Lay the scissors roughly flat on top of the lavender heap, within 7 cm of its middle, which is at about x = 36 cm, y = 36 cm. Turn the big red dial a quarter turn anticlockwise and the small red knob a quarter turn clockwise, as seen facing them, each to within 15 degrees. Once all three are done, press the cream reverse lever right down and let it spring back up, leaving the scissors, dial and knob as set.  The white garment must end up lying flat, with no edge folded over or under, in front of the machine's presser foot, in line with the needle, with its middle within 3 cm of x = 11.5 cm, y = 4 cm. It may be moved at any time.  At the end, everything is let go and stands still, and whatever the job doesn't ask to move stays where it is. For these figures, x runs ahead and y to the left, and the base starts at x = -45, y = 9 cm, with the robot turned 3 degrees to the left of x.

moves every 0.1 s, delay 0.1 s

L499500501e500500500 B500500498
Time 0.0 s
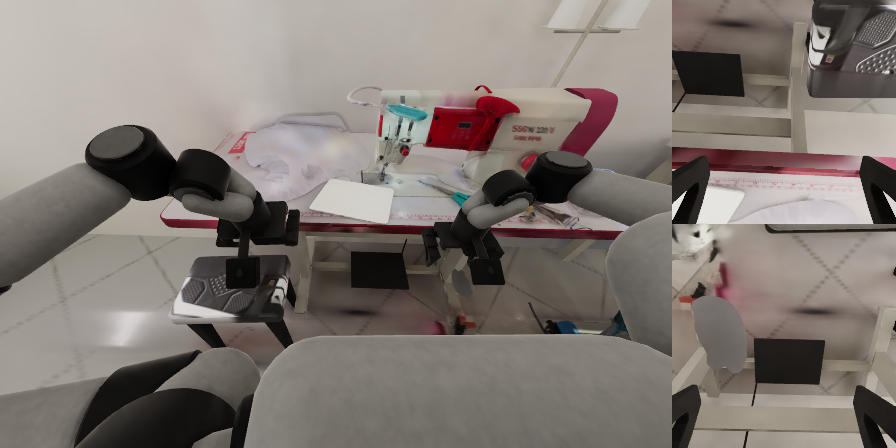C546 R562606320500600497400500502089e622541262 L467586319502596528400502499089e409549245

L498501501e500499501
L496502503500499501500e499499502
L494502505500499501500e499498503
L492500508500498501500e499497504
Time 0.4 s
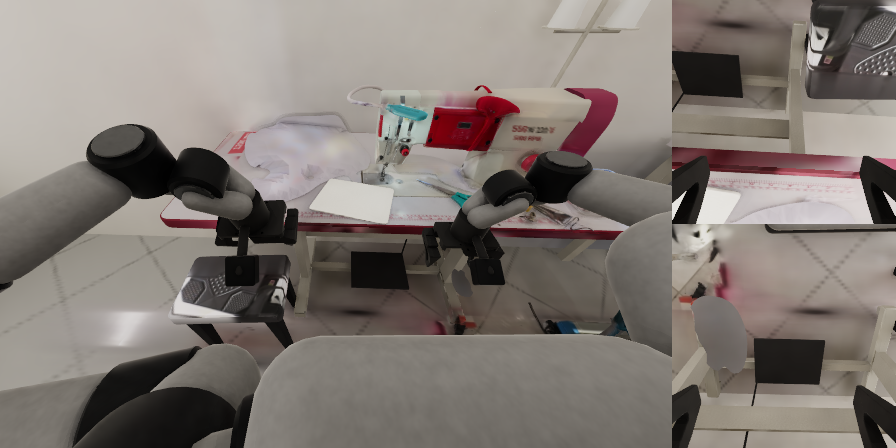C546 R562606320500600497400500502089e622541262 L466587320501596527400502497089e409548245

L492500509500497501500e498496505
L490501511500497502500e498496506
L489499512501497502500e498495506
L490500511500497501500e498495507
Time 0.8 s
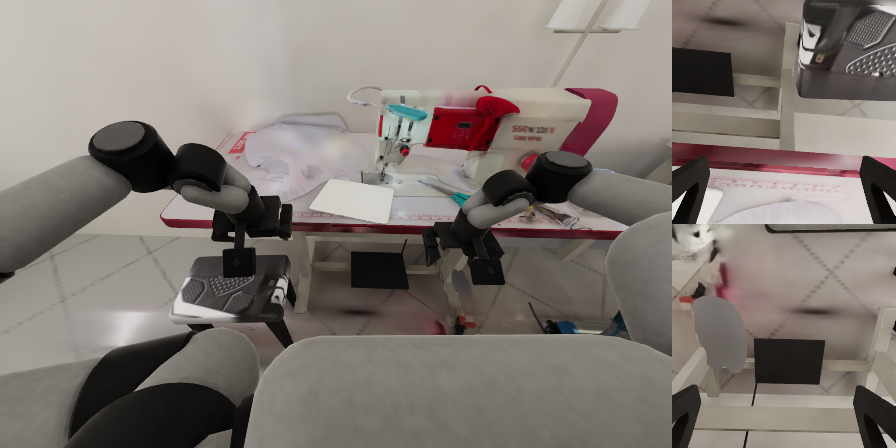C546 R562606320500600497400500502089e622541262 L462588324499597525400501493089e408547247

L491498512500497500500e498495507
L493497513500498500500e498494508
L493497513500498500500e498493509
L495497511500498501500e498494509
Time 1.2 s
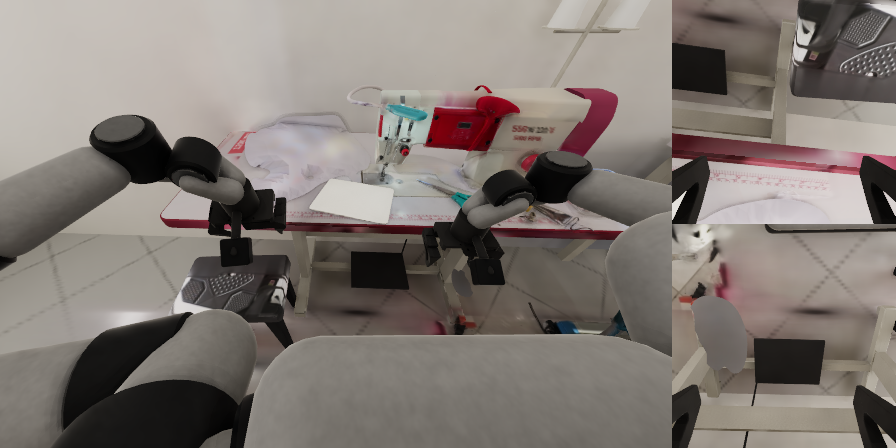C546 R562606320500600497400500502089e622541262 L458588329499597523401502489089e407544250

L498496510500499501500e498495509
L500497509500499500500e498495509
L503500506e498495509
L505499504499501500500e498495510
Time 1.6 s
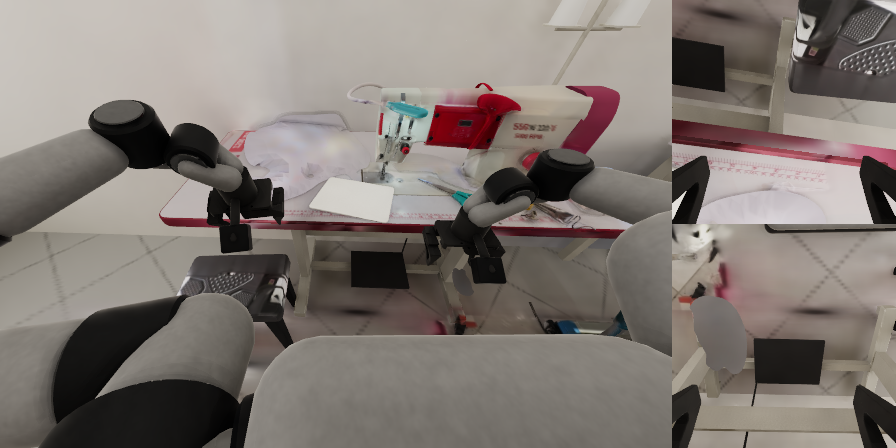C546 R562605320500600497400500502089e622540262 L458585332499597523401502487089e407540253

L509501501498502500500e498496511
L511505498496503500500e497496511
L514505496496504500500e497494511
L514502496498504500500e496493510
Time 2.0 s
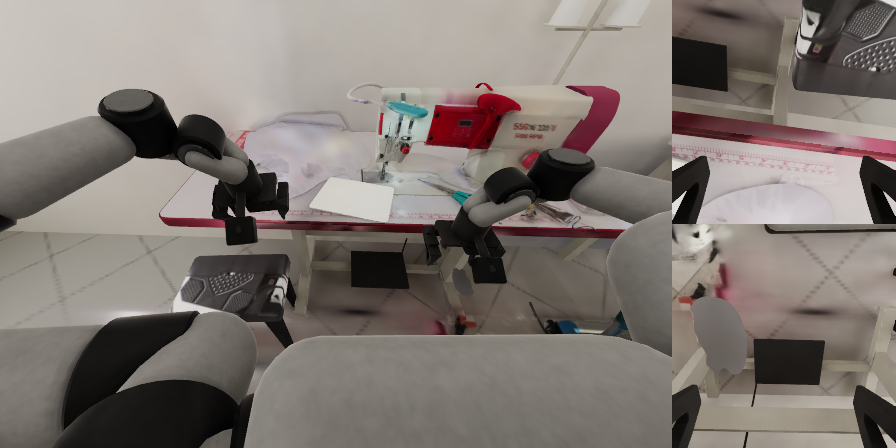C546 R562604320500600497400500502089e622540262 L461584333500598521401502489089e409536256

L515501494498504500500e496493509
L515499494499504501500e496492509
L515501493498505501500e496492509
L514500493498505501500e497493509
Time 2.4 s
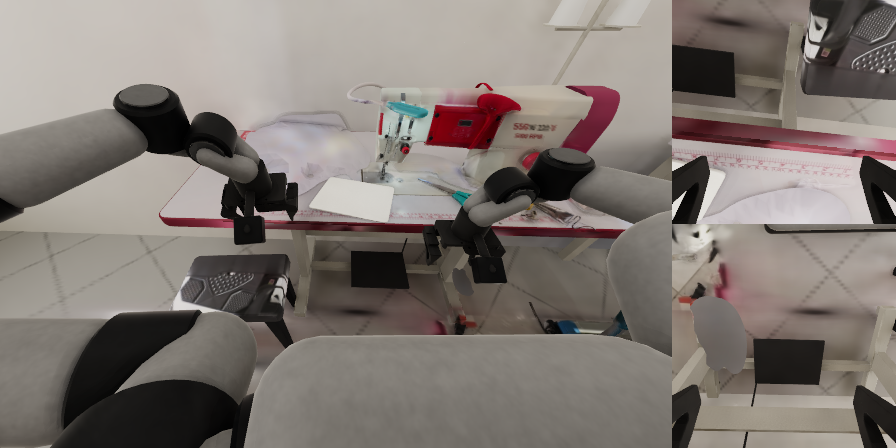C546 R562604320500600497400500502089e622540262 L465583332501598520400502492089e409534258

L513501493499504501500e496494507
L511501492499504501500e496495506
L509502493499504501500e496495506
L507502495499503501500e496496505
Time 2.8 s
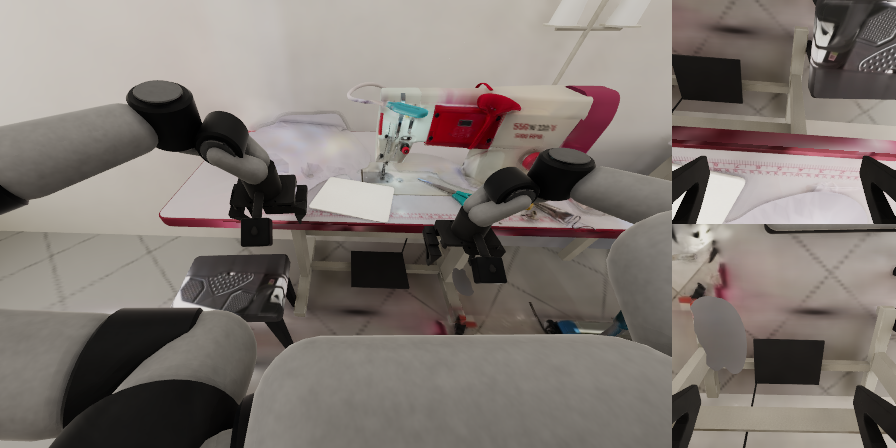C546 R562604320500600497400500502089e622540262 L470582330501598519400502496089e410531260

L505503495e496498505
L504502496e495500504
L503502497e495500503
L502503497e495500503
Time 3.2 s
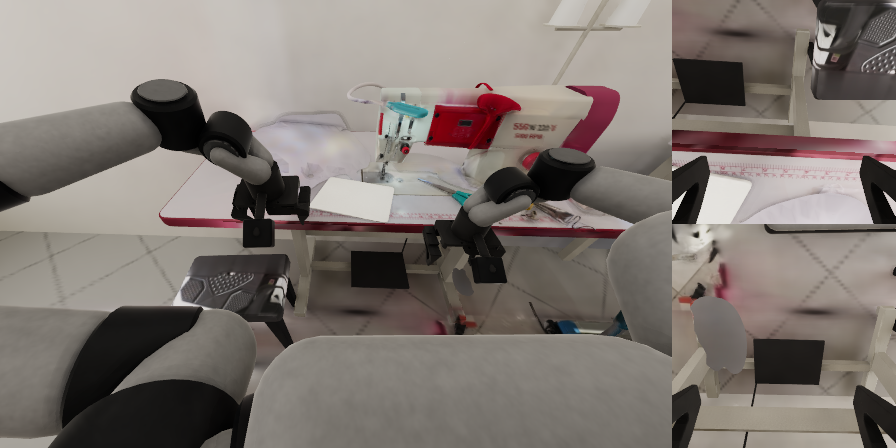C546 R562604320500600497400500502089e622540262 L471582330501598518400501498089e411530260

L501503498e495500503
L501502498e495500503
L501502499e495501503
Le495501503
Le495501503
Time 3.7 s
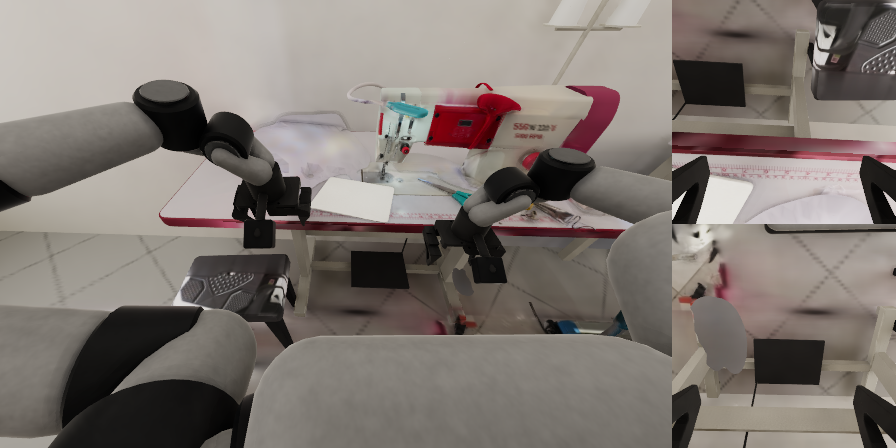C546 R562604320500600497400500502089e622540262 L471583329501598518400501498089e411530260

Le494501502
R499497502503501501460
R498493504505502502460
R497484510512505504462
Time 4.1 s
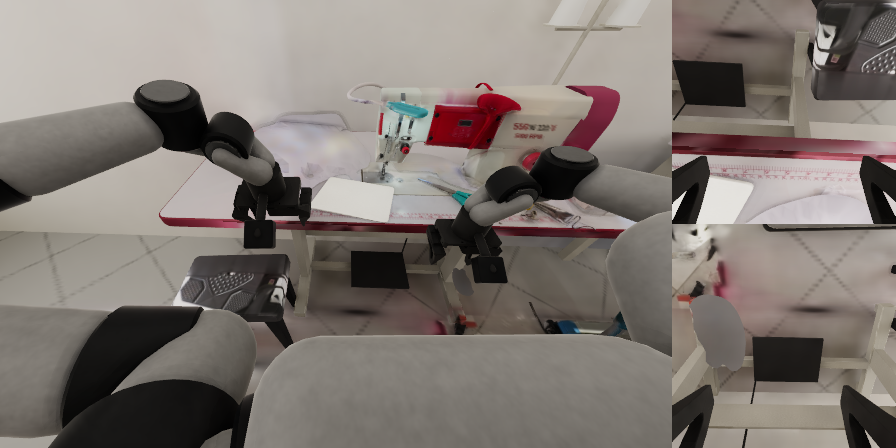C546 R561603320498600500400499502064e622537261 L471583329500598518400501498089e411530261

R497478514517508505483
R498470517522509506500
R499460524527510507500
R496450534532511507500
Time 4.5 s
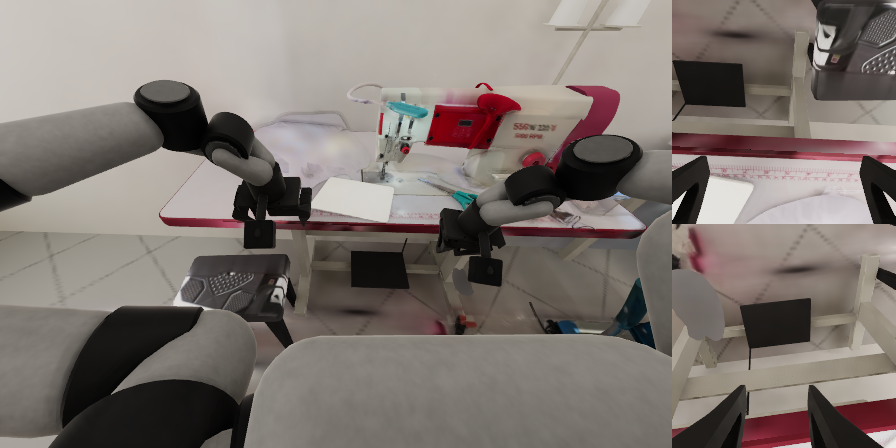C546 R558596324490597522402487513036e620517254 L471583329500598518400501498089e411530261

R493450535533510508500
R490460538531509508500
R489471539530510508500
R484484540528509509500
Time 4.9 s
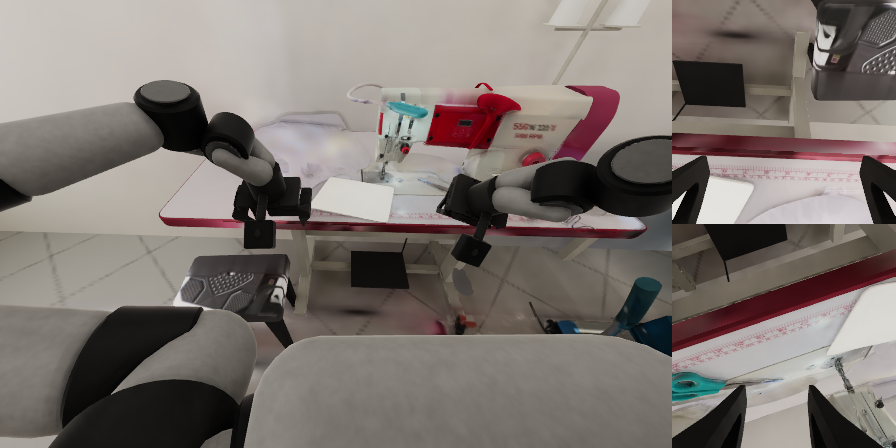C546 R557580337488577562407469520036e615508244 L471583329500598518400501498089e411530261

R482489542527508509500
R481494542526508510500
R482502539524508510500
R483502540525509509500e489544558
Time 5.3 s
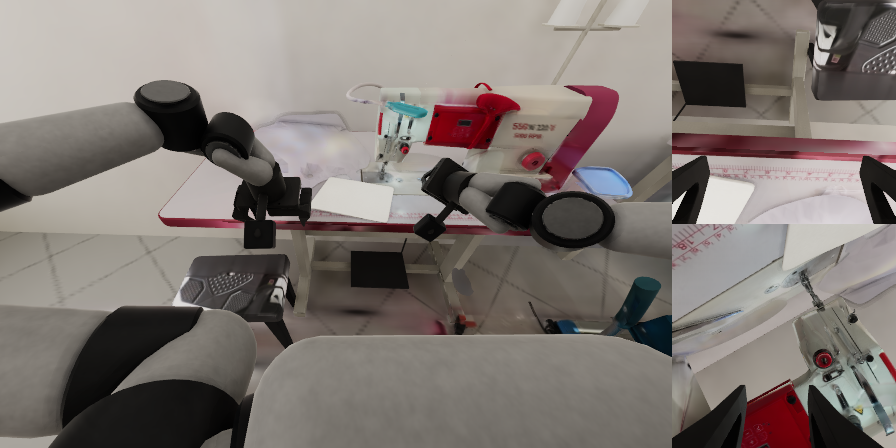C546 R551573355491544589415450516036e616519257 L471583329500598518400501498089e411530261

R481501540525509510500e480547559
R479493538523507508500
R478490533522505508500
R485501520513503505500
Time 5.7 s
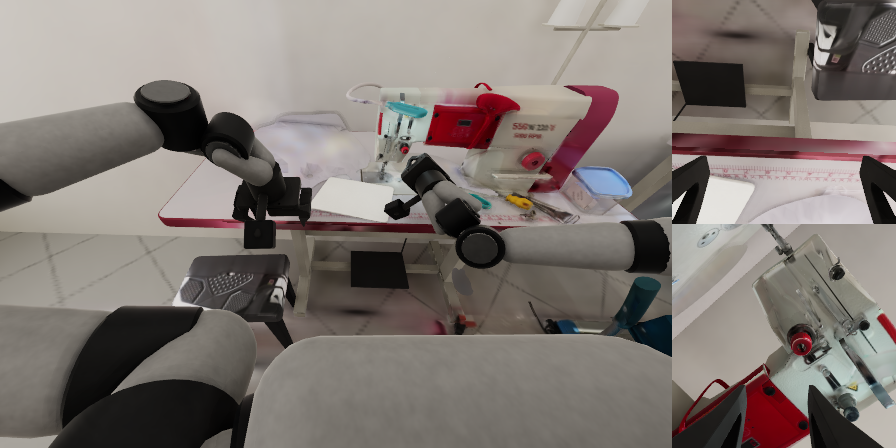C546 R546571371501510599424435507036e610536276 L471583329500598518400501498089e411530261

R491506512507503503500
R495500505505501502500
R496499503
R498501500
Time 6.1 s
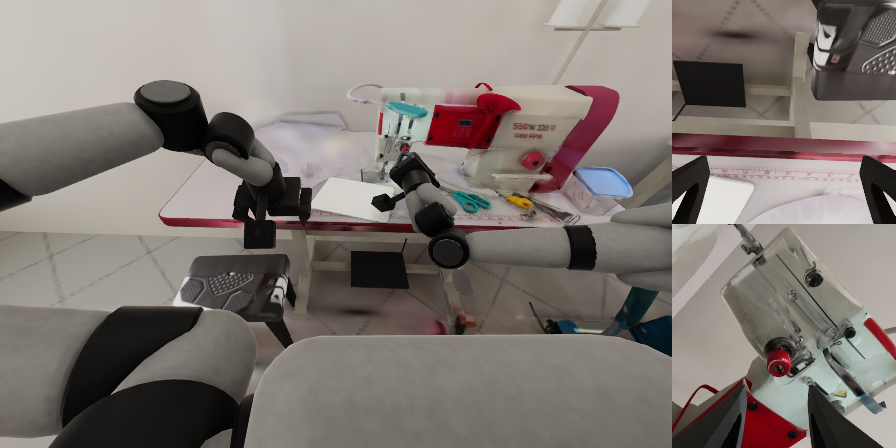C546 R543571376504501600427432504036e605544283 L471583329500598518400501498089e411530261

hold
hold
R500500503
R500500505
R499501511
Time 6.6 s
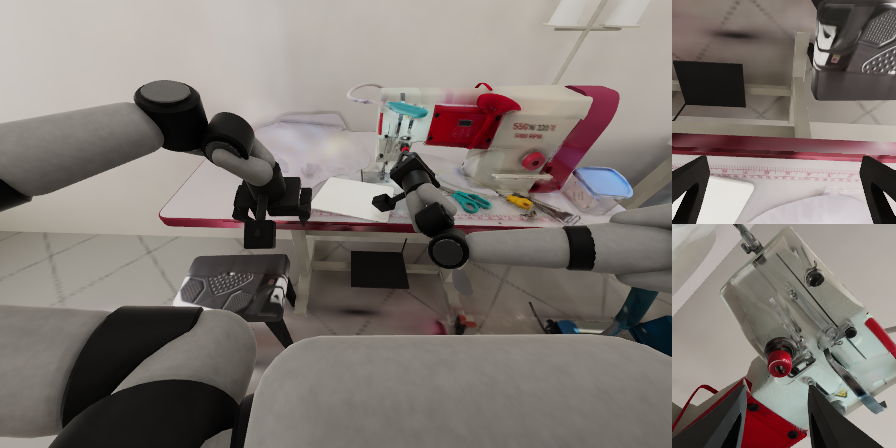C546 R544570376504499600427432502036e605545283 L471583329500598518400501499089e411530261

R499502516
R499502518
R499502518
R498503513
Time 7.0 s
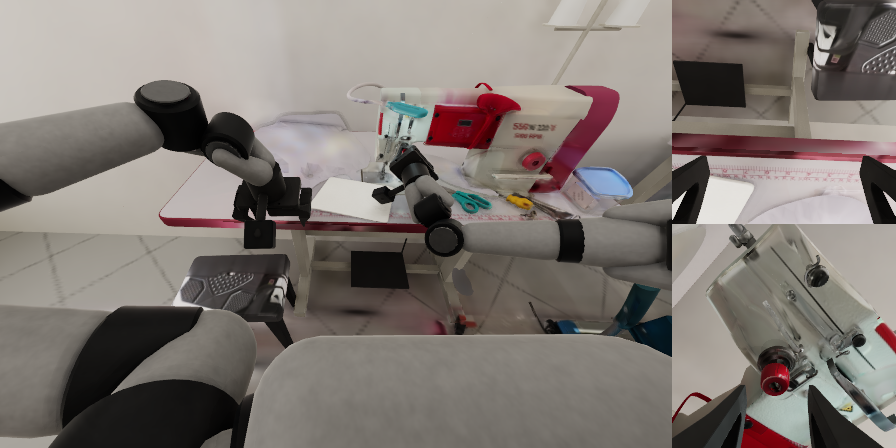C546 R544570384504499600427432502036e604546285 L471583329500598518400501499089e411530261

R498503508
R497504503499499500472
R498503502499500500472
R498503501499500500486
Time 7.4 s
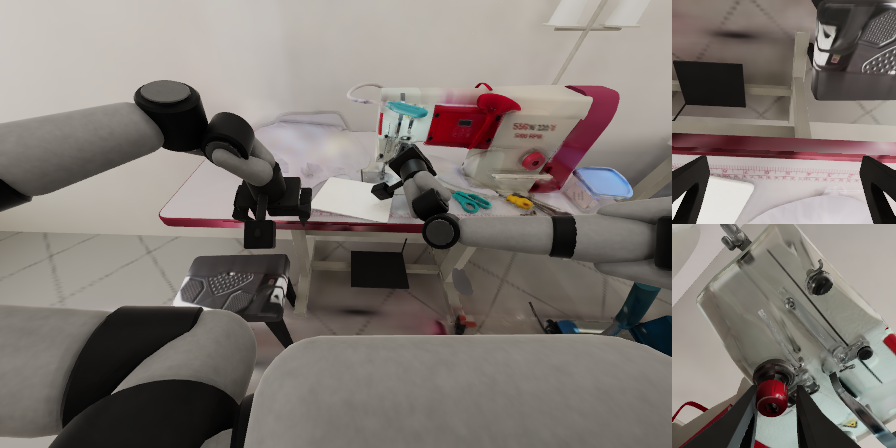C546 R544570385504499600427432503018e603547286 L471583329501598518400501499089e411530261

R497502500500499499491
R498502500500499499491
R498502500499500500491
R498502500500500507490
R498502500500499515490
R499502500501499527490
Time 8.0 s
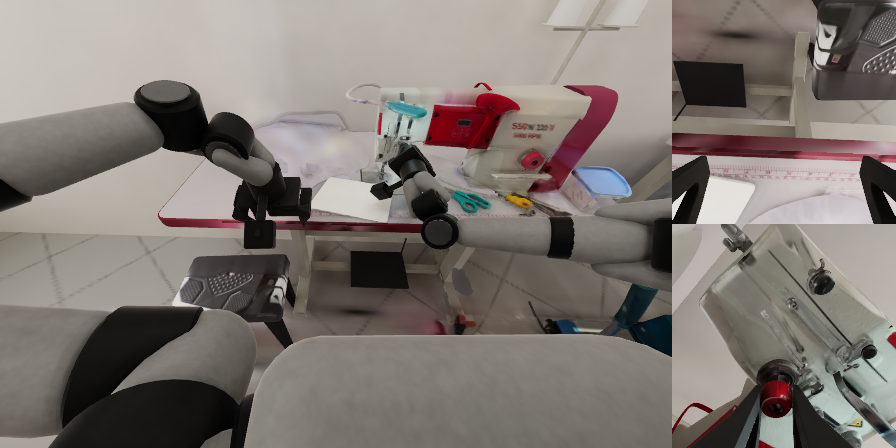C546 R544570386504499600431427502018e603549286 L471583329500598518400501499089e411530261

R499502500501500534490
R499502500501500536490
R499503499500500536490
R498503499500500537490
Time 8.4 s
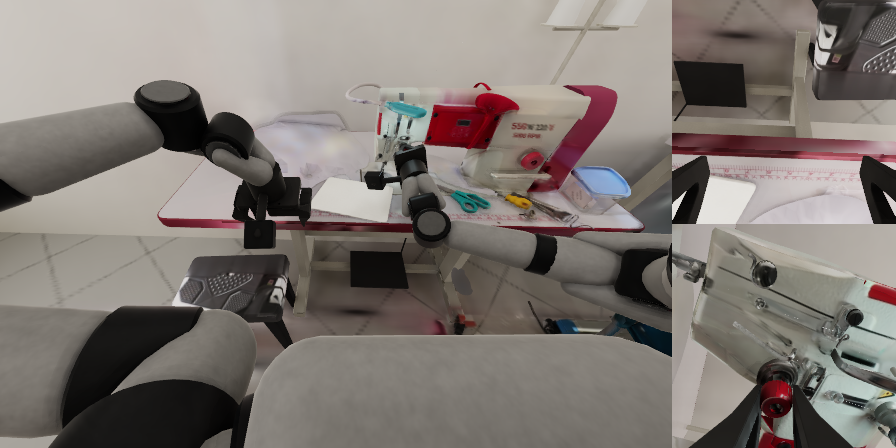C546 R544570386504500600472404501018e602564283 L471583329500598518400501499089e411530261

R498503500501500537490e481555482
R498503500501499537490
R497503499501499537490
R497502499501499537490
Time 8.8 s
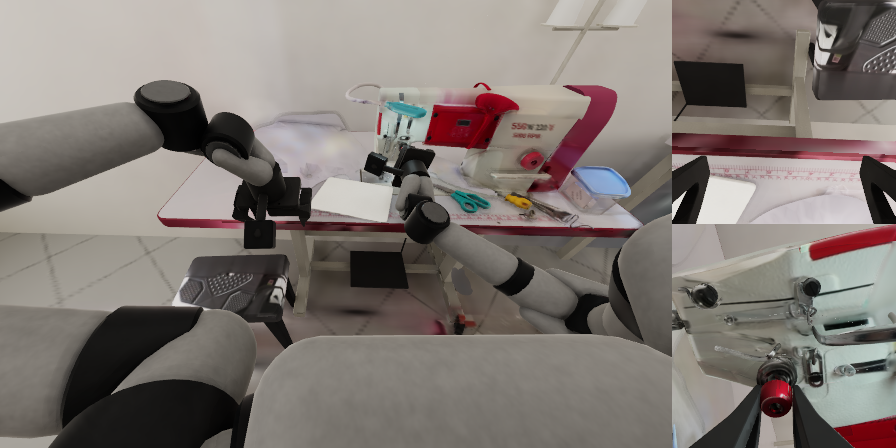C546 R544571386504500600530405499018e592586275 L471583329500598518400501499089e411530261

R497502500501499537490
R497501500501499530490
R497501500501499523490
R497500500500499512490
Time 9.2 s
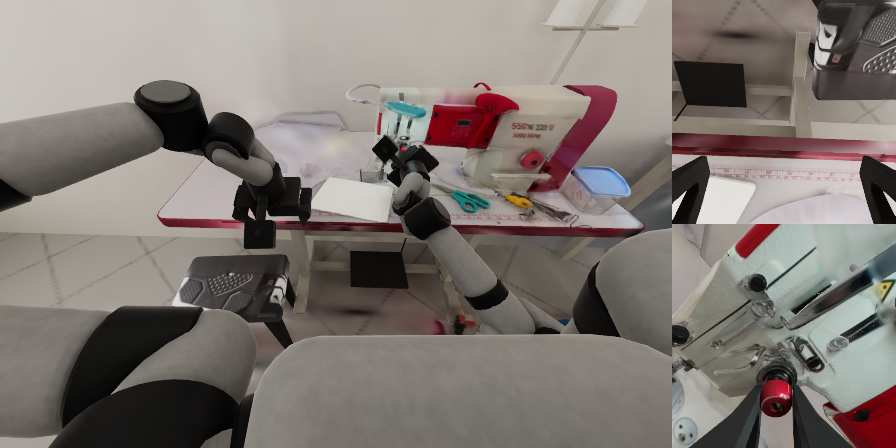C546 R544571386504500600564423498018e581598270 L471583329501598518400501499089e411530261

R497500500500499504490
R497500500
R497500500
R498500500
R498500500
R497500500
R497500500
R498500500
R498500500
R498500500
R498500500
R497500500
R498500500500499501517
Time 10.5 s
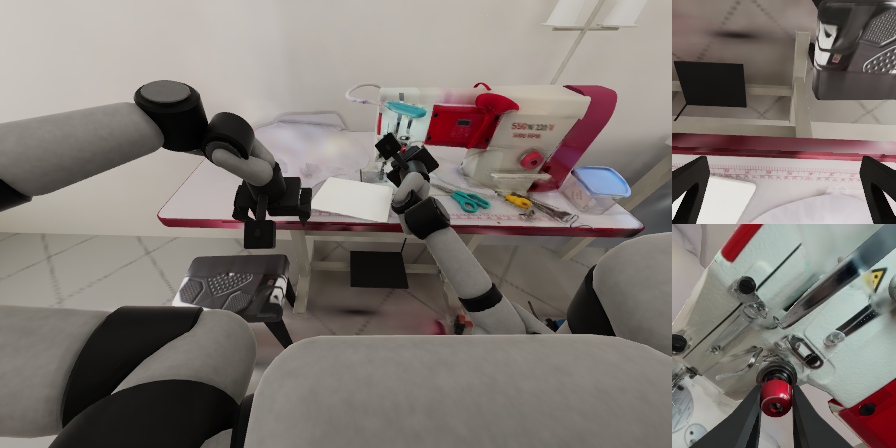C546 R544571386504500600569427497018e578600269 L471583329501598518400501499089e411530261

R498500500500499501517
R498500500500500500513
hold
hold
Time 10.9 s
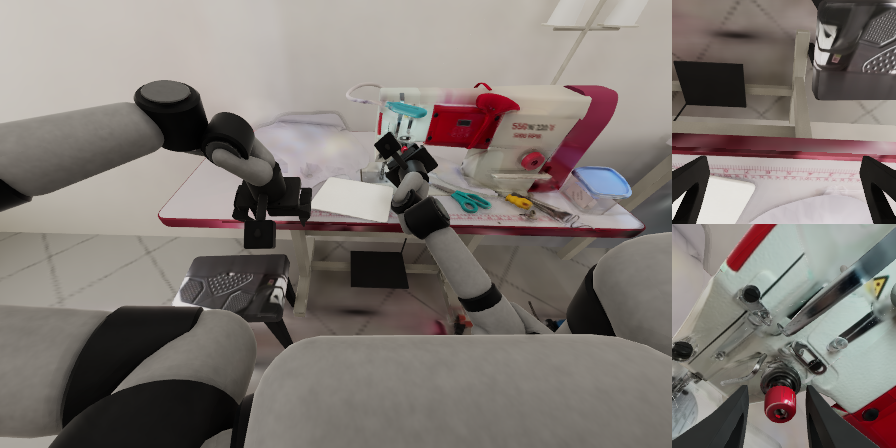C546 R542571386502500600570428498033e578600269 L471583329501598518400501499089e411530261

R502502500
R502501500
R501501496
R501501493
R503500486500497501500
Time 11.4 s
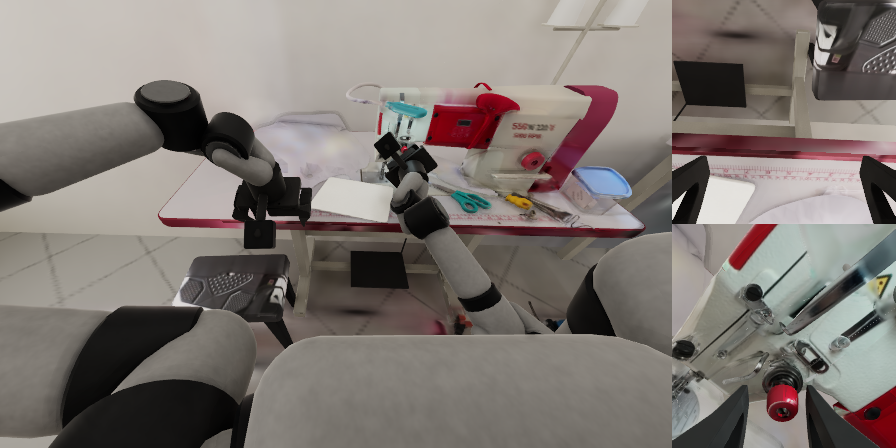C546 R543571385503500600570428498033e579600267 L471583329501598518400501499089e411530260

R507501481500495503500
R517504480499488506525
R522506481498482509525
R532507484497483512513e507511458
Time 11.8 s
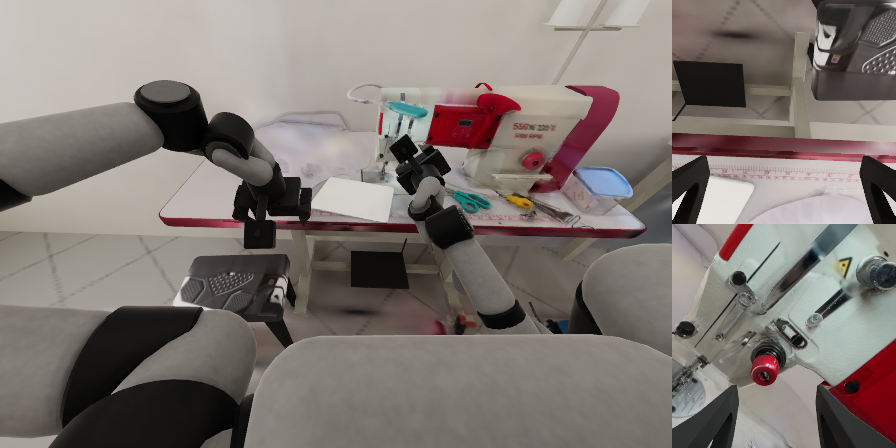C546 R550569378488499599575434508057e583602258 L471583329500598518400501498089e411530261

R533510487496482516500
R539508489496489521500
R540506490496496523500
R541508491494500525500
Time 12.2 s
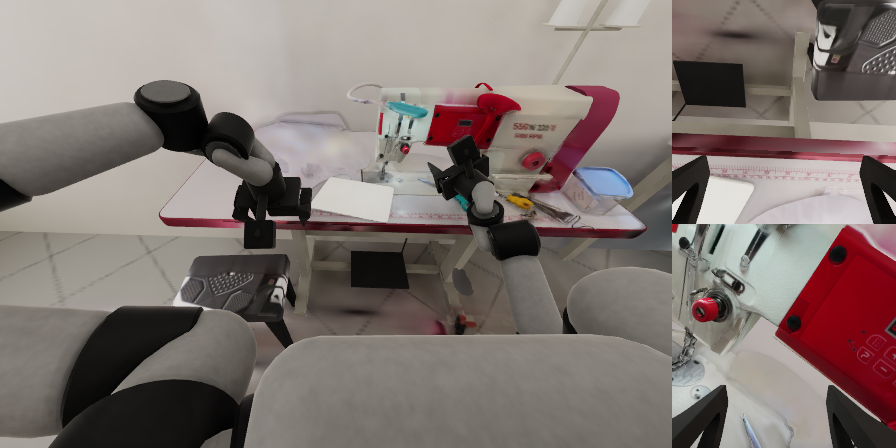C546 R565571374473499596585454524057e582606248 L471583329501598518400501499089e411530261

R544506492494503525500
R544505493494504526500
R544505493494504526500
R544504493494505526500e485502514
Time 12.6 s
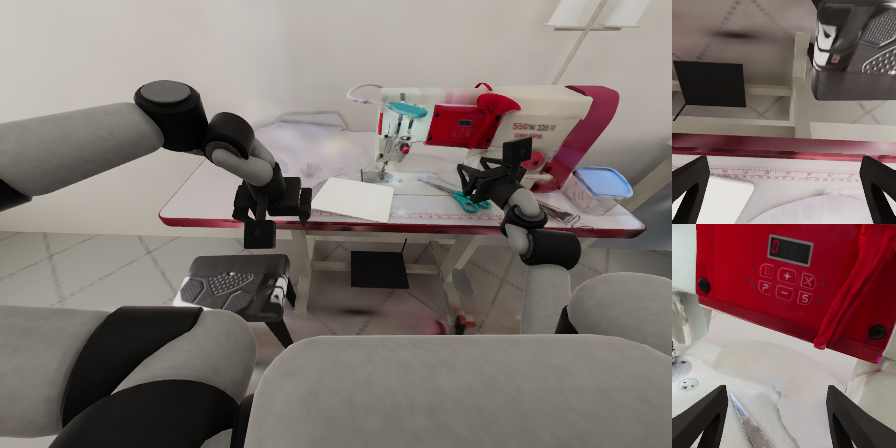C546 R586574371478500598597494522057e572609248 L471583329501598518400501499089e411530261

R542499494496505526500e489500519
R541499496497506527500
R541500497498507528500
R539499498499509529500
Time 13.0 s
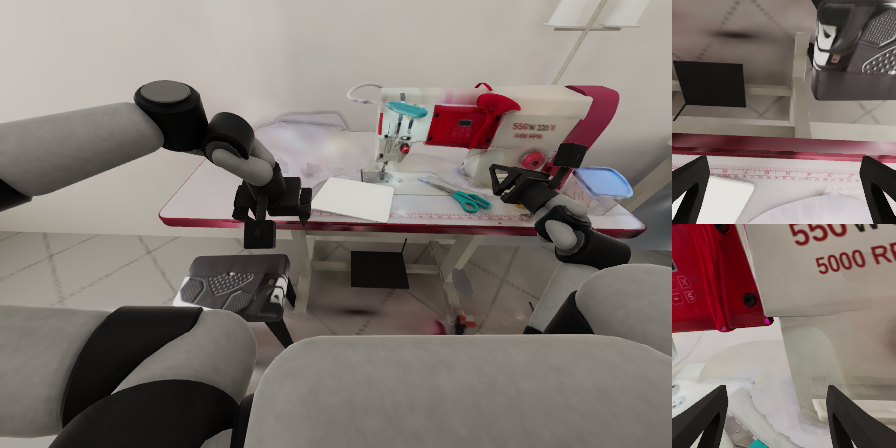C546 R604574369486499599594533513057e565608257 L471583329501598518400501499089e411530261

R539498498499510529500
R532497500500508525500
R528496500501507522500
R518497500501505515500
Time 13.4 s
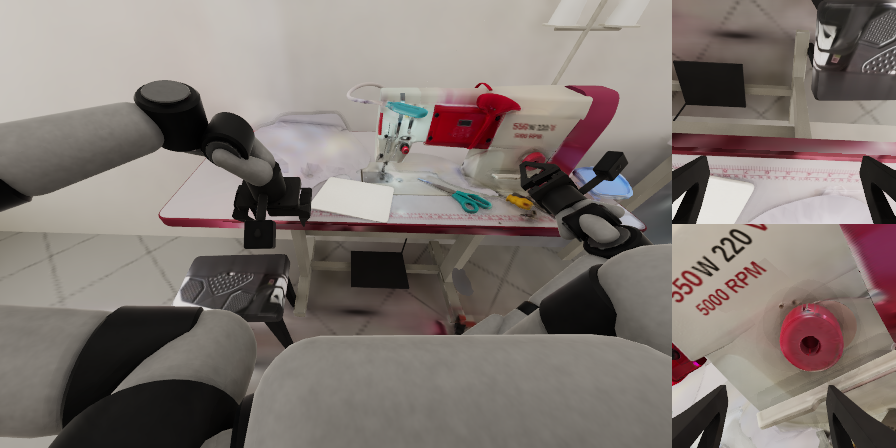C546 R617575368498499600579562502057e559604269 L471583329501598518400501499089e411530261

R511497501500503509500
R504499501500501505500
R502499500
Re502502497
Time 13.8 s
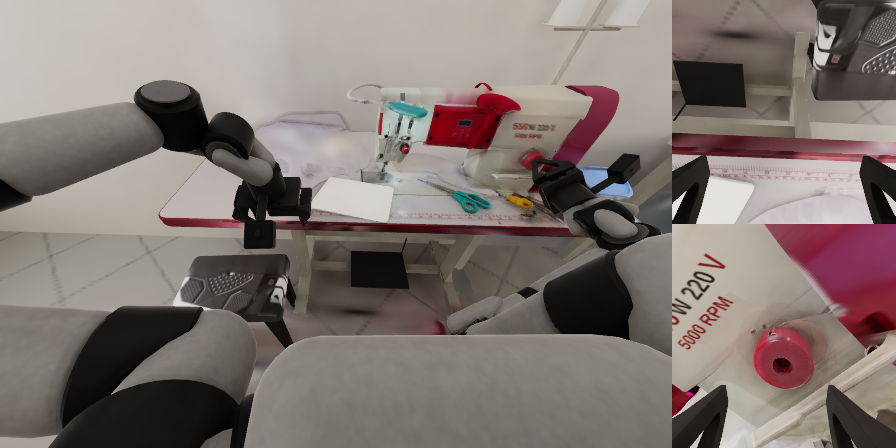C546 R621574368502500600571570499057e557601276 L471583329501598518400501499089e411530261

Re503502497
R501502500
R502502499
R501502499
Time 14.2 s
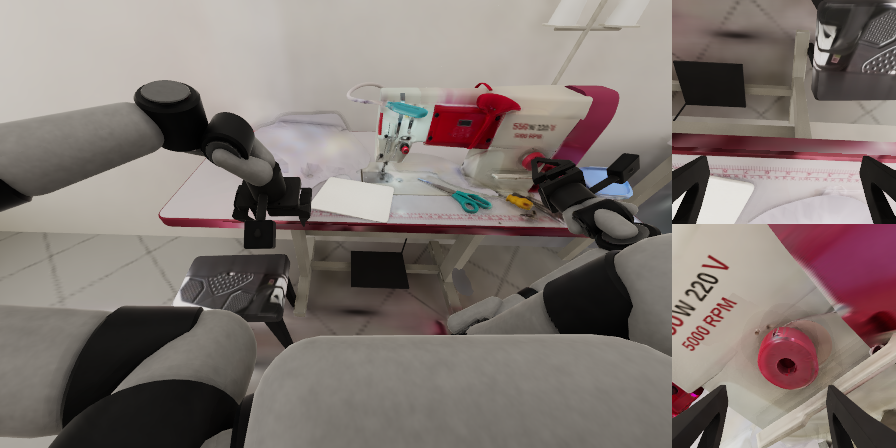C546 R621573368502499600570571499057e558601276 L471583329501598518400501499089e411530261

hold
hold
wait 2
R501500503
R501500505
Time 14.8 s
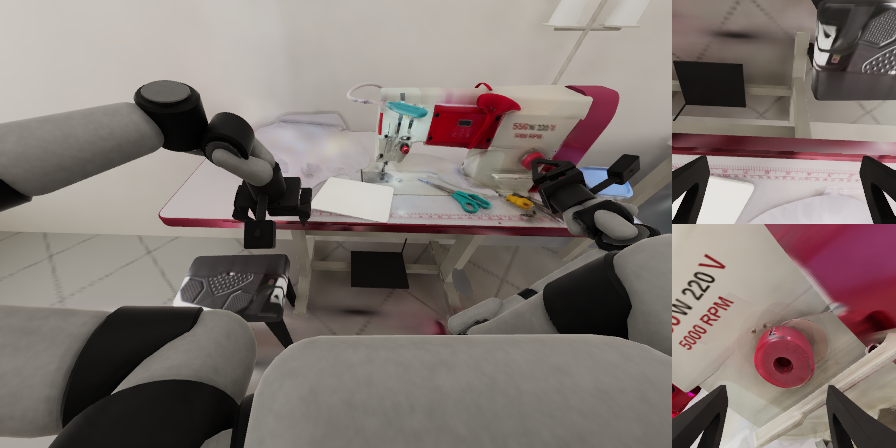C546 R621574368502499600570571499057e558601276 L471583329501598518400501499089e411530261

R502501510
R503499515
R504499517
R504499517
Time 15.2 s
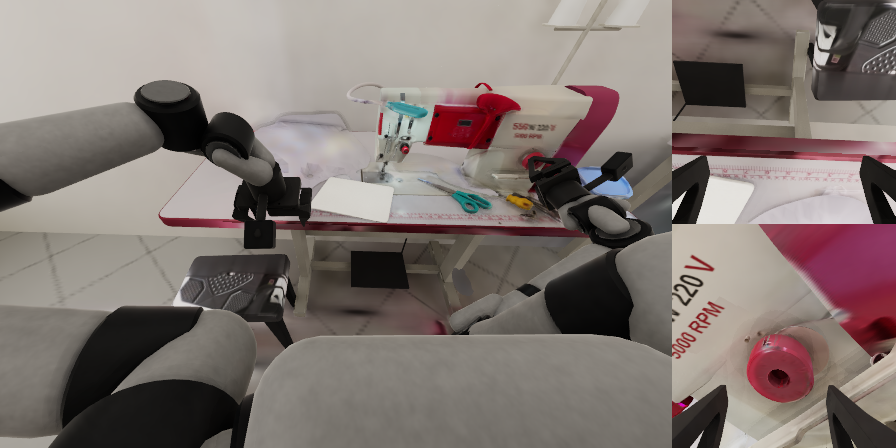C546 R622574373502499600570571499057e559600277 L471583329501598518400501499089e411530261

R503499512
R502499508
R502499504500500499470
R501500502500500499470
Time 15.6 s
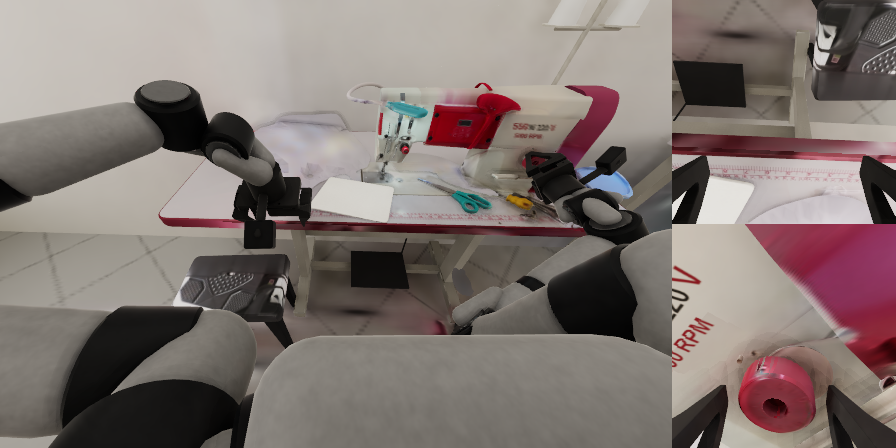C546 R623574376502499600570571499051e560599279 L471583329501598518400501499089e411530261

R501500501500500500484
R501500501500500500488
R501500500500500500488
R501500500500500500488
R501500501499500492490
R500500501499500485490
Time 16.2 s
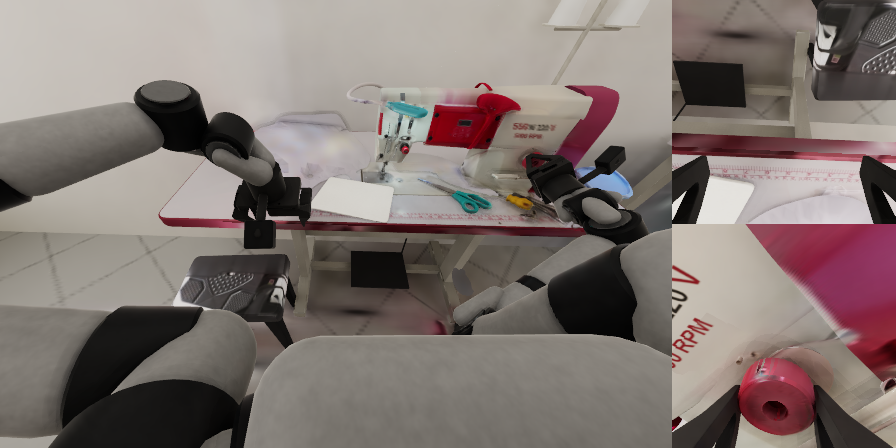C546 R623574377502499600571570499041e562599278 L471583329501598518400501499089e411530261

R502501500499501473490
R503500499499501466490
R503501499499501463490
R503501499498501463490
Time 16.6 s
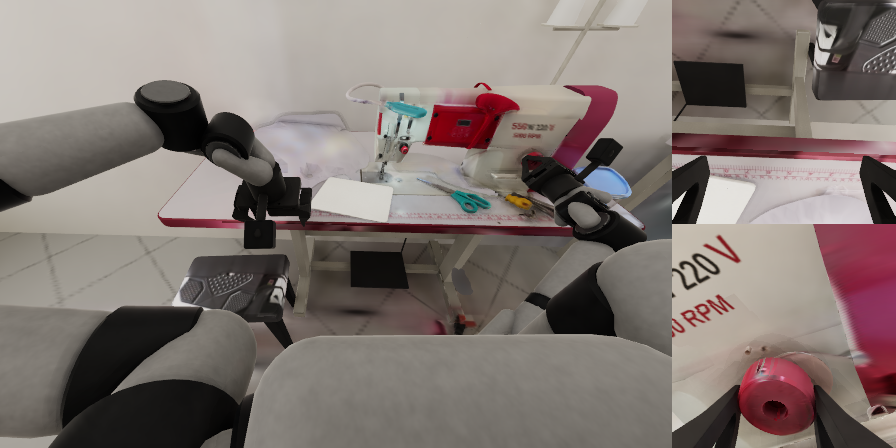C546 R622574377502499600592538499041e569604268 L471583329501598518400501499089e411530261

R502501499498501463490
R502501499498501463490
R502501499498501463490
R502501499498500463490
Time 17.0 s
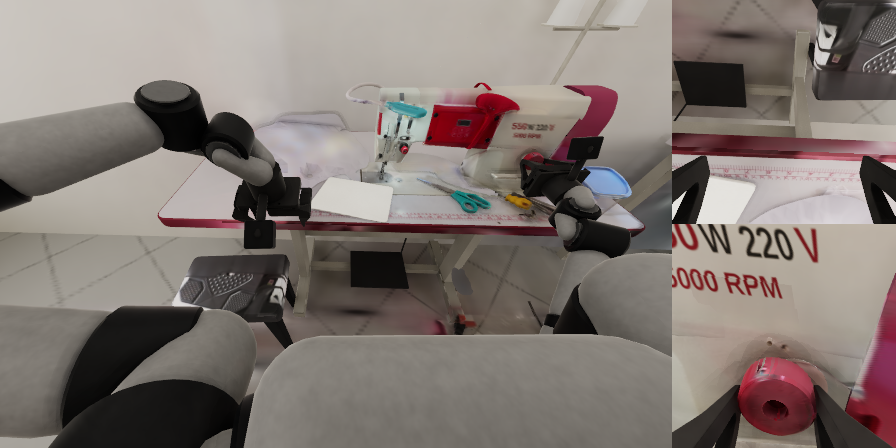C546 R623574377502499600599486498041e580604256 L471583329501598518400501499089e411530261

R502501499498500463490
R502501499498501464490
R501501499499501471490
R502501499499501479490
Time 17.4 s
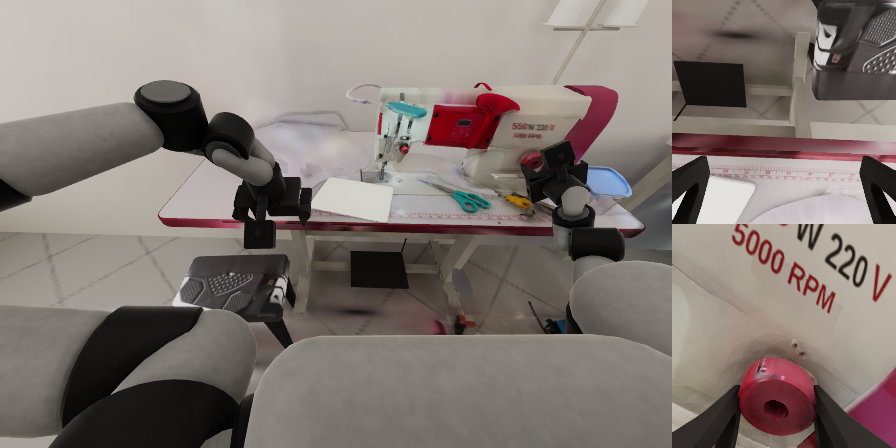C546 R623574377502500600576435499041e590601249 L471583329501598518400501499089e411530261

R502501499500501490490
R501501499500501497490
R501501499
hold
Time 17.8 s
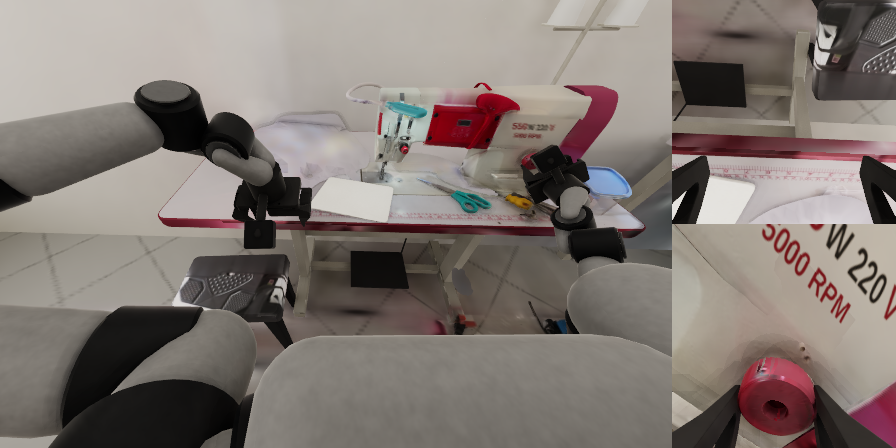C546 R623574377502500600570429499041e593600248 L471583329501598518400501499089e411530261

R501500500501500500516
R501500499501500500516
R501501499500500500512
hold
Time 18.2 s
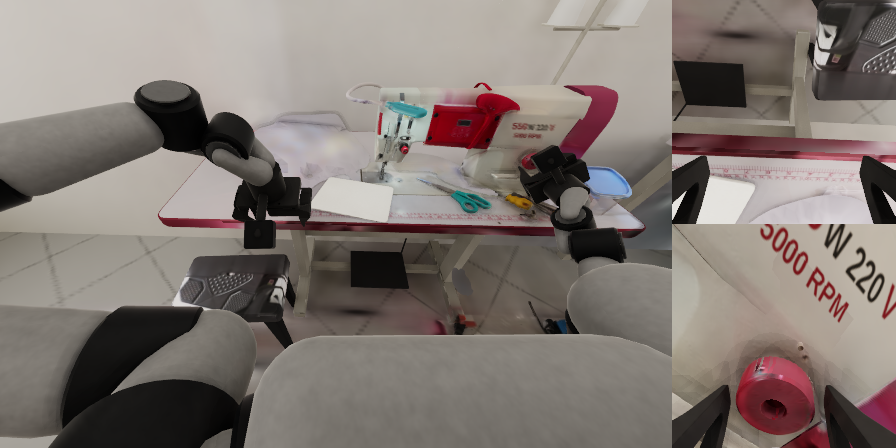C546 R623574377503500600570429498055e593600248 L471583329501598518400501499089e411530261

hold
hold
R500501497 L501501502501497501460
R500501494 L502502504502494501460
R497500486499499499500 L505503510503486502472
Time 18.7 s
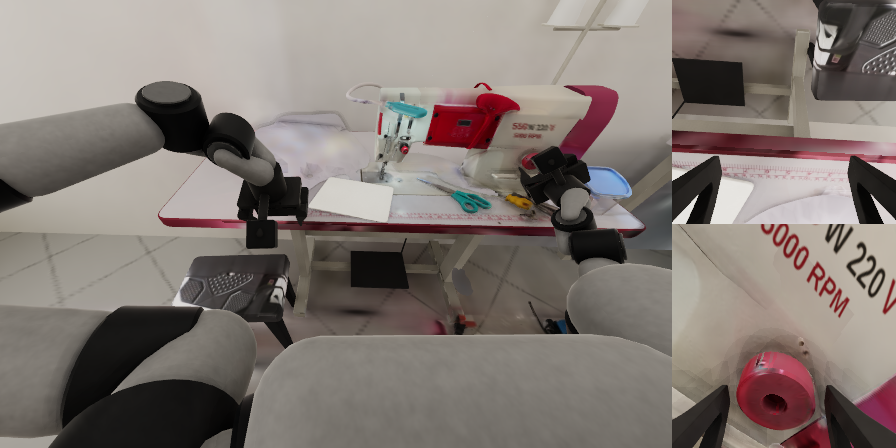C546 R624575376503500600570428498055e593600246 L472583330500598519400501494055e411529261

R492499481498498498500 L507504516505480503492
R484498480494494495500 L509506519506475504500
R478499482490491492500 L510508520506472504500
R468494486487487487500 L510509520506472504500e517486526
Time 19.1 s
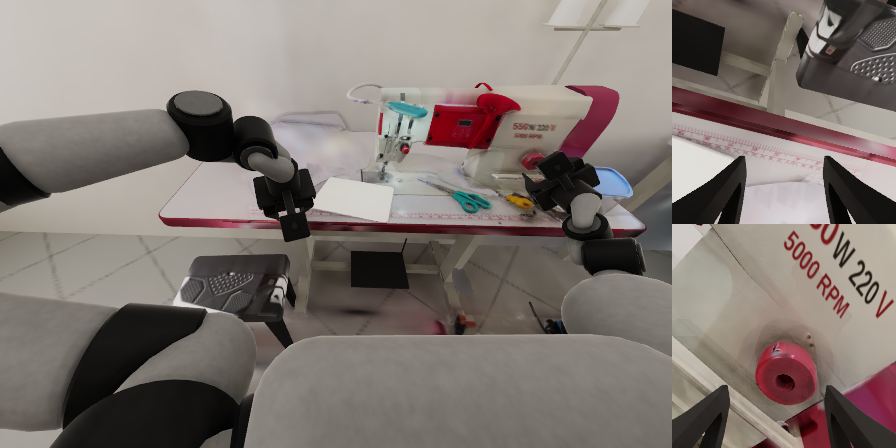C546 R619573368497507600563423508055e595599240 L475584339489596526409500458045e415525267

R461493490485484485500 L512509519505472504500e522485531
R459491492484483483500 L512511518504471504500
R459491492483484483500 L511510520505471504500
R458491492483484483500 L511508518505474504500
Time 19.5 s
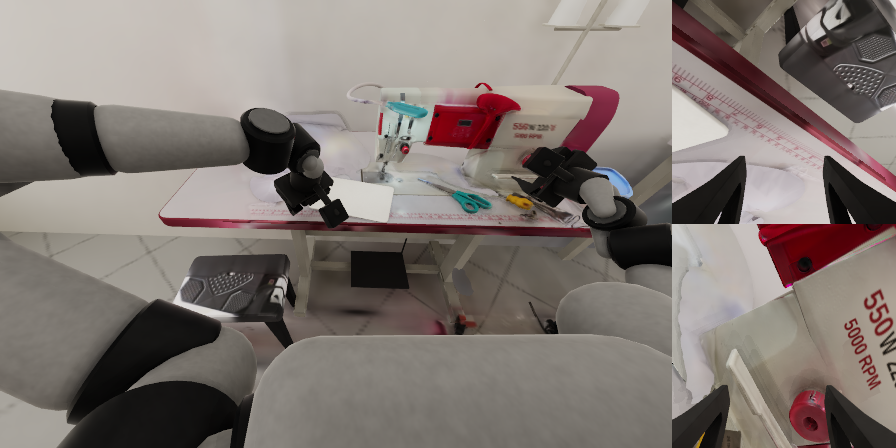C546 R606570364482529594542416534055e601593237 L479587347475593527431502428045e423519277

R458490492483483483500 L510509515504477503500e538486533
R464489493486485484500 L508507509502485502500e530488522
R469489494488487486500 L506502507502492502500
R478494495491491491500 L501500504501495501500
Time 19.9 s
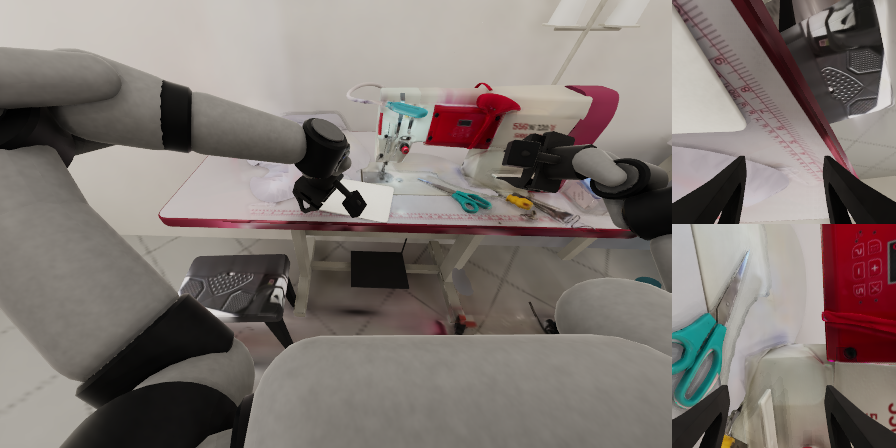C546 R591567361473554579513420559055e610584240 L483590352464591523453504412045e435515289

R486494497495494494500 L500499503
R493497498498497498500
R496498499e504494500
R497499500e503495500
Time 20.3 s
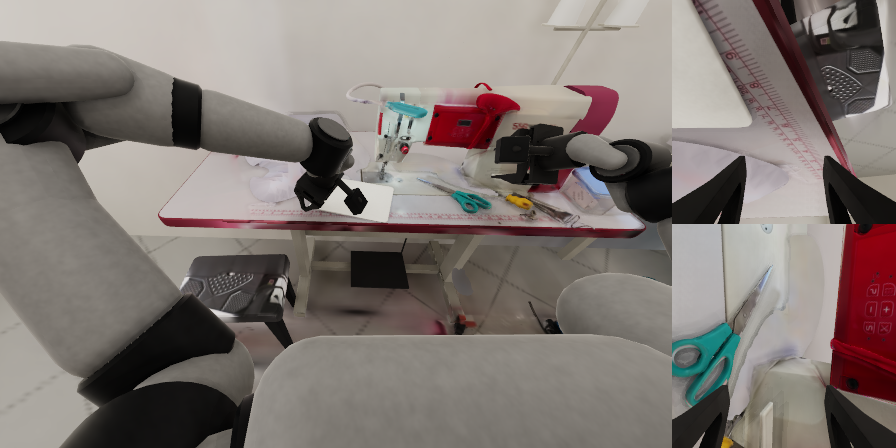C546 R587566360472561574503424565055e614579243 L483589353463590523456505410045e437514290

hold
hold
B501499494
B502498488
B503497484
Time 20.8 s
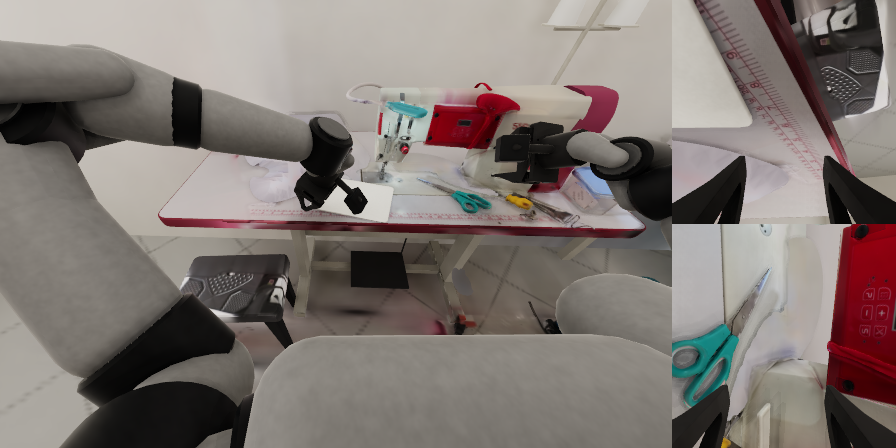C546 R587565360472561574502424564055e615577243 L483589353464590523456505410045e437514290

B505496482
B506495481
B506495482
B506495482
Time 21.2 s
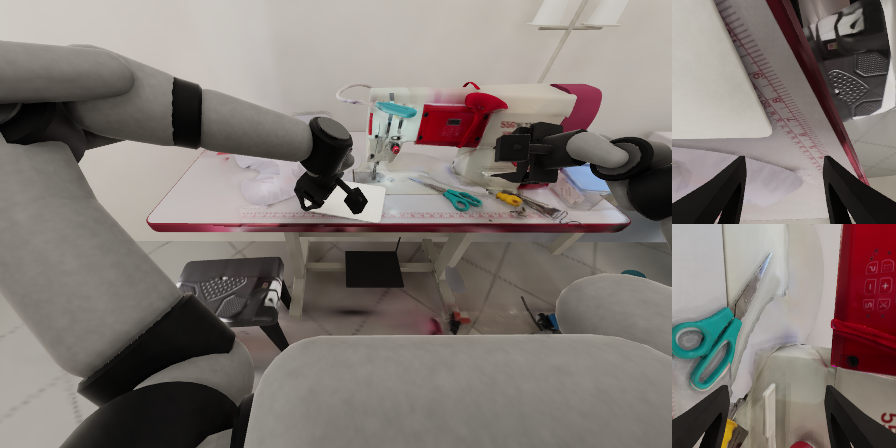C545 R588563367472561574503424564055e615575250 L484587362464590523455505411045e438512299

B506496482
B506496482
B506496481
B506496482
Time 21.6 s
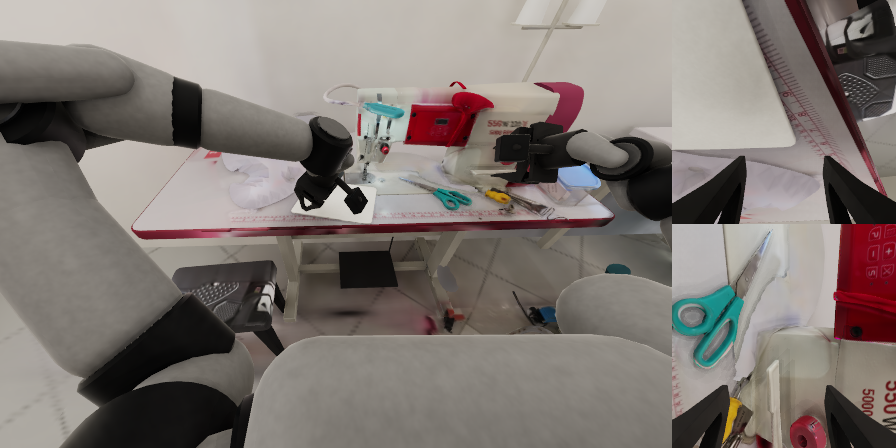C545 R588564363472561574503424564055e615576246 L484588357464590523455505411045e437513294

B506495482
B506495482
B506495482
B506496482
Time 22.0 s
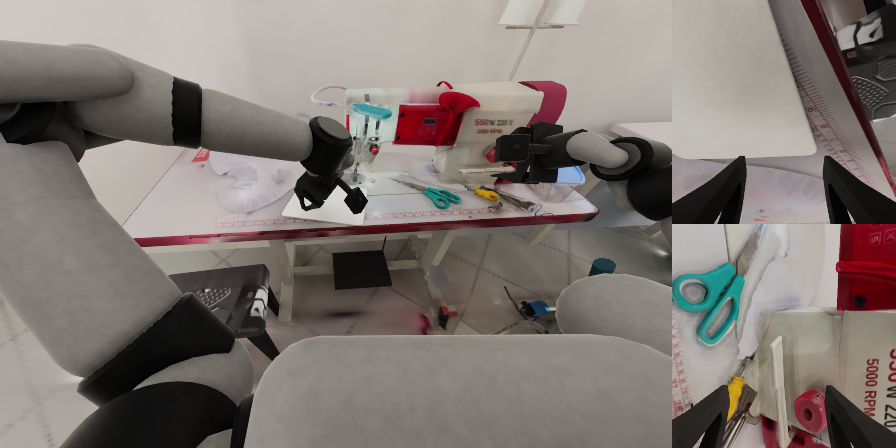C546 R590568361472561574503424564055e617580244 L486592355464590523455505411045e440517292

B506496481
B506496482
B506496482
B506496482
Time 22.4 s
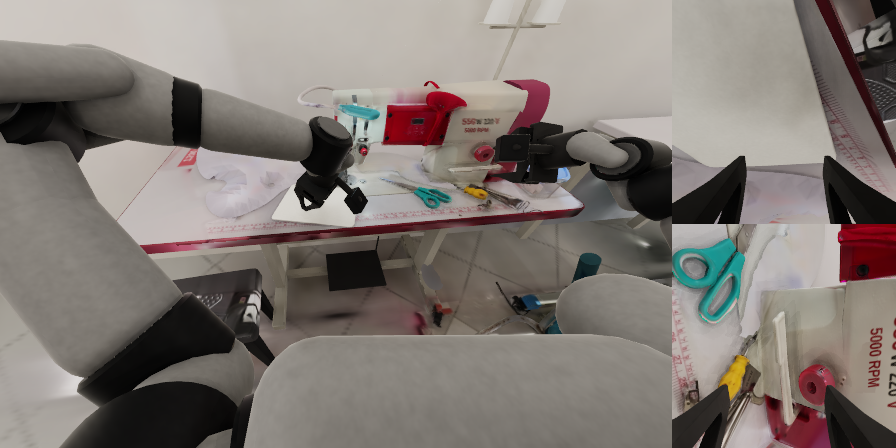C546 R586565362471561574503424564055e614578245 L482589355464590523456505410045e436514292

B506496482
B506496482
B506496481
B506496481
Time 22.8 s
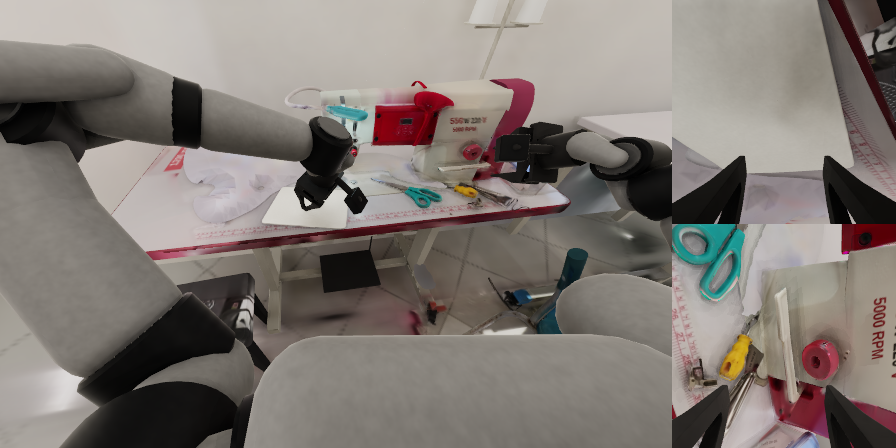C546 R591563359472561574503424564055e618575242 L487587353464590523455505411045e440512290

B506496482
B506496482
B506496482
B506495482
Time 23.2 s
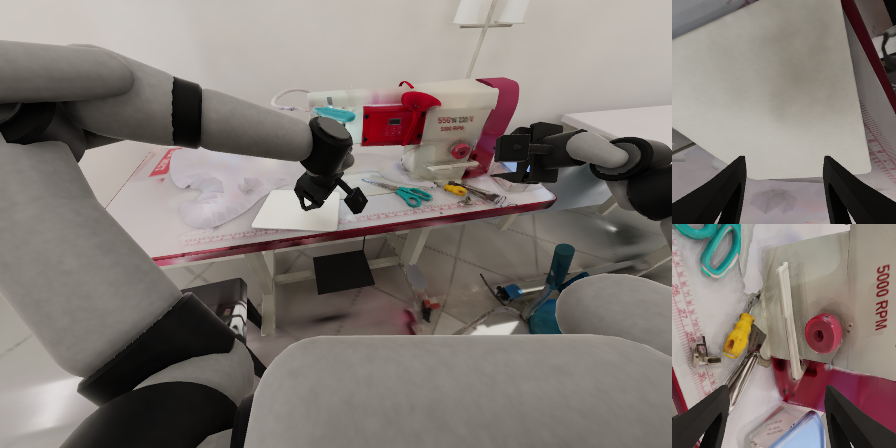C546 R590563359472561574503424564055e618575242 L487587353464590523455505411045e440512290

B506495482
B506496482
B506496482
B506496482
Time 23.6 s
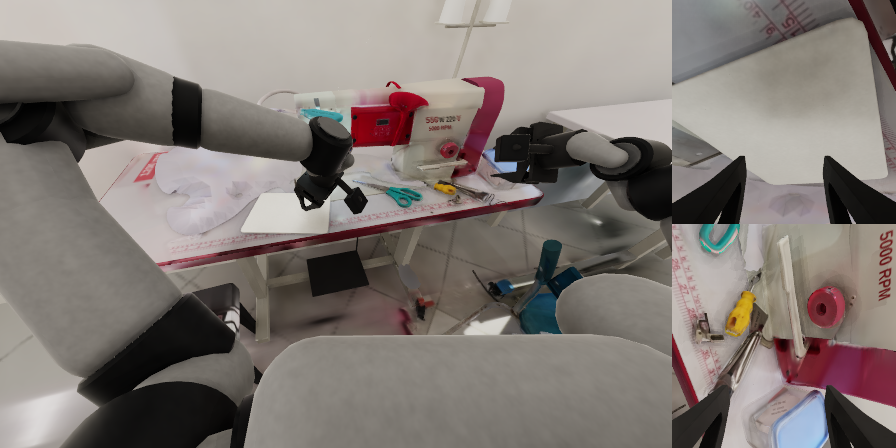C546 R591563364472561574503424564055e618575247 L488587359464590523455505411045e441512296

B506496481
B506496482
B506496481
B506496482
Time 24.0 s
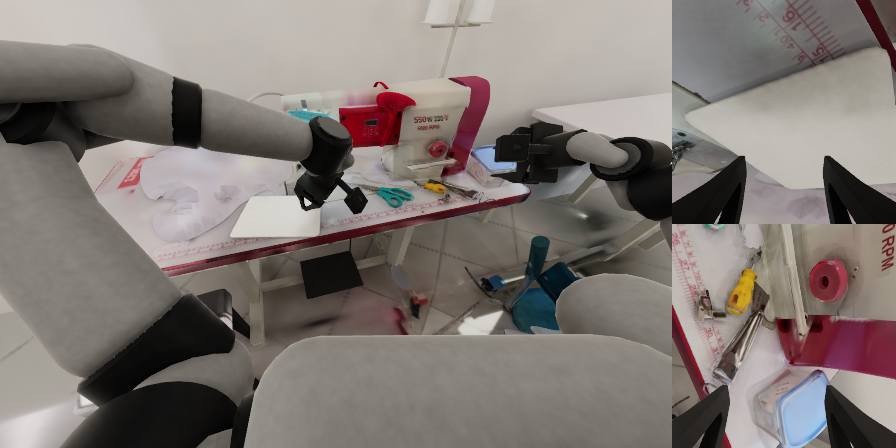C545 R590565365472561574504424564055e617577248 L487589360464590523455505411045e440514297

B506496482
B506496482
B506496482
B506496482
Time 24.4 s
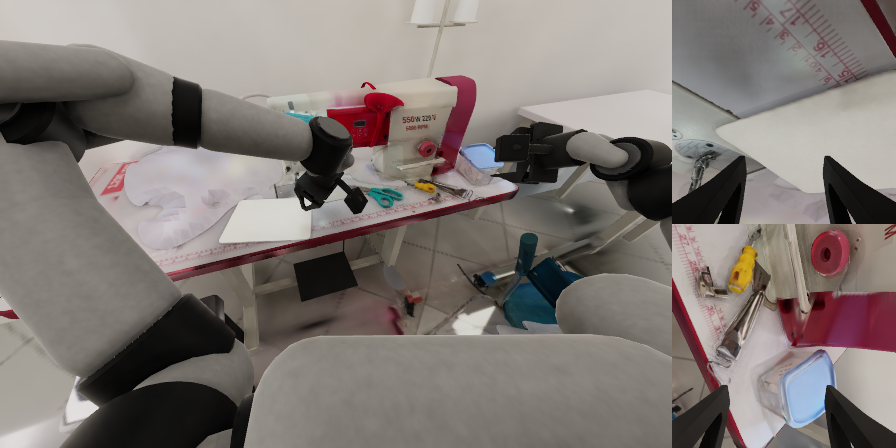C546 R586569359471561574503424564055e614581243 L482593353464590523456505410045e436518290

B506496482
B506496482
B506496482
B506496481
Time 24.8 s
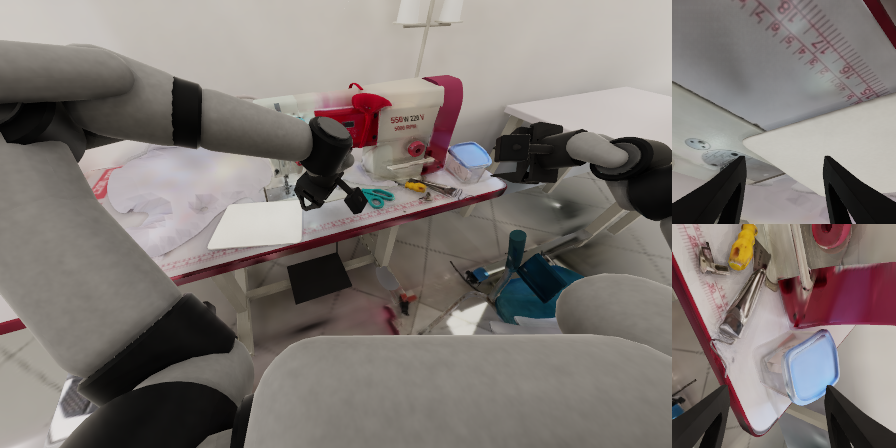C544 R588562363472561574503424564055e615574246 L484586357464590523456505410045e438511294

B506497482
B506497482
B506497482
B506496482
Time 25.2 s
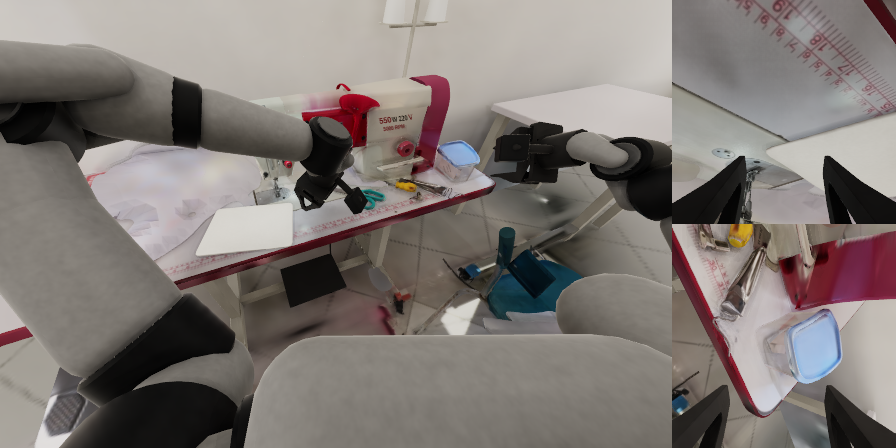C546 R588567360473561574504424564055e614579243 L484591356464590523455505411045e437516293

B506496482
B506496481
B506496481
B506496481
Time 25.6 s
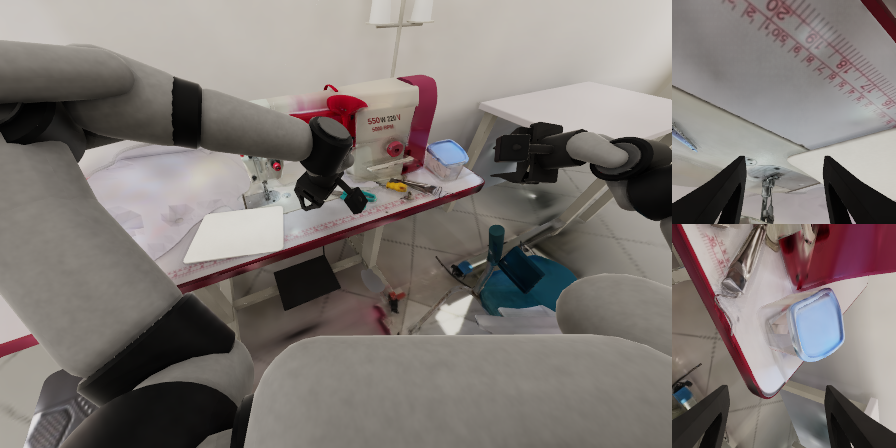C546 R589567360472561574503424564055e616580243 L485591354464590523455505411045e438516291

B506496482
B506497482
B506497482
B506497482
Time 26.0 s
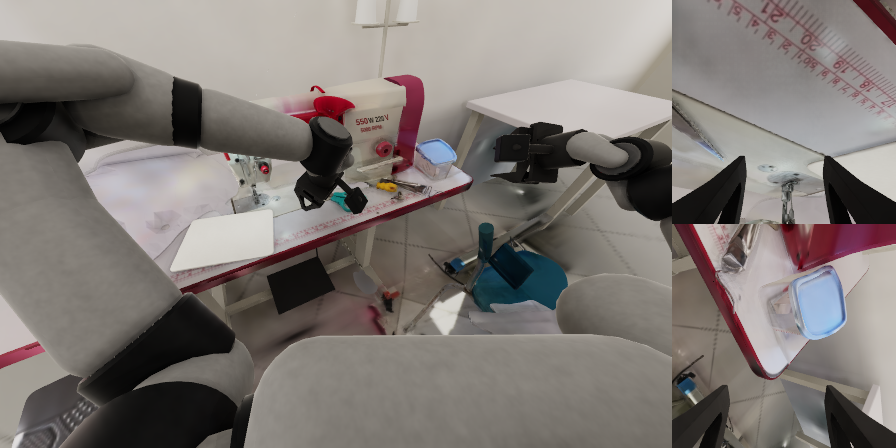C545 R587565361471561574503424564055e616577245 L484589355464590523456505410045e438514292

B506496482
B506496482
B506496482
B506497482
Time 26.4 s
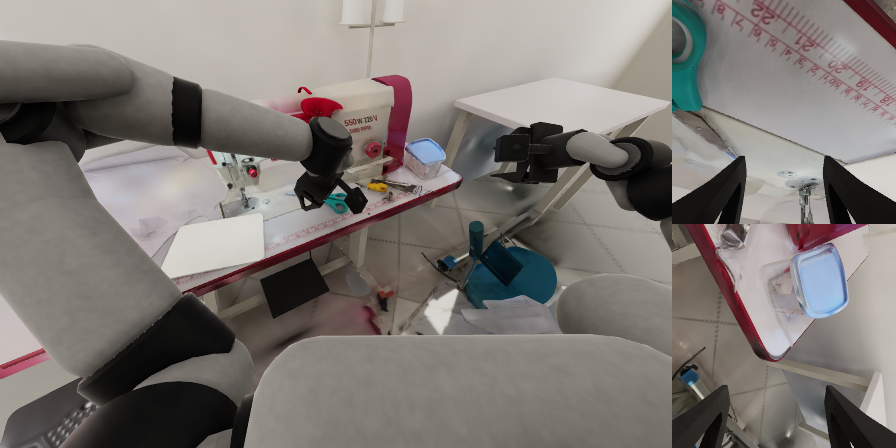C546 R587564363472561574503424564055e615576246 L484587357464590523456505410045e438512294

B506497482
B506497482
B506497482
B505498487
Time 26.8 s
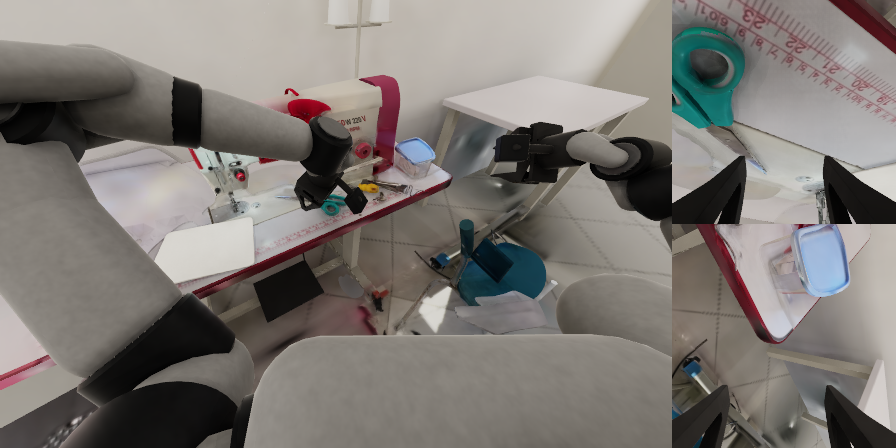C546 R587564363471561574503424564055e615576247 L483587357464590523456505410045e437512293

B504499493
hold
hold
hold
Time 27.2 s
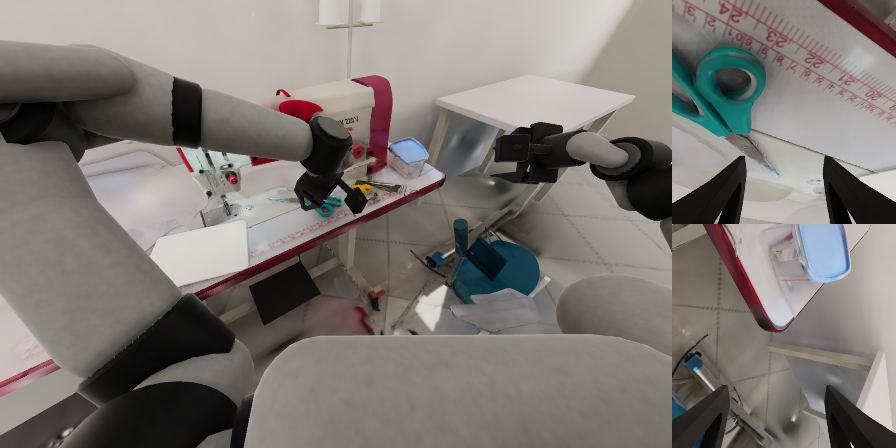C546 R592567362472561574503424564055e619579245 L488591357464590523455505411045e442516294

hold
L499502503500500500505
L497504506500500500505
L492508513
L491512518
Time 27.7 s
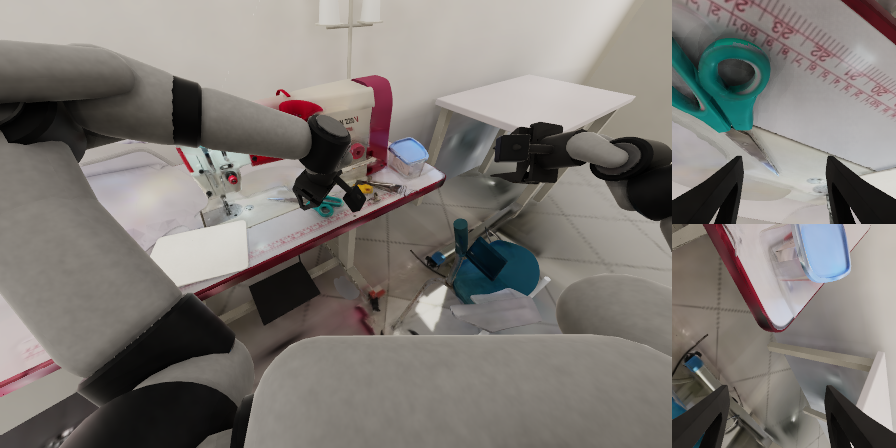C546 R592567362472561574503424564055e619579245 L487591358464590522457505410049e442517294

L489515524501500500500
L488517526
L489518523
L491517518
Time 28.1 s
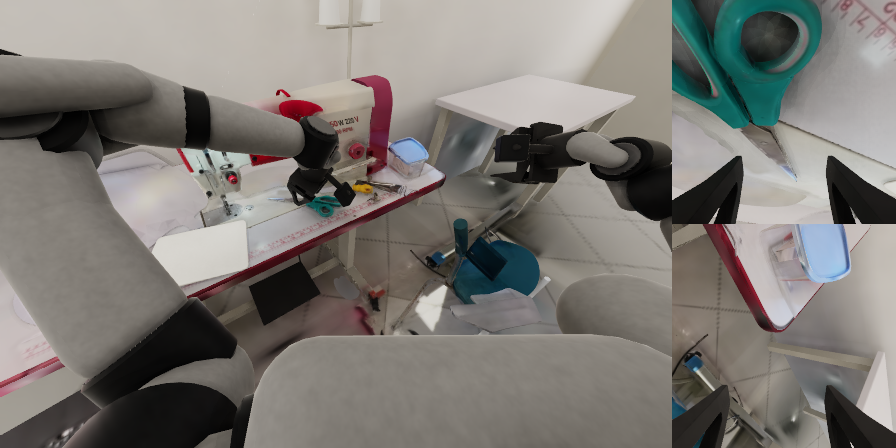C546 R592567362472561574503424564055e619579245 L482596367463590522458505410049e443519296

L495516513e507504507
L497515510e507503506
L500513505
L502510503
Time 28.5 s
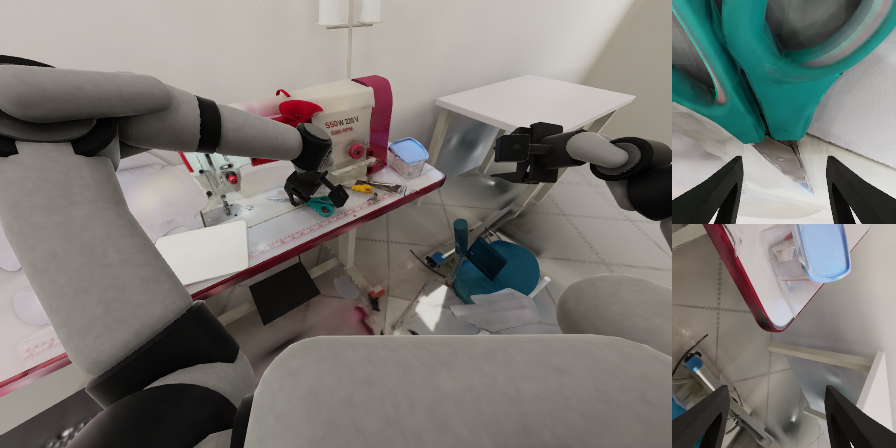C546 R592567362472561574503424564055e619579245 L479601373463590523457505410049e444521299

L501510501
L500509501
L500506501
L500507500
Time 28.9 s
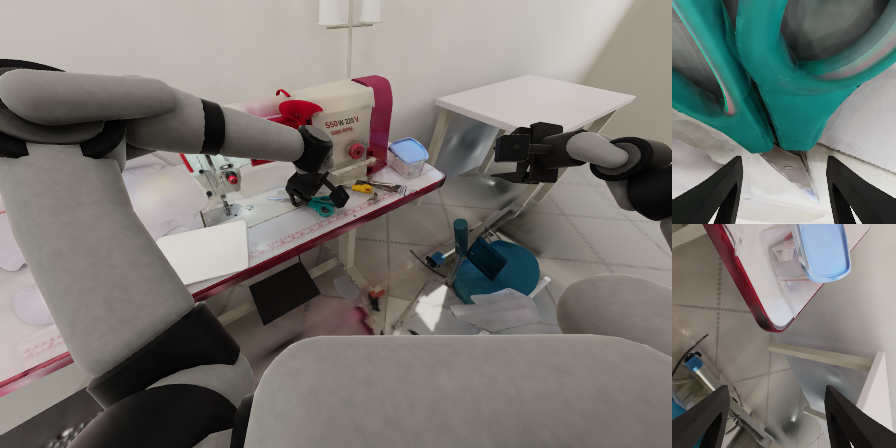C546 R592567362472561574503424564055e619579245 L480602373463590523457505410049e445522299

L500507500
L500507500
L500507500
L500507500
L500506500
L500506499
L500506499
L500506500
L500506500
L500506499
L500507499
L500503500
L500500500
L500500499500500500460
L500501499500500500460
L500500500500500500465
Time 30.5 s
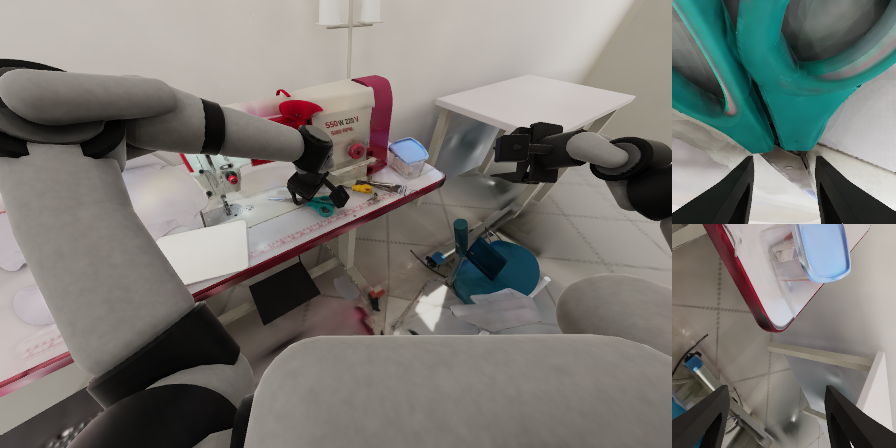C546 R592567362472561574503424564055e619579245 L480602373463590523457505410031e445522299

L500500500500500500476
L500500500500500500476
L500501500500500500476
L500499499
L501497497
L501493494
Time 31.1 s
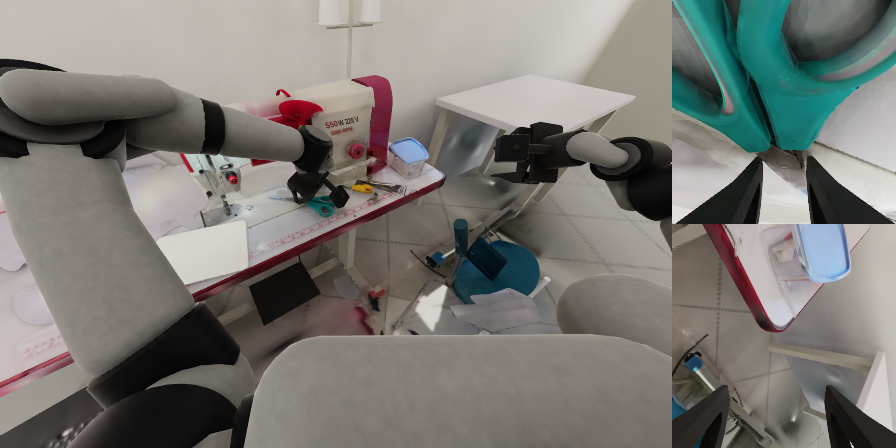C546 R592567362472561574503424564055e619579245 L480602373463590523457505410025e444521299

L502489489500501500490
L502483483500502499490
L504478479501504499490
L502479478501504499490
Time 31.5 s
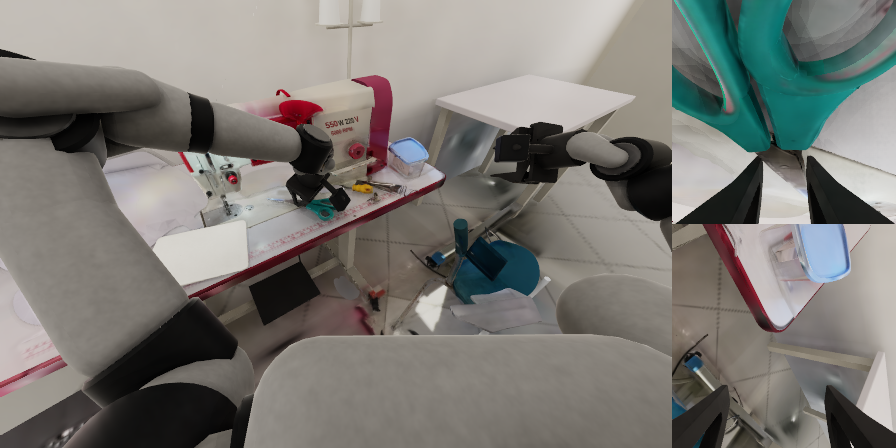C546 R592567362472561574503424564055e619579245 L481598366464590523453504412025e442519295

L501482479501504500490
L501487485
L502490491501501499490
L500495496
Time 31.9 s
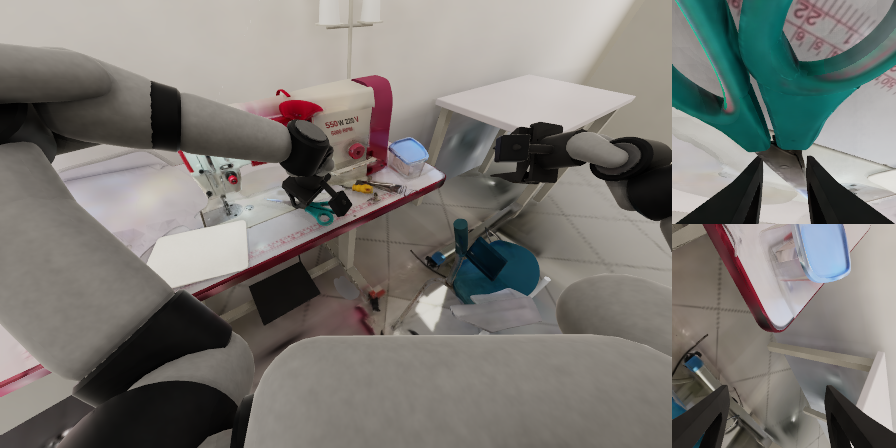C546 R592567362472561574503424564055e619579245 L481594359465590525450504414025e438516291

L500497499
L501497500
L501498500
L501498500
L501497500
L501498500
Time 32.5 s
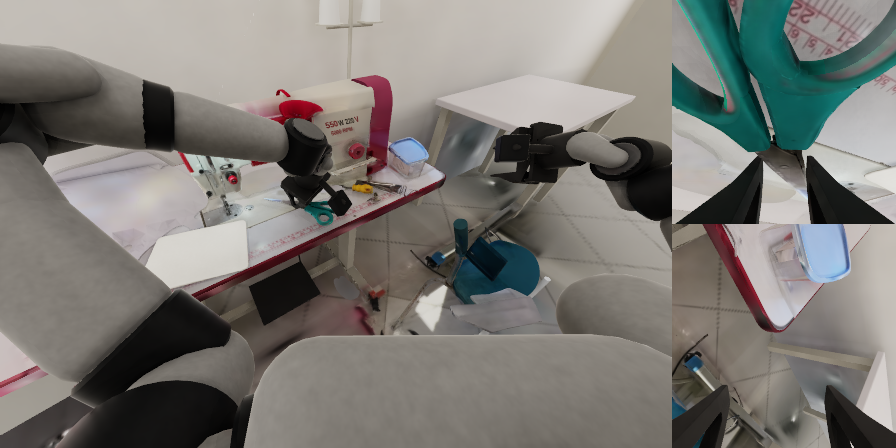C546 R592567362472561574503424564055e619579245 L481593359465590525450504414025e437515290

hold
hold
hold
L496500496500501500490
L492500493500502500490
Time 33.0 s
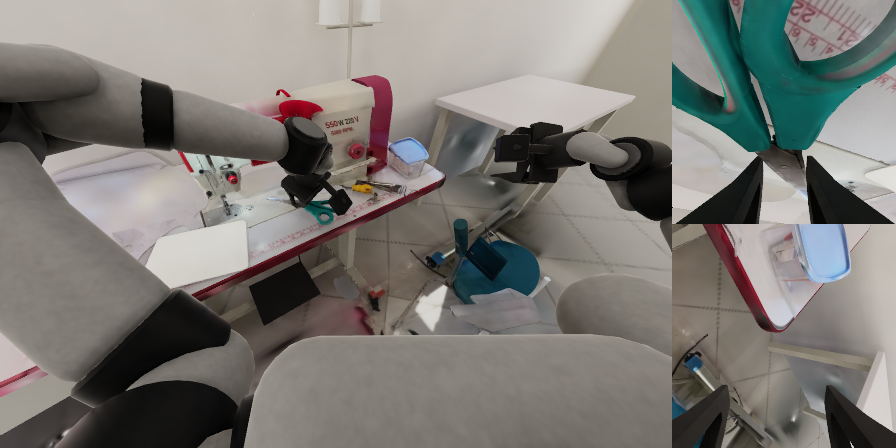C546 R592567362472561574503424564055e619579245 L481592358466590525450505414025e435515288

L482500485500505501490
L474501480500507501490
L467500475500508500490
Re505493498 L462497476501509499490
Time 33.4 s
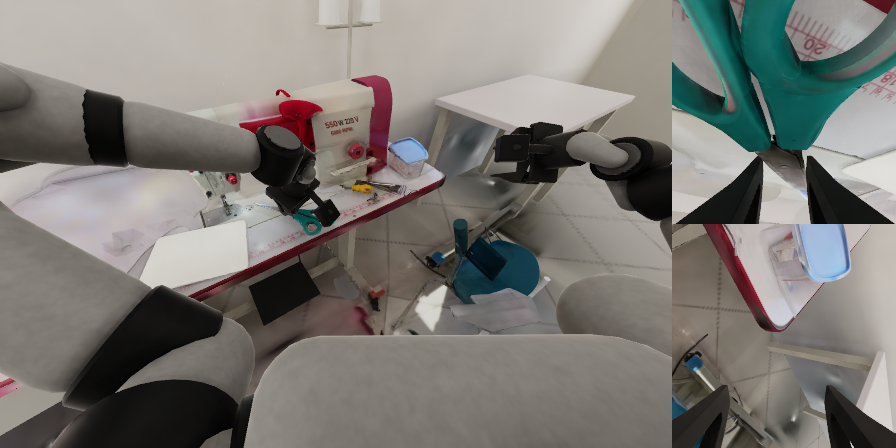C546 R592567362472561574503424564055e619579245 L473593351467590527443503418025e428519280

R496501501500500500460e506490499 L459496479502509498490e453594430
R493501502499499499460 L449505478500506498490e470590427
R482502504499497499460 L449510477498505498490
R472502507500496500480 L451501484500506499490
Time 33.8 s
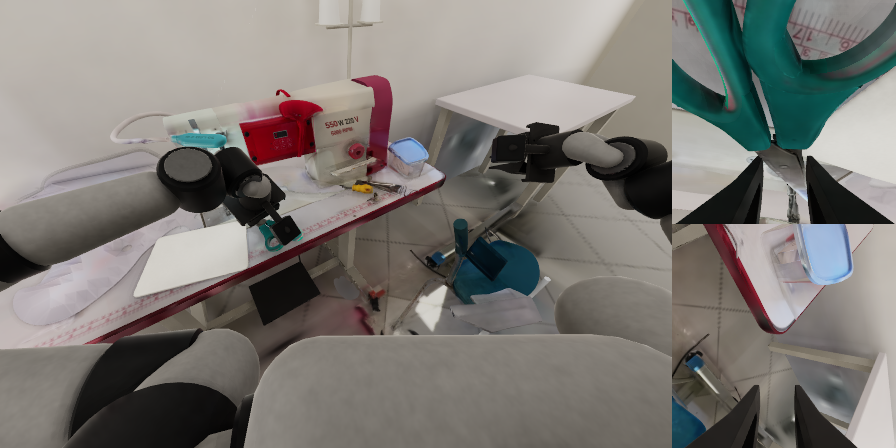C546 R590568363472562573503424565010e621576246 L457592342471590532431504428025e413546256

R462500509501494499500 L447495488501504499490
R460499510501494498500 L446494489501504499490
R460498510501494497500e520436521 L445493490500503500490
R459499510500494497500 L443491491500502500490
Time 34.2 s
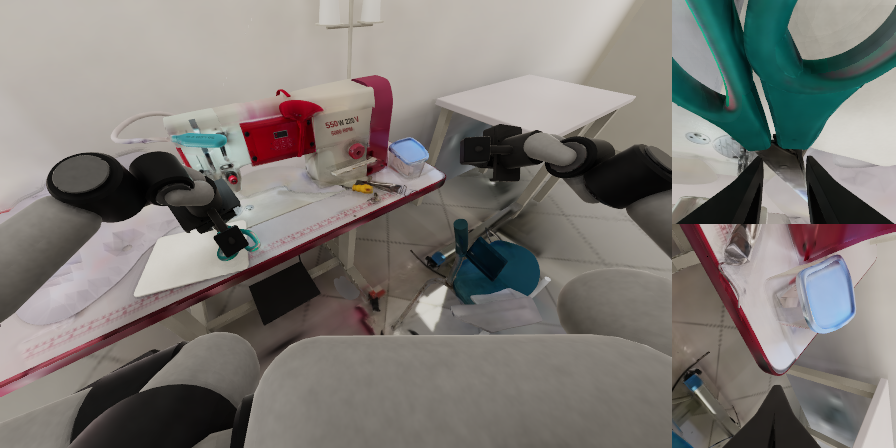C546 R576570366467562571498424566000e625565252 L437589337475590535425505434025e414561240

R459503510499494496500 L442489492
R461500510500494496500 L440488492500499499490
R459489513504494496500e488507532 L438487495500495500490
R448486515504493498500e483526536 L436487498500493500490
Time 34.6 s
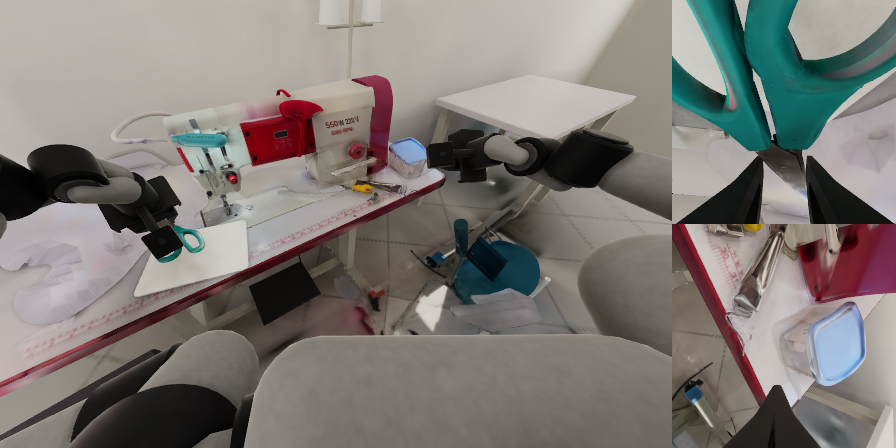C546 R562575369464566566491428568000e627545262 L412584334476591535425505434025e415564236

R449485516504493499500e480525537 L436491501500491501490
R455485516504494500500 L436493504499489501490
R461494513502495499500 L439495508499487501490
R459501509500494500500 L440495512500486501490
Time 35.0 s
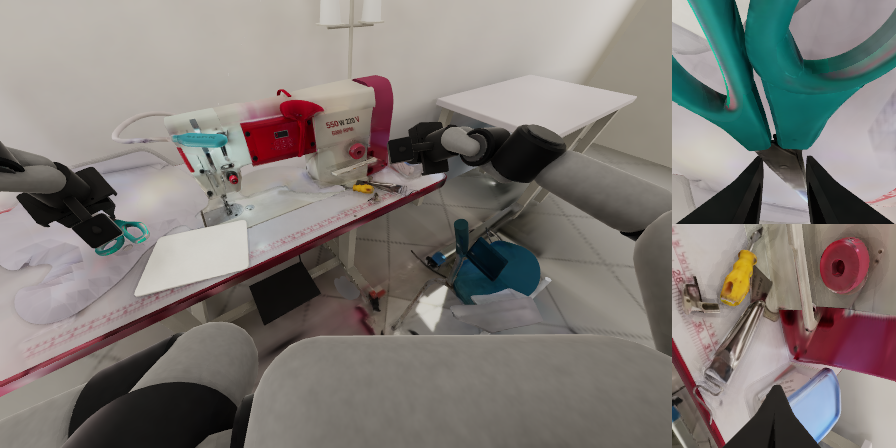C546 R542573374460566564482426565000e620554275 L385581333471591530437505423025e414561241

R459504507500494500500 L444499515500486501490
R460504507501495499500e479505524 L446500517500485501490
R459506505501495499500e478503523 L452503519500487502490
R461503507501495499500 L456503520500489502490
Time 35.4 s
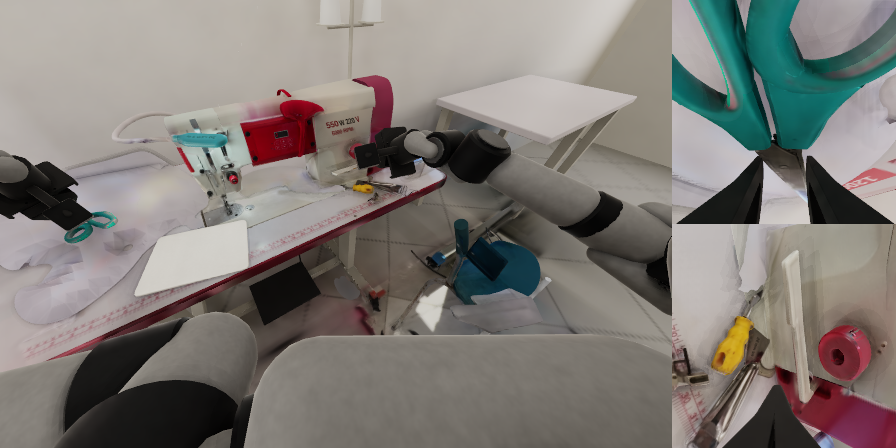C546 R525577376456568559475428565000e611559285 L361582338466591523456506411025e412551252

R465502507501495500500 L465507518500494502490
R467504505501495500500 L472507516500498503490
R477504503500497499500 L485509513
R486501502 L492511507e509486526
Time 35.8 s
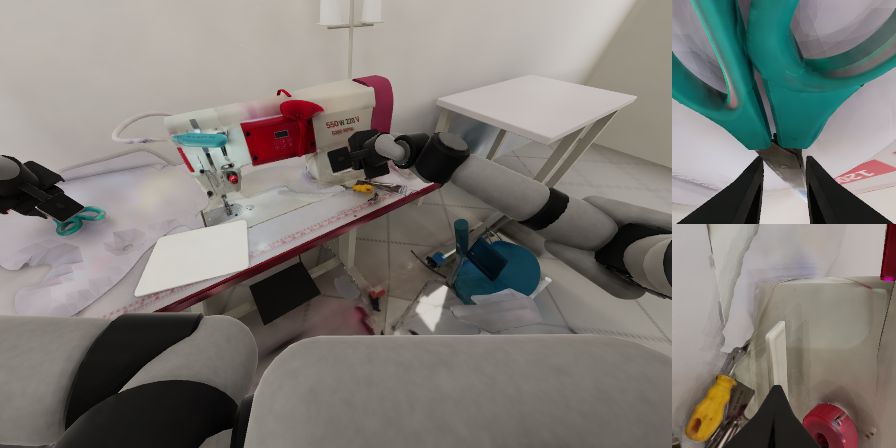C546 R512580378452568556471428562000e603561292 L347585344462590521464506407025e413538265

R495498502 L498510504e506492514
R499500502 L498505501
R502502502 L500500503500500500525
R502501502 L500500502500500500525
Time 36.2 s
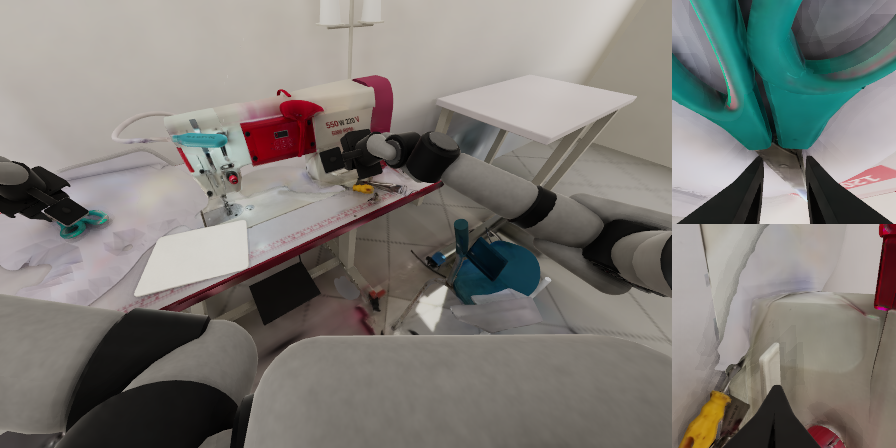C546 R509579378452568556470428562000e601561294 L346589345462590520464506407025e415535270

R502501502 L500503500499501501521
R502501502 L500504499499501500505
R502501502 L500503499
L499503498
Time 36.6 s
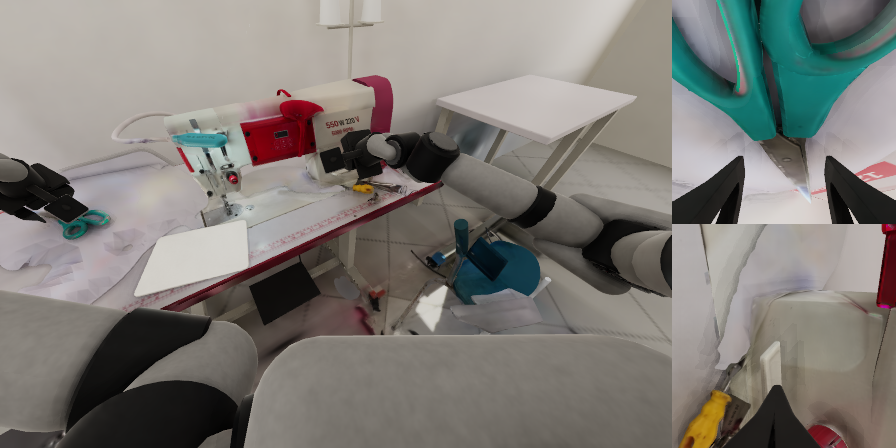C546 R509580378452568556470428562000e601561294 L345588346462590521464506407047e416535271

L500502499
L501500499
L501496498
L501488497
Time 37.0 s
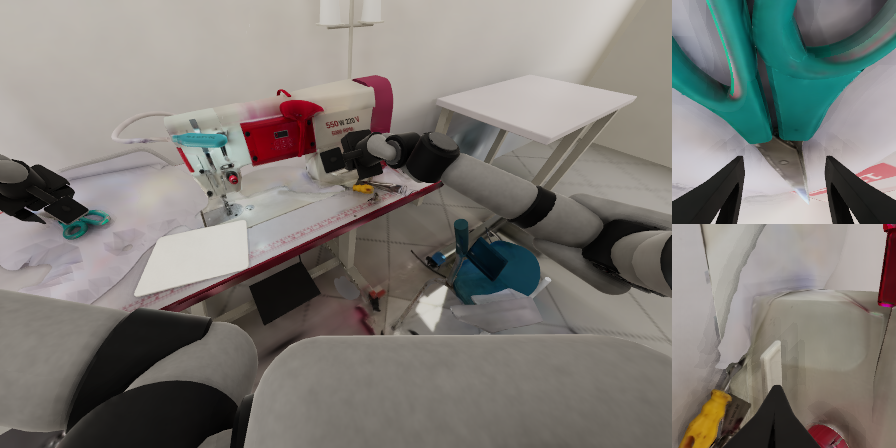C546 R509580378453568556470428562000e601561294 L346588345462590520464505407047e415535270

L502482495
L503479497
L503478497
L502485497
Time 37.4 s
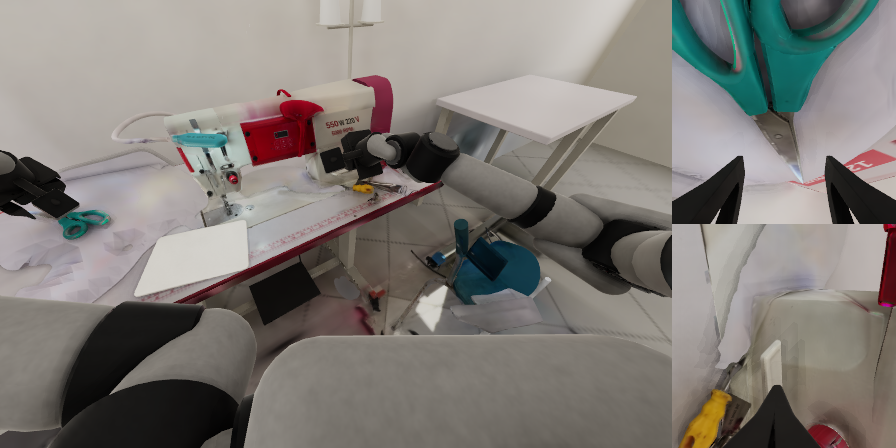C546 R509580378453568556470428562000e601561294 L347582344462590519464505407047e414534267

L501490498
L500496498
L500498499
hold
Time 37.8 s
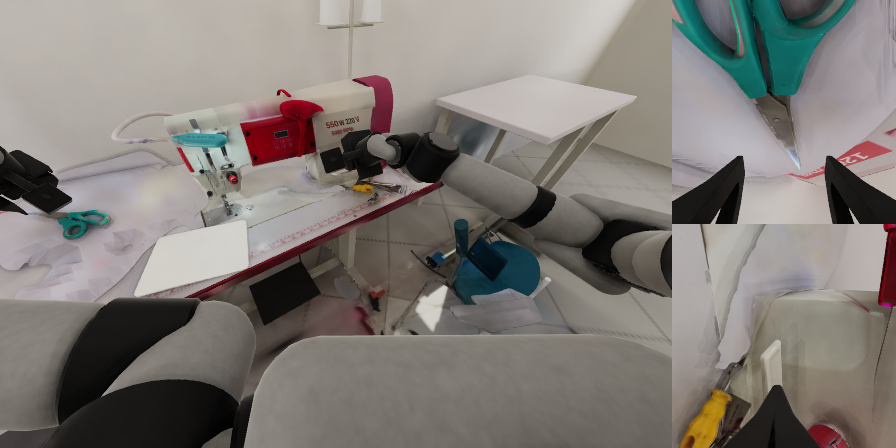C546 R509580378453568556470428562000e601561294 L347579343462590520464505407047e414534265

hold
L499498500
L499498500
hold
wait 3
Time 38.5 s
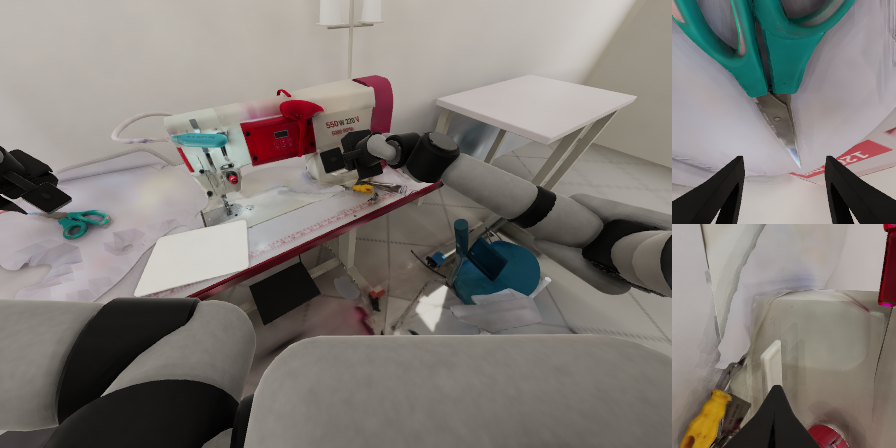C546 R509580378453568556470428562000e601561294 L347579343462590520464505407047e413535264

hold
R498502502 L507501498499503500500
R497503505 L514501495499506500500
R495508509 L532504490499513499500
R493512511 L544507483498518499500
R492517510 L555512479498522498500
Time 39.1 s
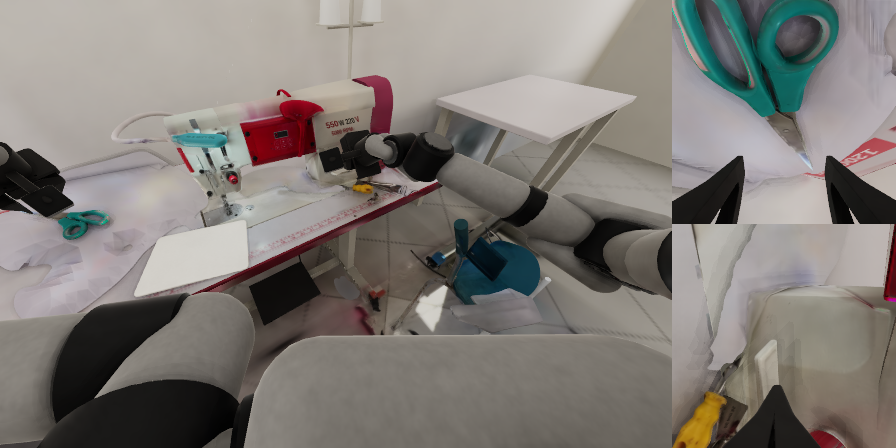C546 R509582381454568556470428563000e599562295 L356577340463590523450501413047e412543258

R491520507 L561514477498524497500
R494523502 L565520477497525497513
R497525499 L563523477497523497513
R499529497 L564526479497521497508
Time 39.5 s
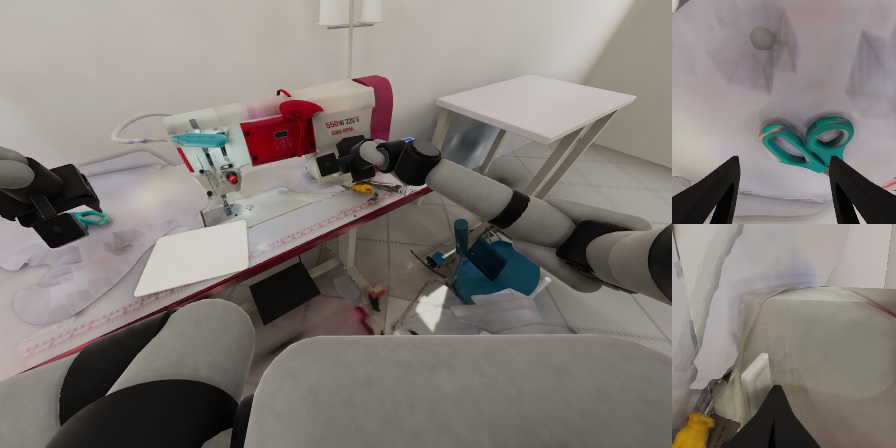C546 R507586385453567558470426561000e596564296 L382580333473591532423500436055e413559246

R500529496 L564527480498519498500
R500525496 L559526481498518498500
R499522495 L552523482498516498500e506508476
R499519495 L536516488499511498500e503501483
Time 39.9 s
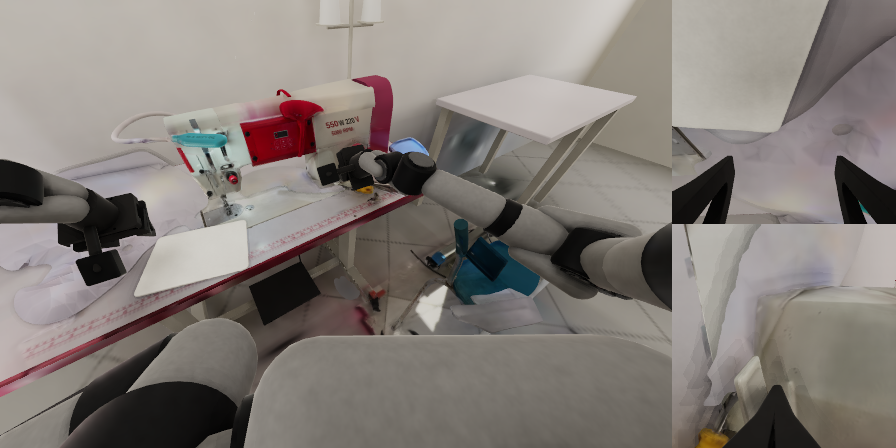C546 R507592386453566558471426560000e595567296 L406588326484592536409500460059e416567236

R500517495 L525515491497507498500
R500517494 L512509496498503499500
R500516494 L506503499
R500515494497499500500 L504501500
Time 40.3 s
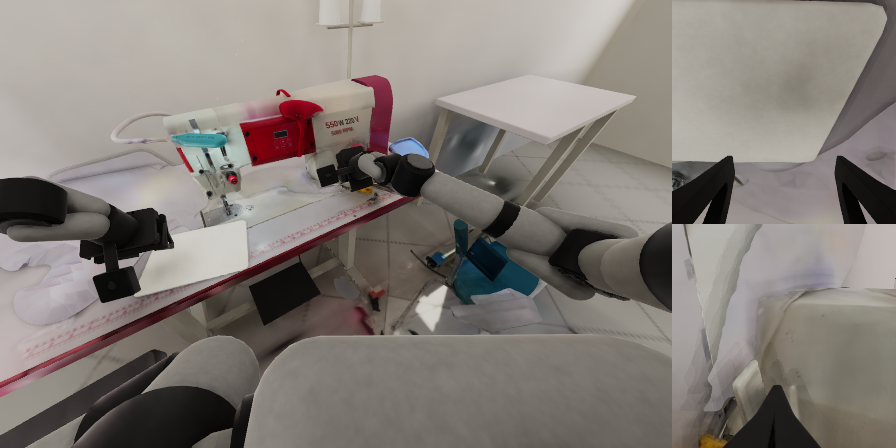C546 R506593386453566558471426560000e595567296 L413592322487592536406499467059e417567232

R500515494497499500500 L504501500
R501515494497499499500 L504502500
R501515494497499499500 L503502500
R501515494497499499500 L503502500
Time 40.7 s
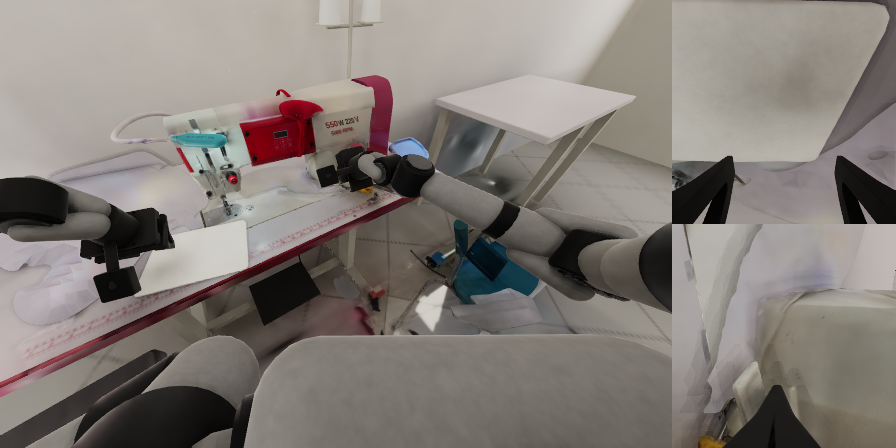C546 R506593386452565559471425559000e595567296 L414591322487592536405499467059e417567232

R501515494497499499500 L502502500
R501514494497499499500 L501502500
R501514495497500499500
R502515494497500499500
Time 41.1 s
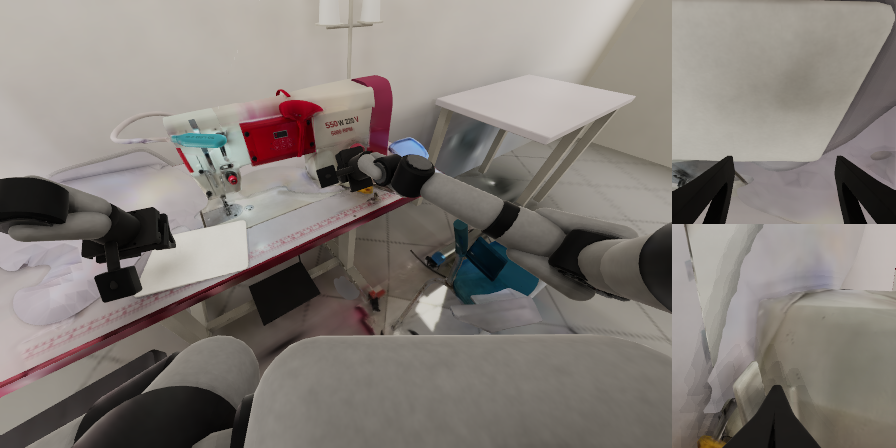C546 R506593386452565559470425559000e595567296 L414591323487592536405500467059e417567232

R502515494497500499500
R501514494497499500500
R501514494497499500500
R502514494496500499500
R502514495496500499500
R502514495496500499500
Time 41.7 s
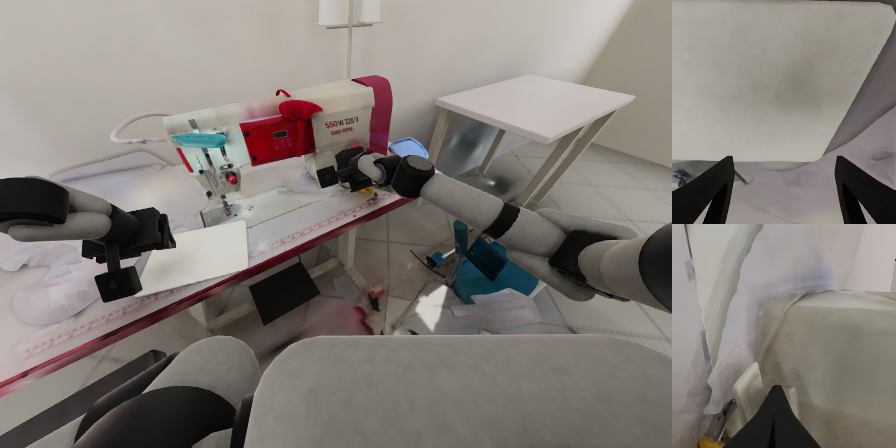C546 R506593386452565559470425559000e595568296 L414591323487592536405500468059e417567232

R502511494496500499500 L502506502
R502508494496500499500 L504511503
R501500494496500499500 L505518504
R501492494496499499500 L505520506
R502481495 L503517504
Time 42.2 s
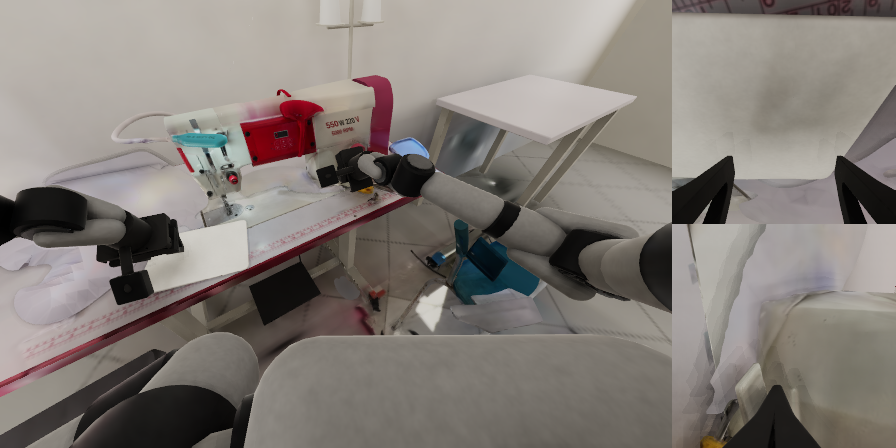C546 R506593385452567557470426561000e595567296 L416597324488593535405500468059e417569232

R505472498 L501510503
R513470496501501501540 L499506502
R521472493501501500540 L500507500
R529481490500501499530 L502506500
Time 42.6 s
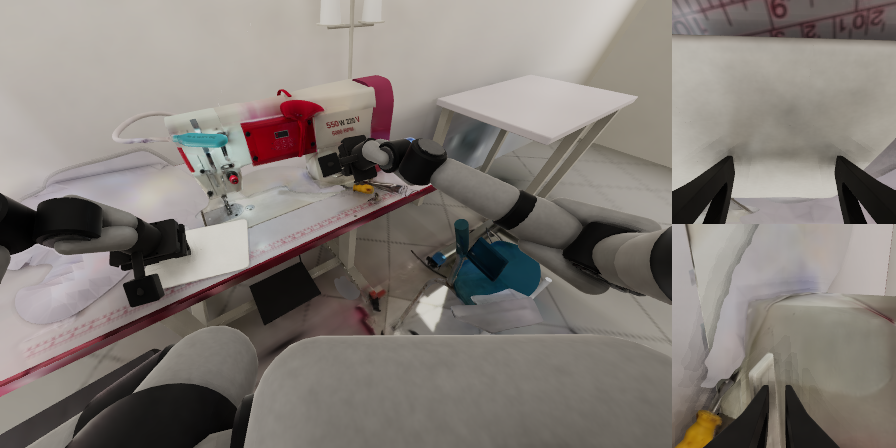C546 R508584382451568555469427562020e599563295 L417601325488592537405500468059e418571232

R530483489501501500510 L505506501499499499500
R521483491 L511506503499496499500
R512489494 L517505504498494500500
R504492497 L522506505498493500500
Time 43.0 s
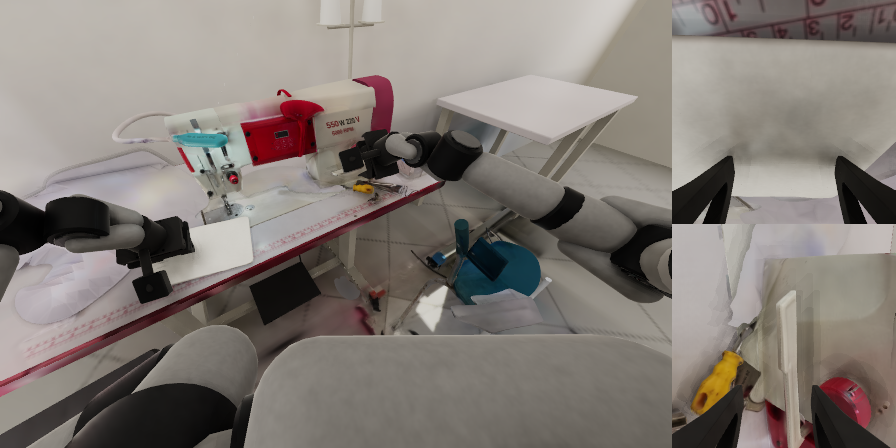C546 R519580379454569556469429563039e607559290 L419601327486592537407501463059e418571232

R499491499 L525507507498492500500
R497490500502499501500 L526507509498492500500
R496490499502499501500 L527506509497492500500
R496490499502499501500 L524506507497494500500
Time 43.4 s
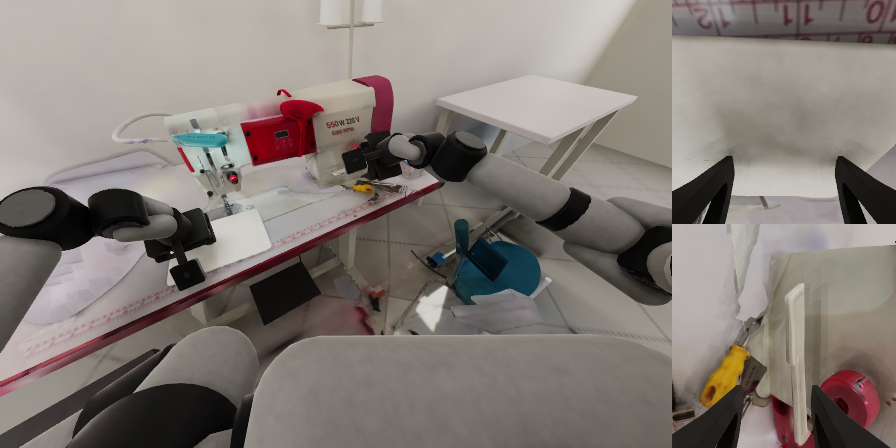C546 R520581378454569555469429563039e608559289 L428601331482592535413502450059e417570233

R497490500502499501500 L522506506498495500500
R498493501 L515506503498497500500
R499496501 L510506501498499501500
R499498500 L505504498
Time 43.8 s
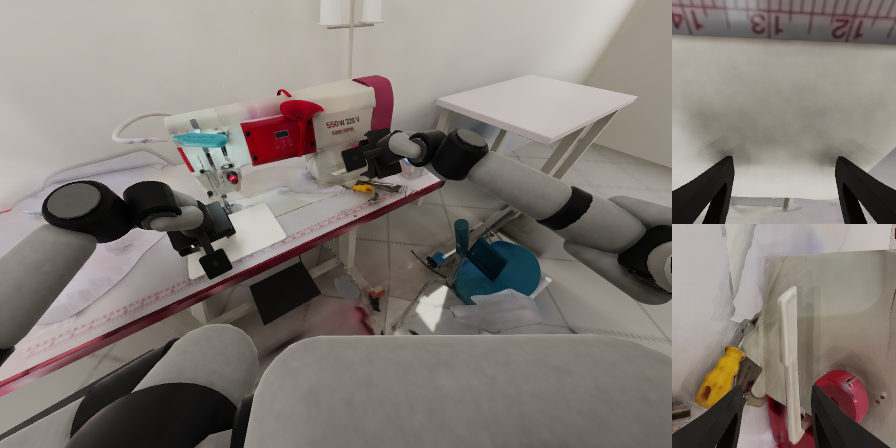C546 R520579378453569556470428563039e608559289 L434601335480592533418502443060e416567237

L503501497
L502493495497500500500
L503486493
Re502494500 L501480494498500500500
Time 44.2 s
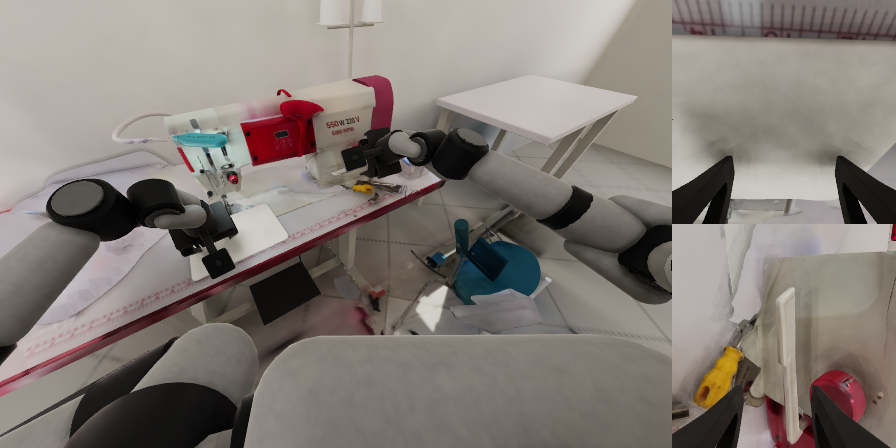C546 R520579378453568556469428562039e608559289 L436600333480593530418501443060e415567237

Re502494500 L501477494e498492500
R501502501 L500482495499501500500e498491499
R502504501 L500493494
R502503501 L499500495
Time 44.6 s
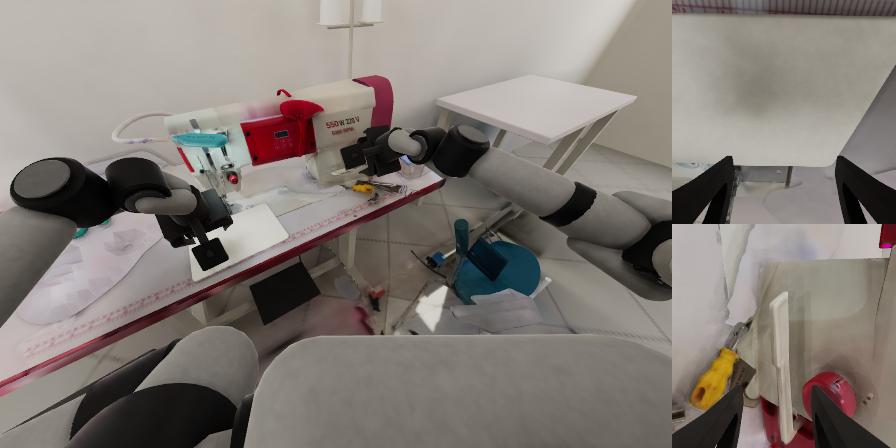C546 R519577378452568556469427561039e608557289 L437592331482594529418501443060e415564237

R501503500 L499499498
R501503500
hold
hold
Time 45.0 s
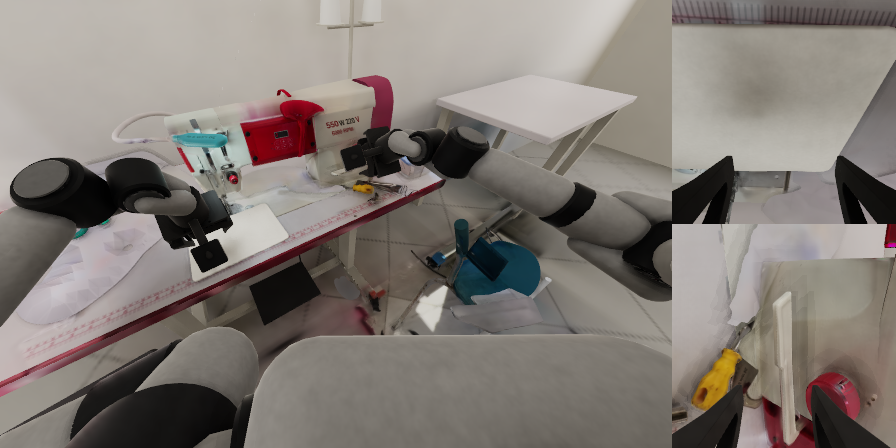C546 R519578378452568556469428562039e608557289 L437592331481594529417501444060e415564237

hold
hold
hold
hold
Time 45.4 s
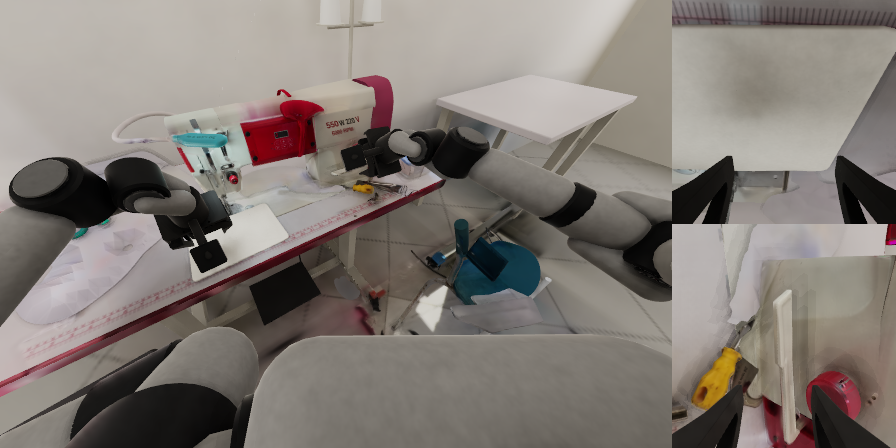C546 R519578378452568556469428562039e608557289 L437592330481594529417500444060e415564237

hold
hold
hold
hold
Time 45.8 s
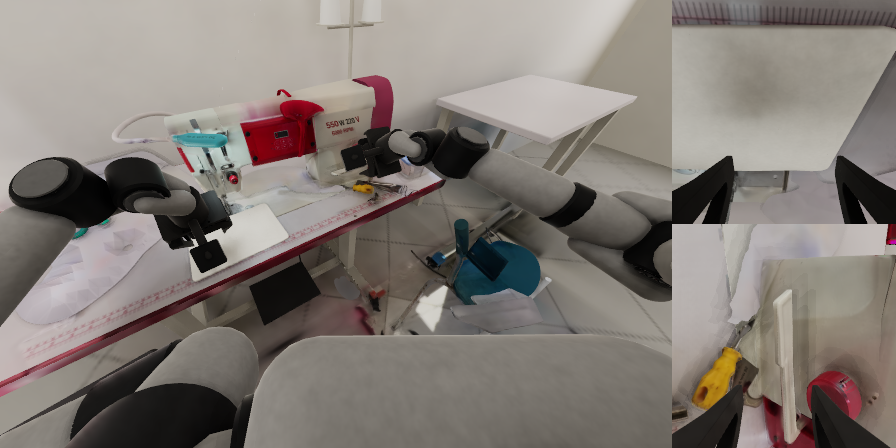C546 R519578378453568556469428562039e608557289 L437592330481594529417500444060e415564237

hold
hold
hold
hold
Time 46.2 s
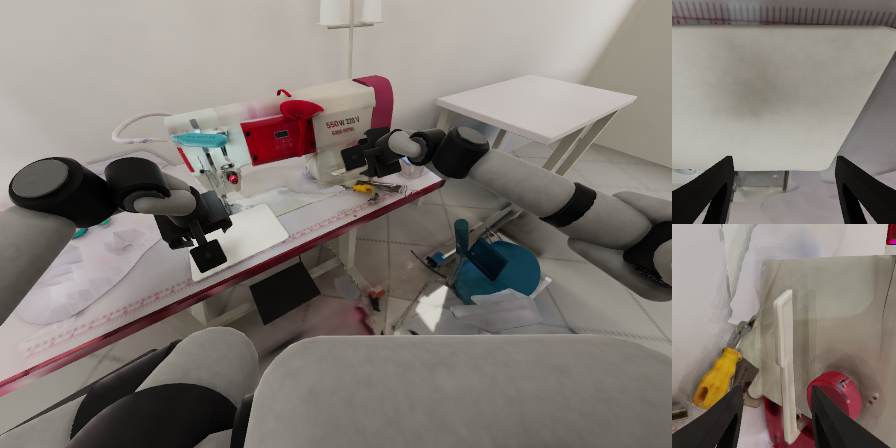C546 R519578378453568556469428562039e608557289 L437592330481594529417500444060e415564237

hold
hold
hold
hold
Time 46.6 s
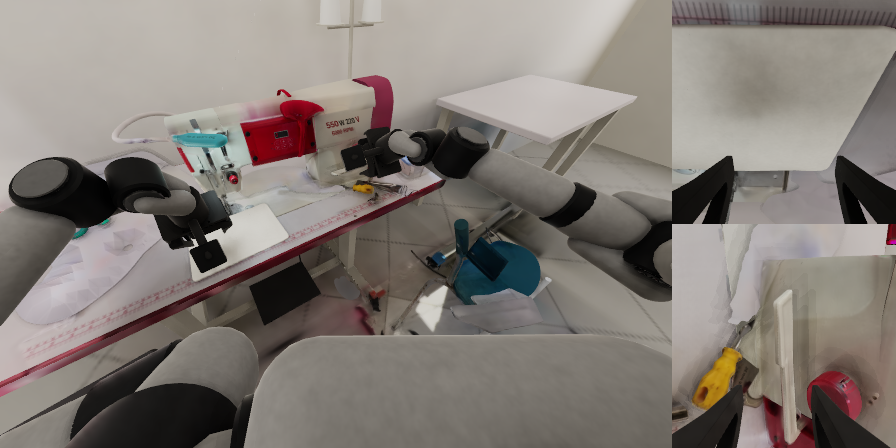C546 R519578378453568556469428562039e608557289 L437592330481594529417500444060e415564237

done
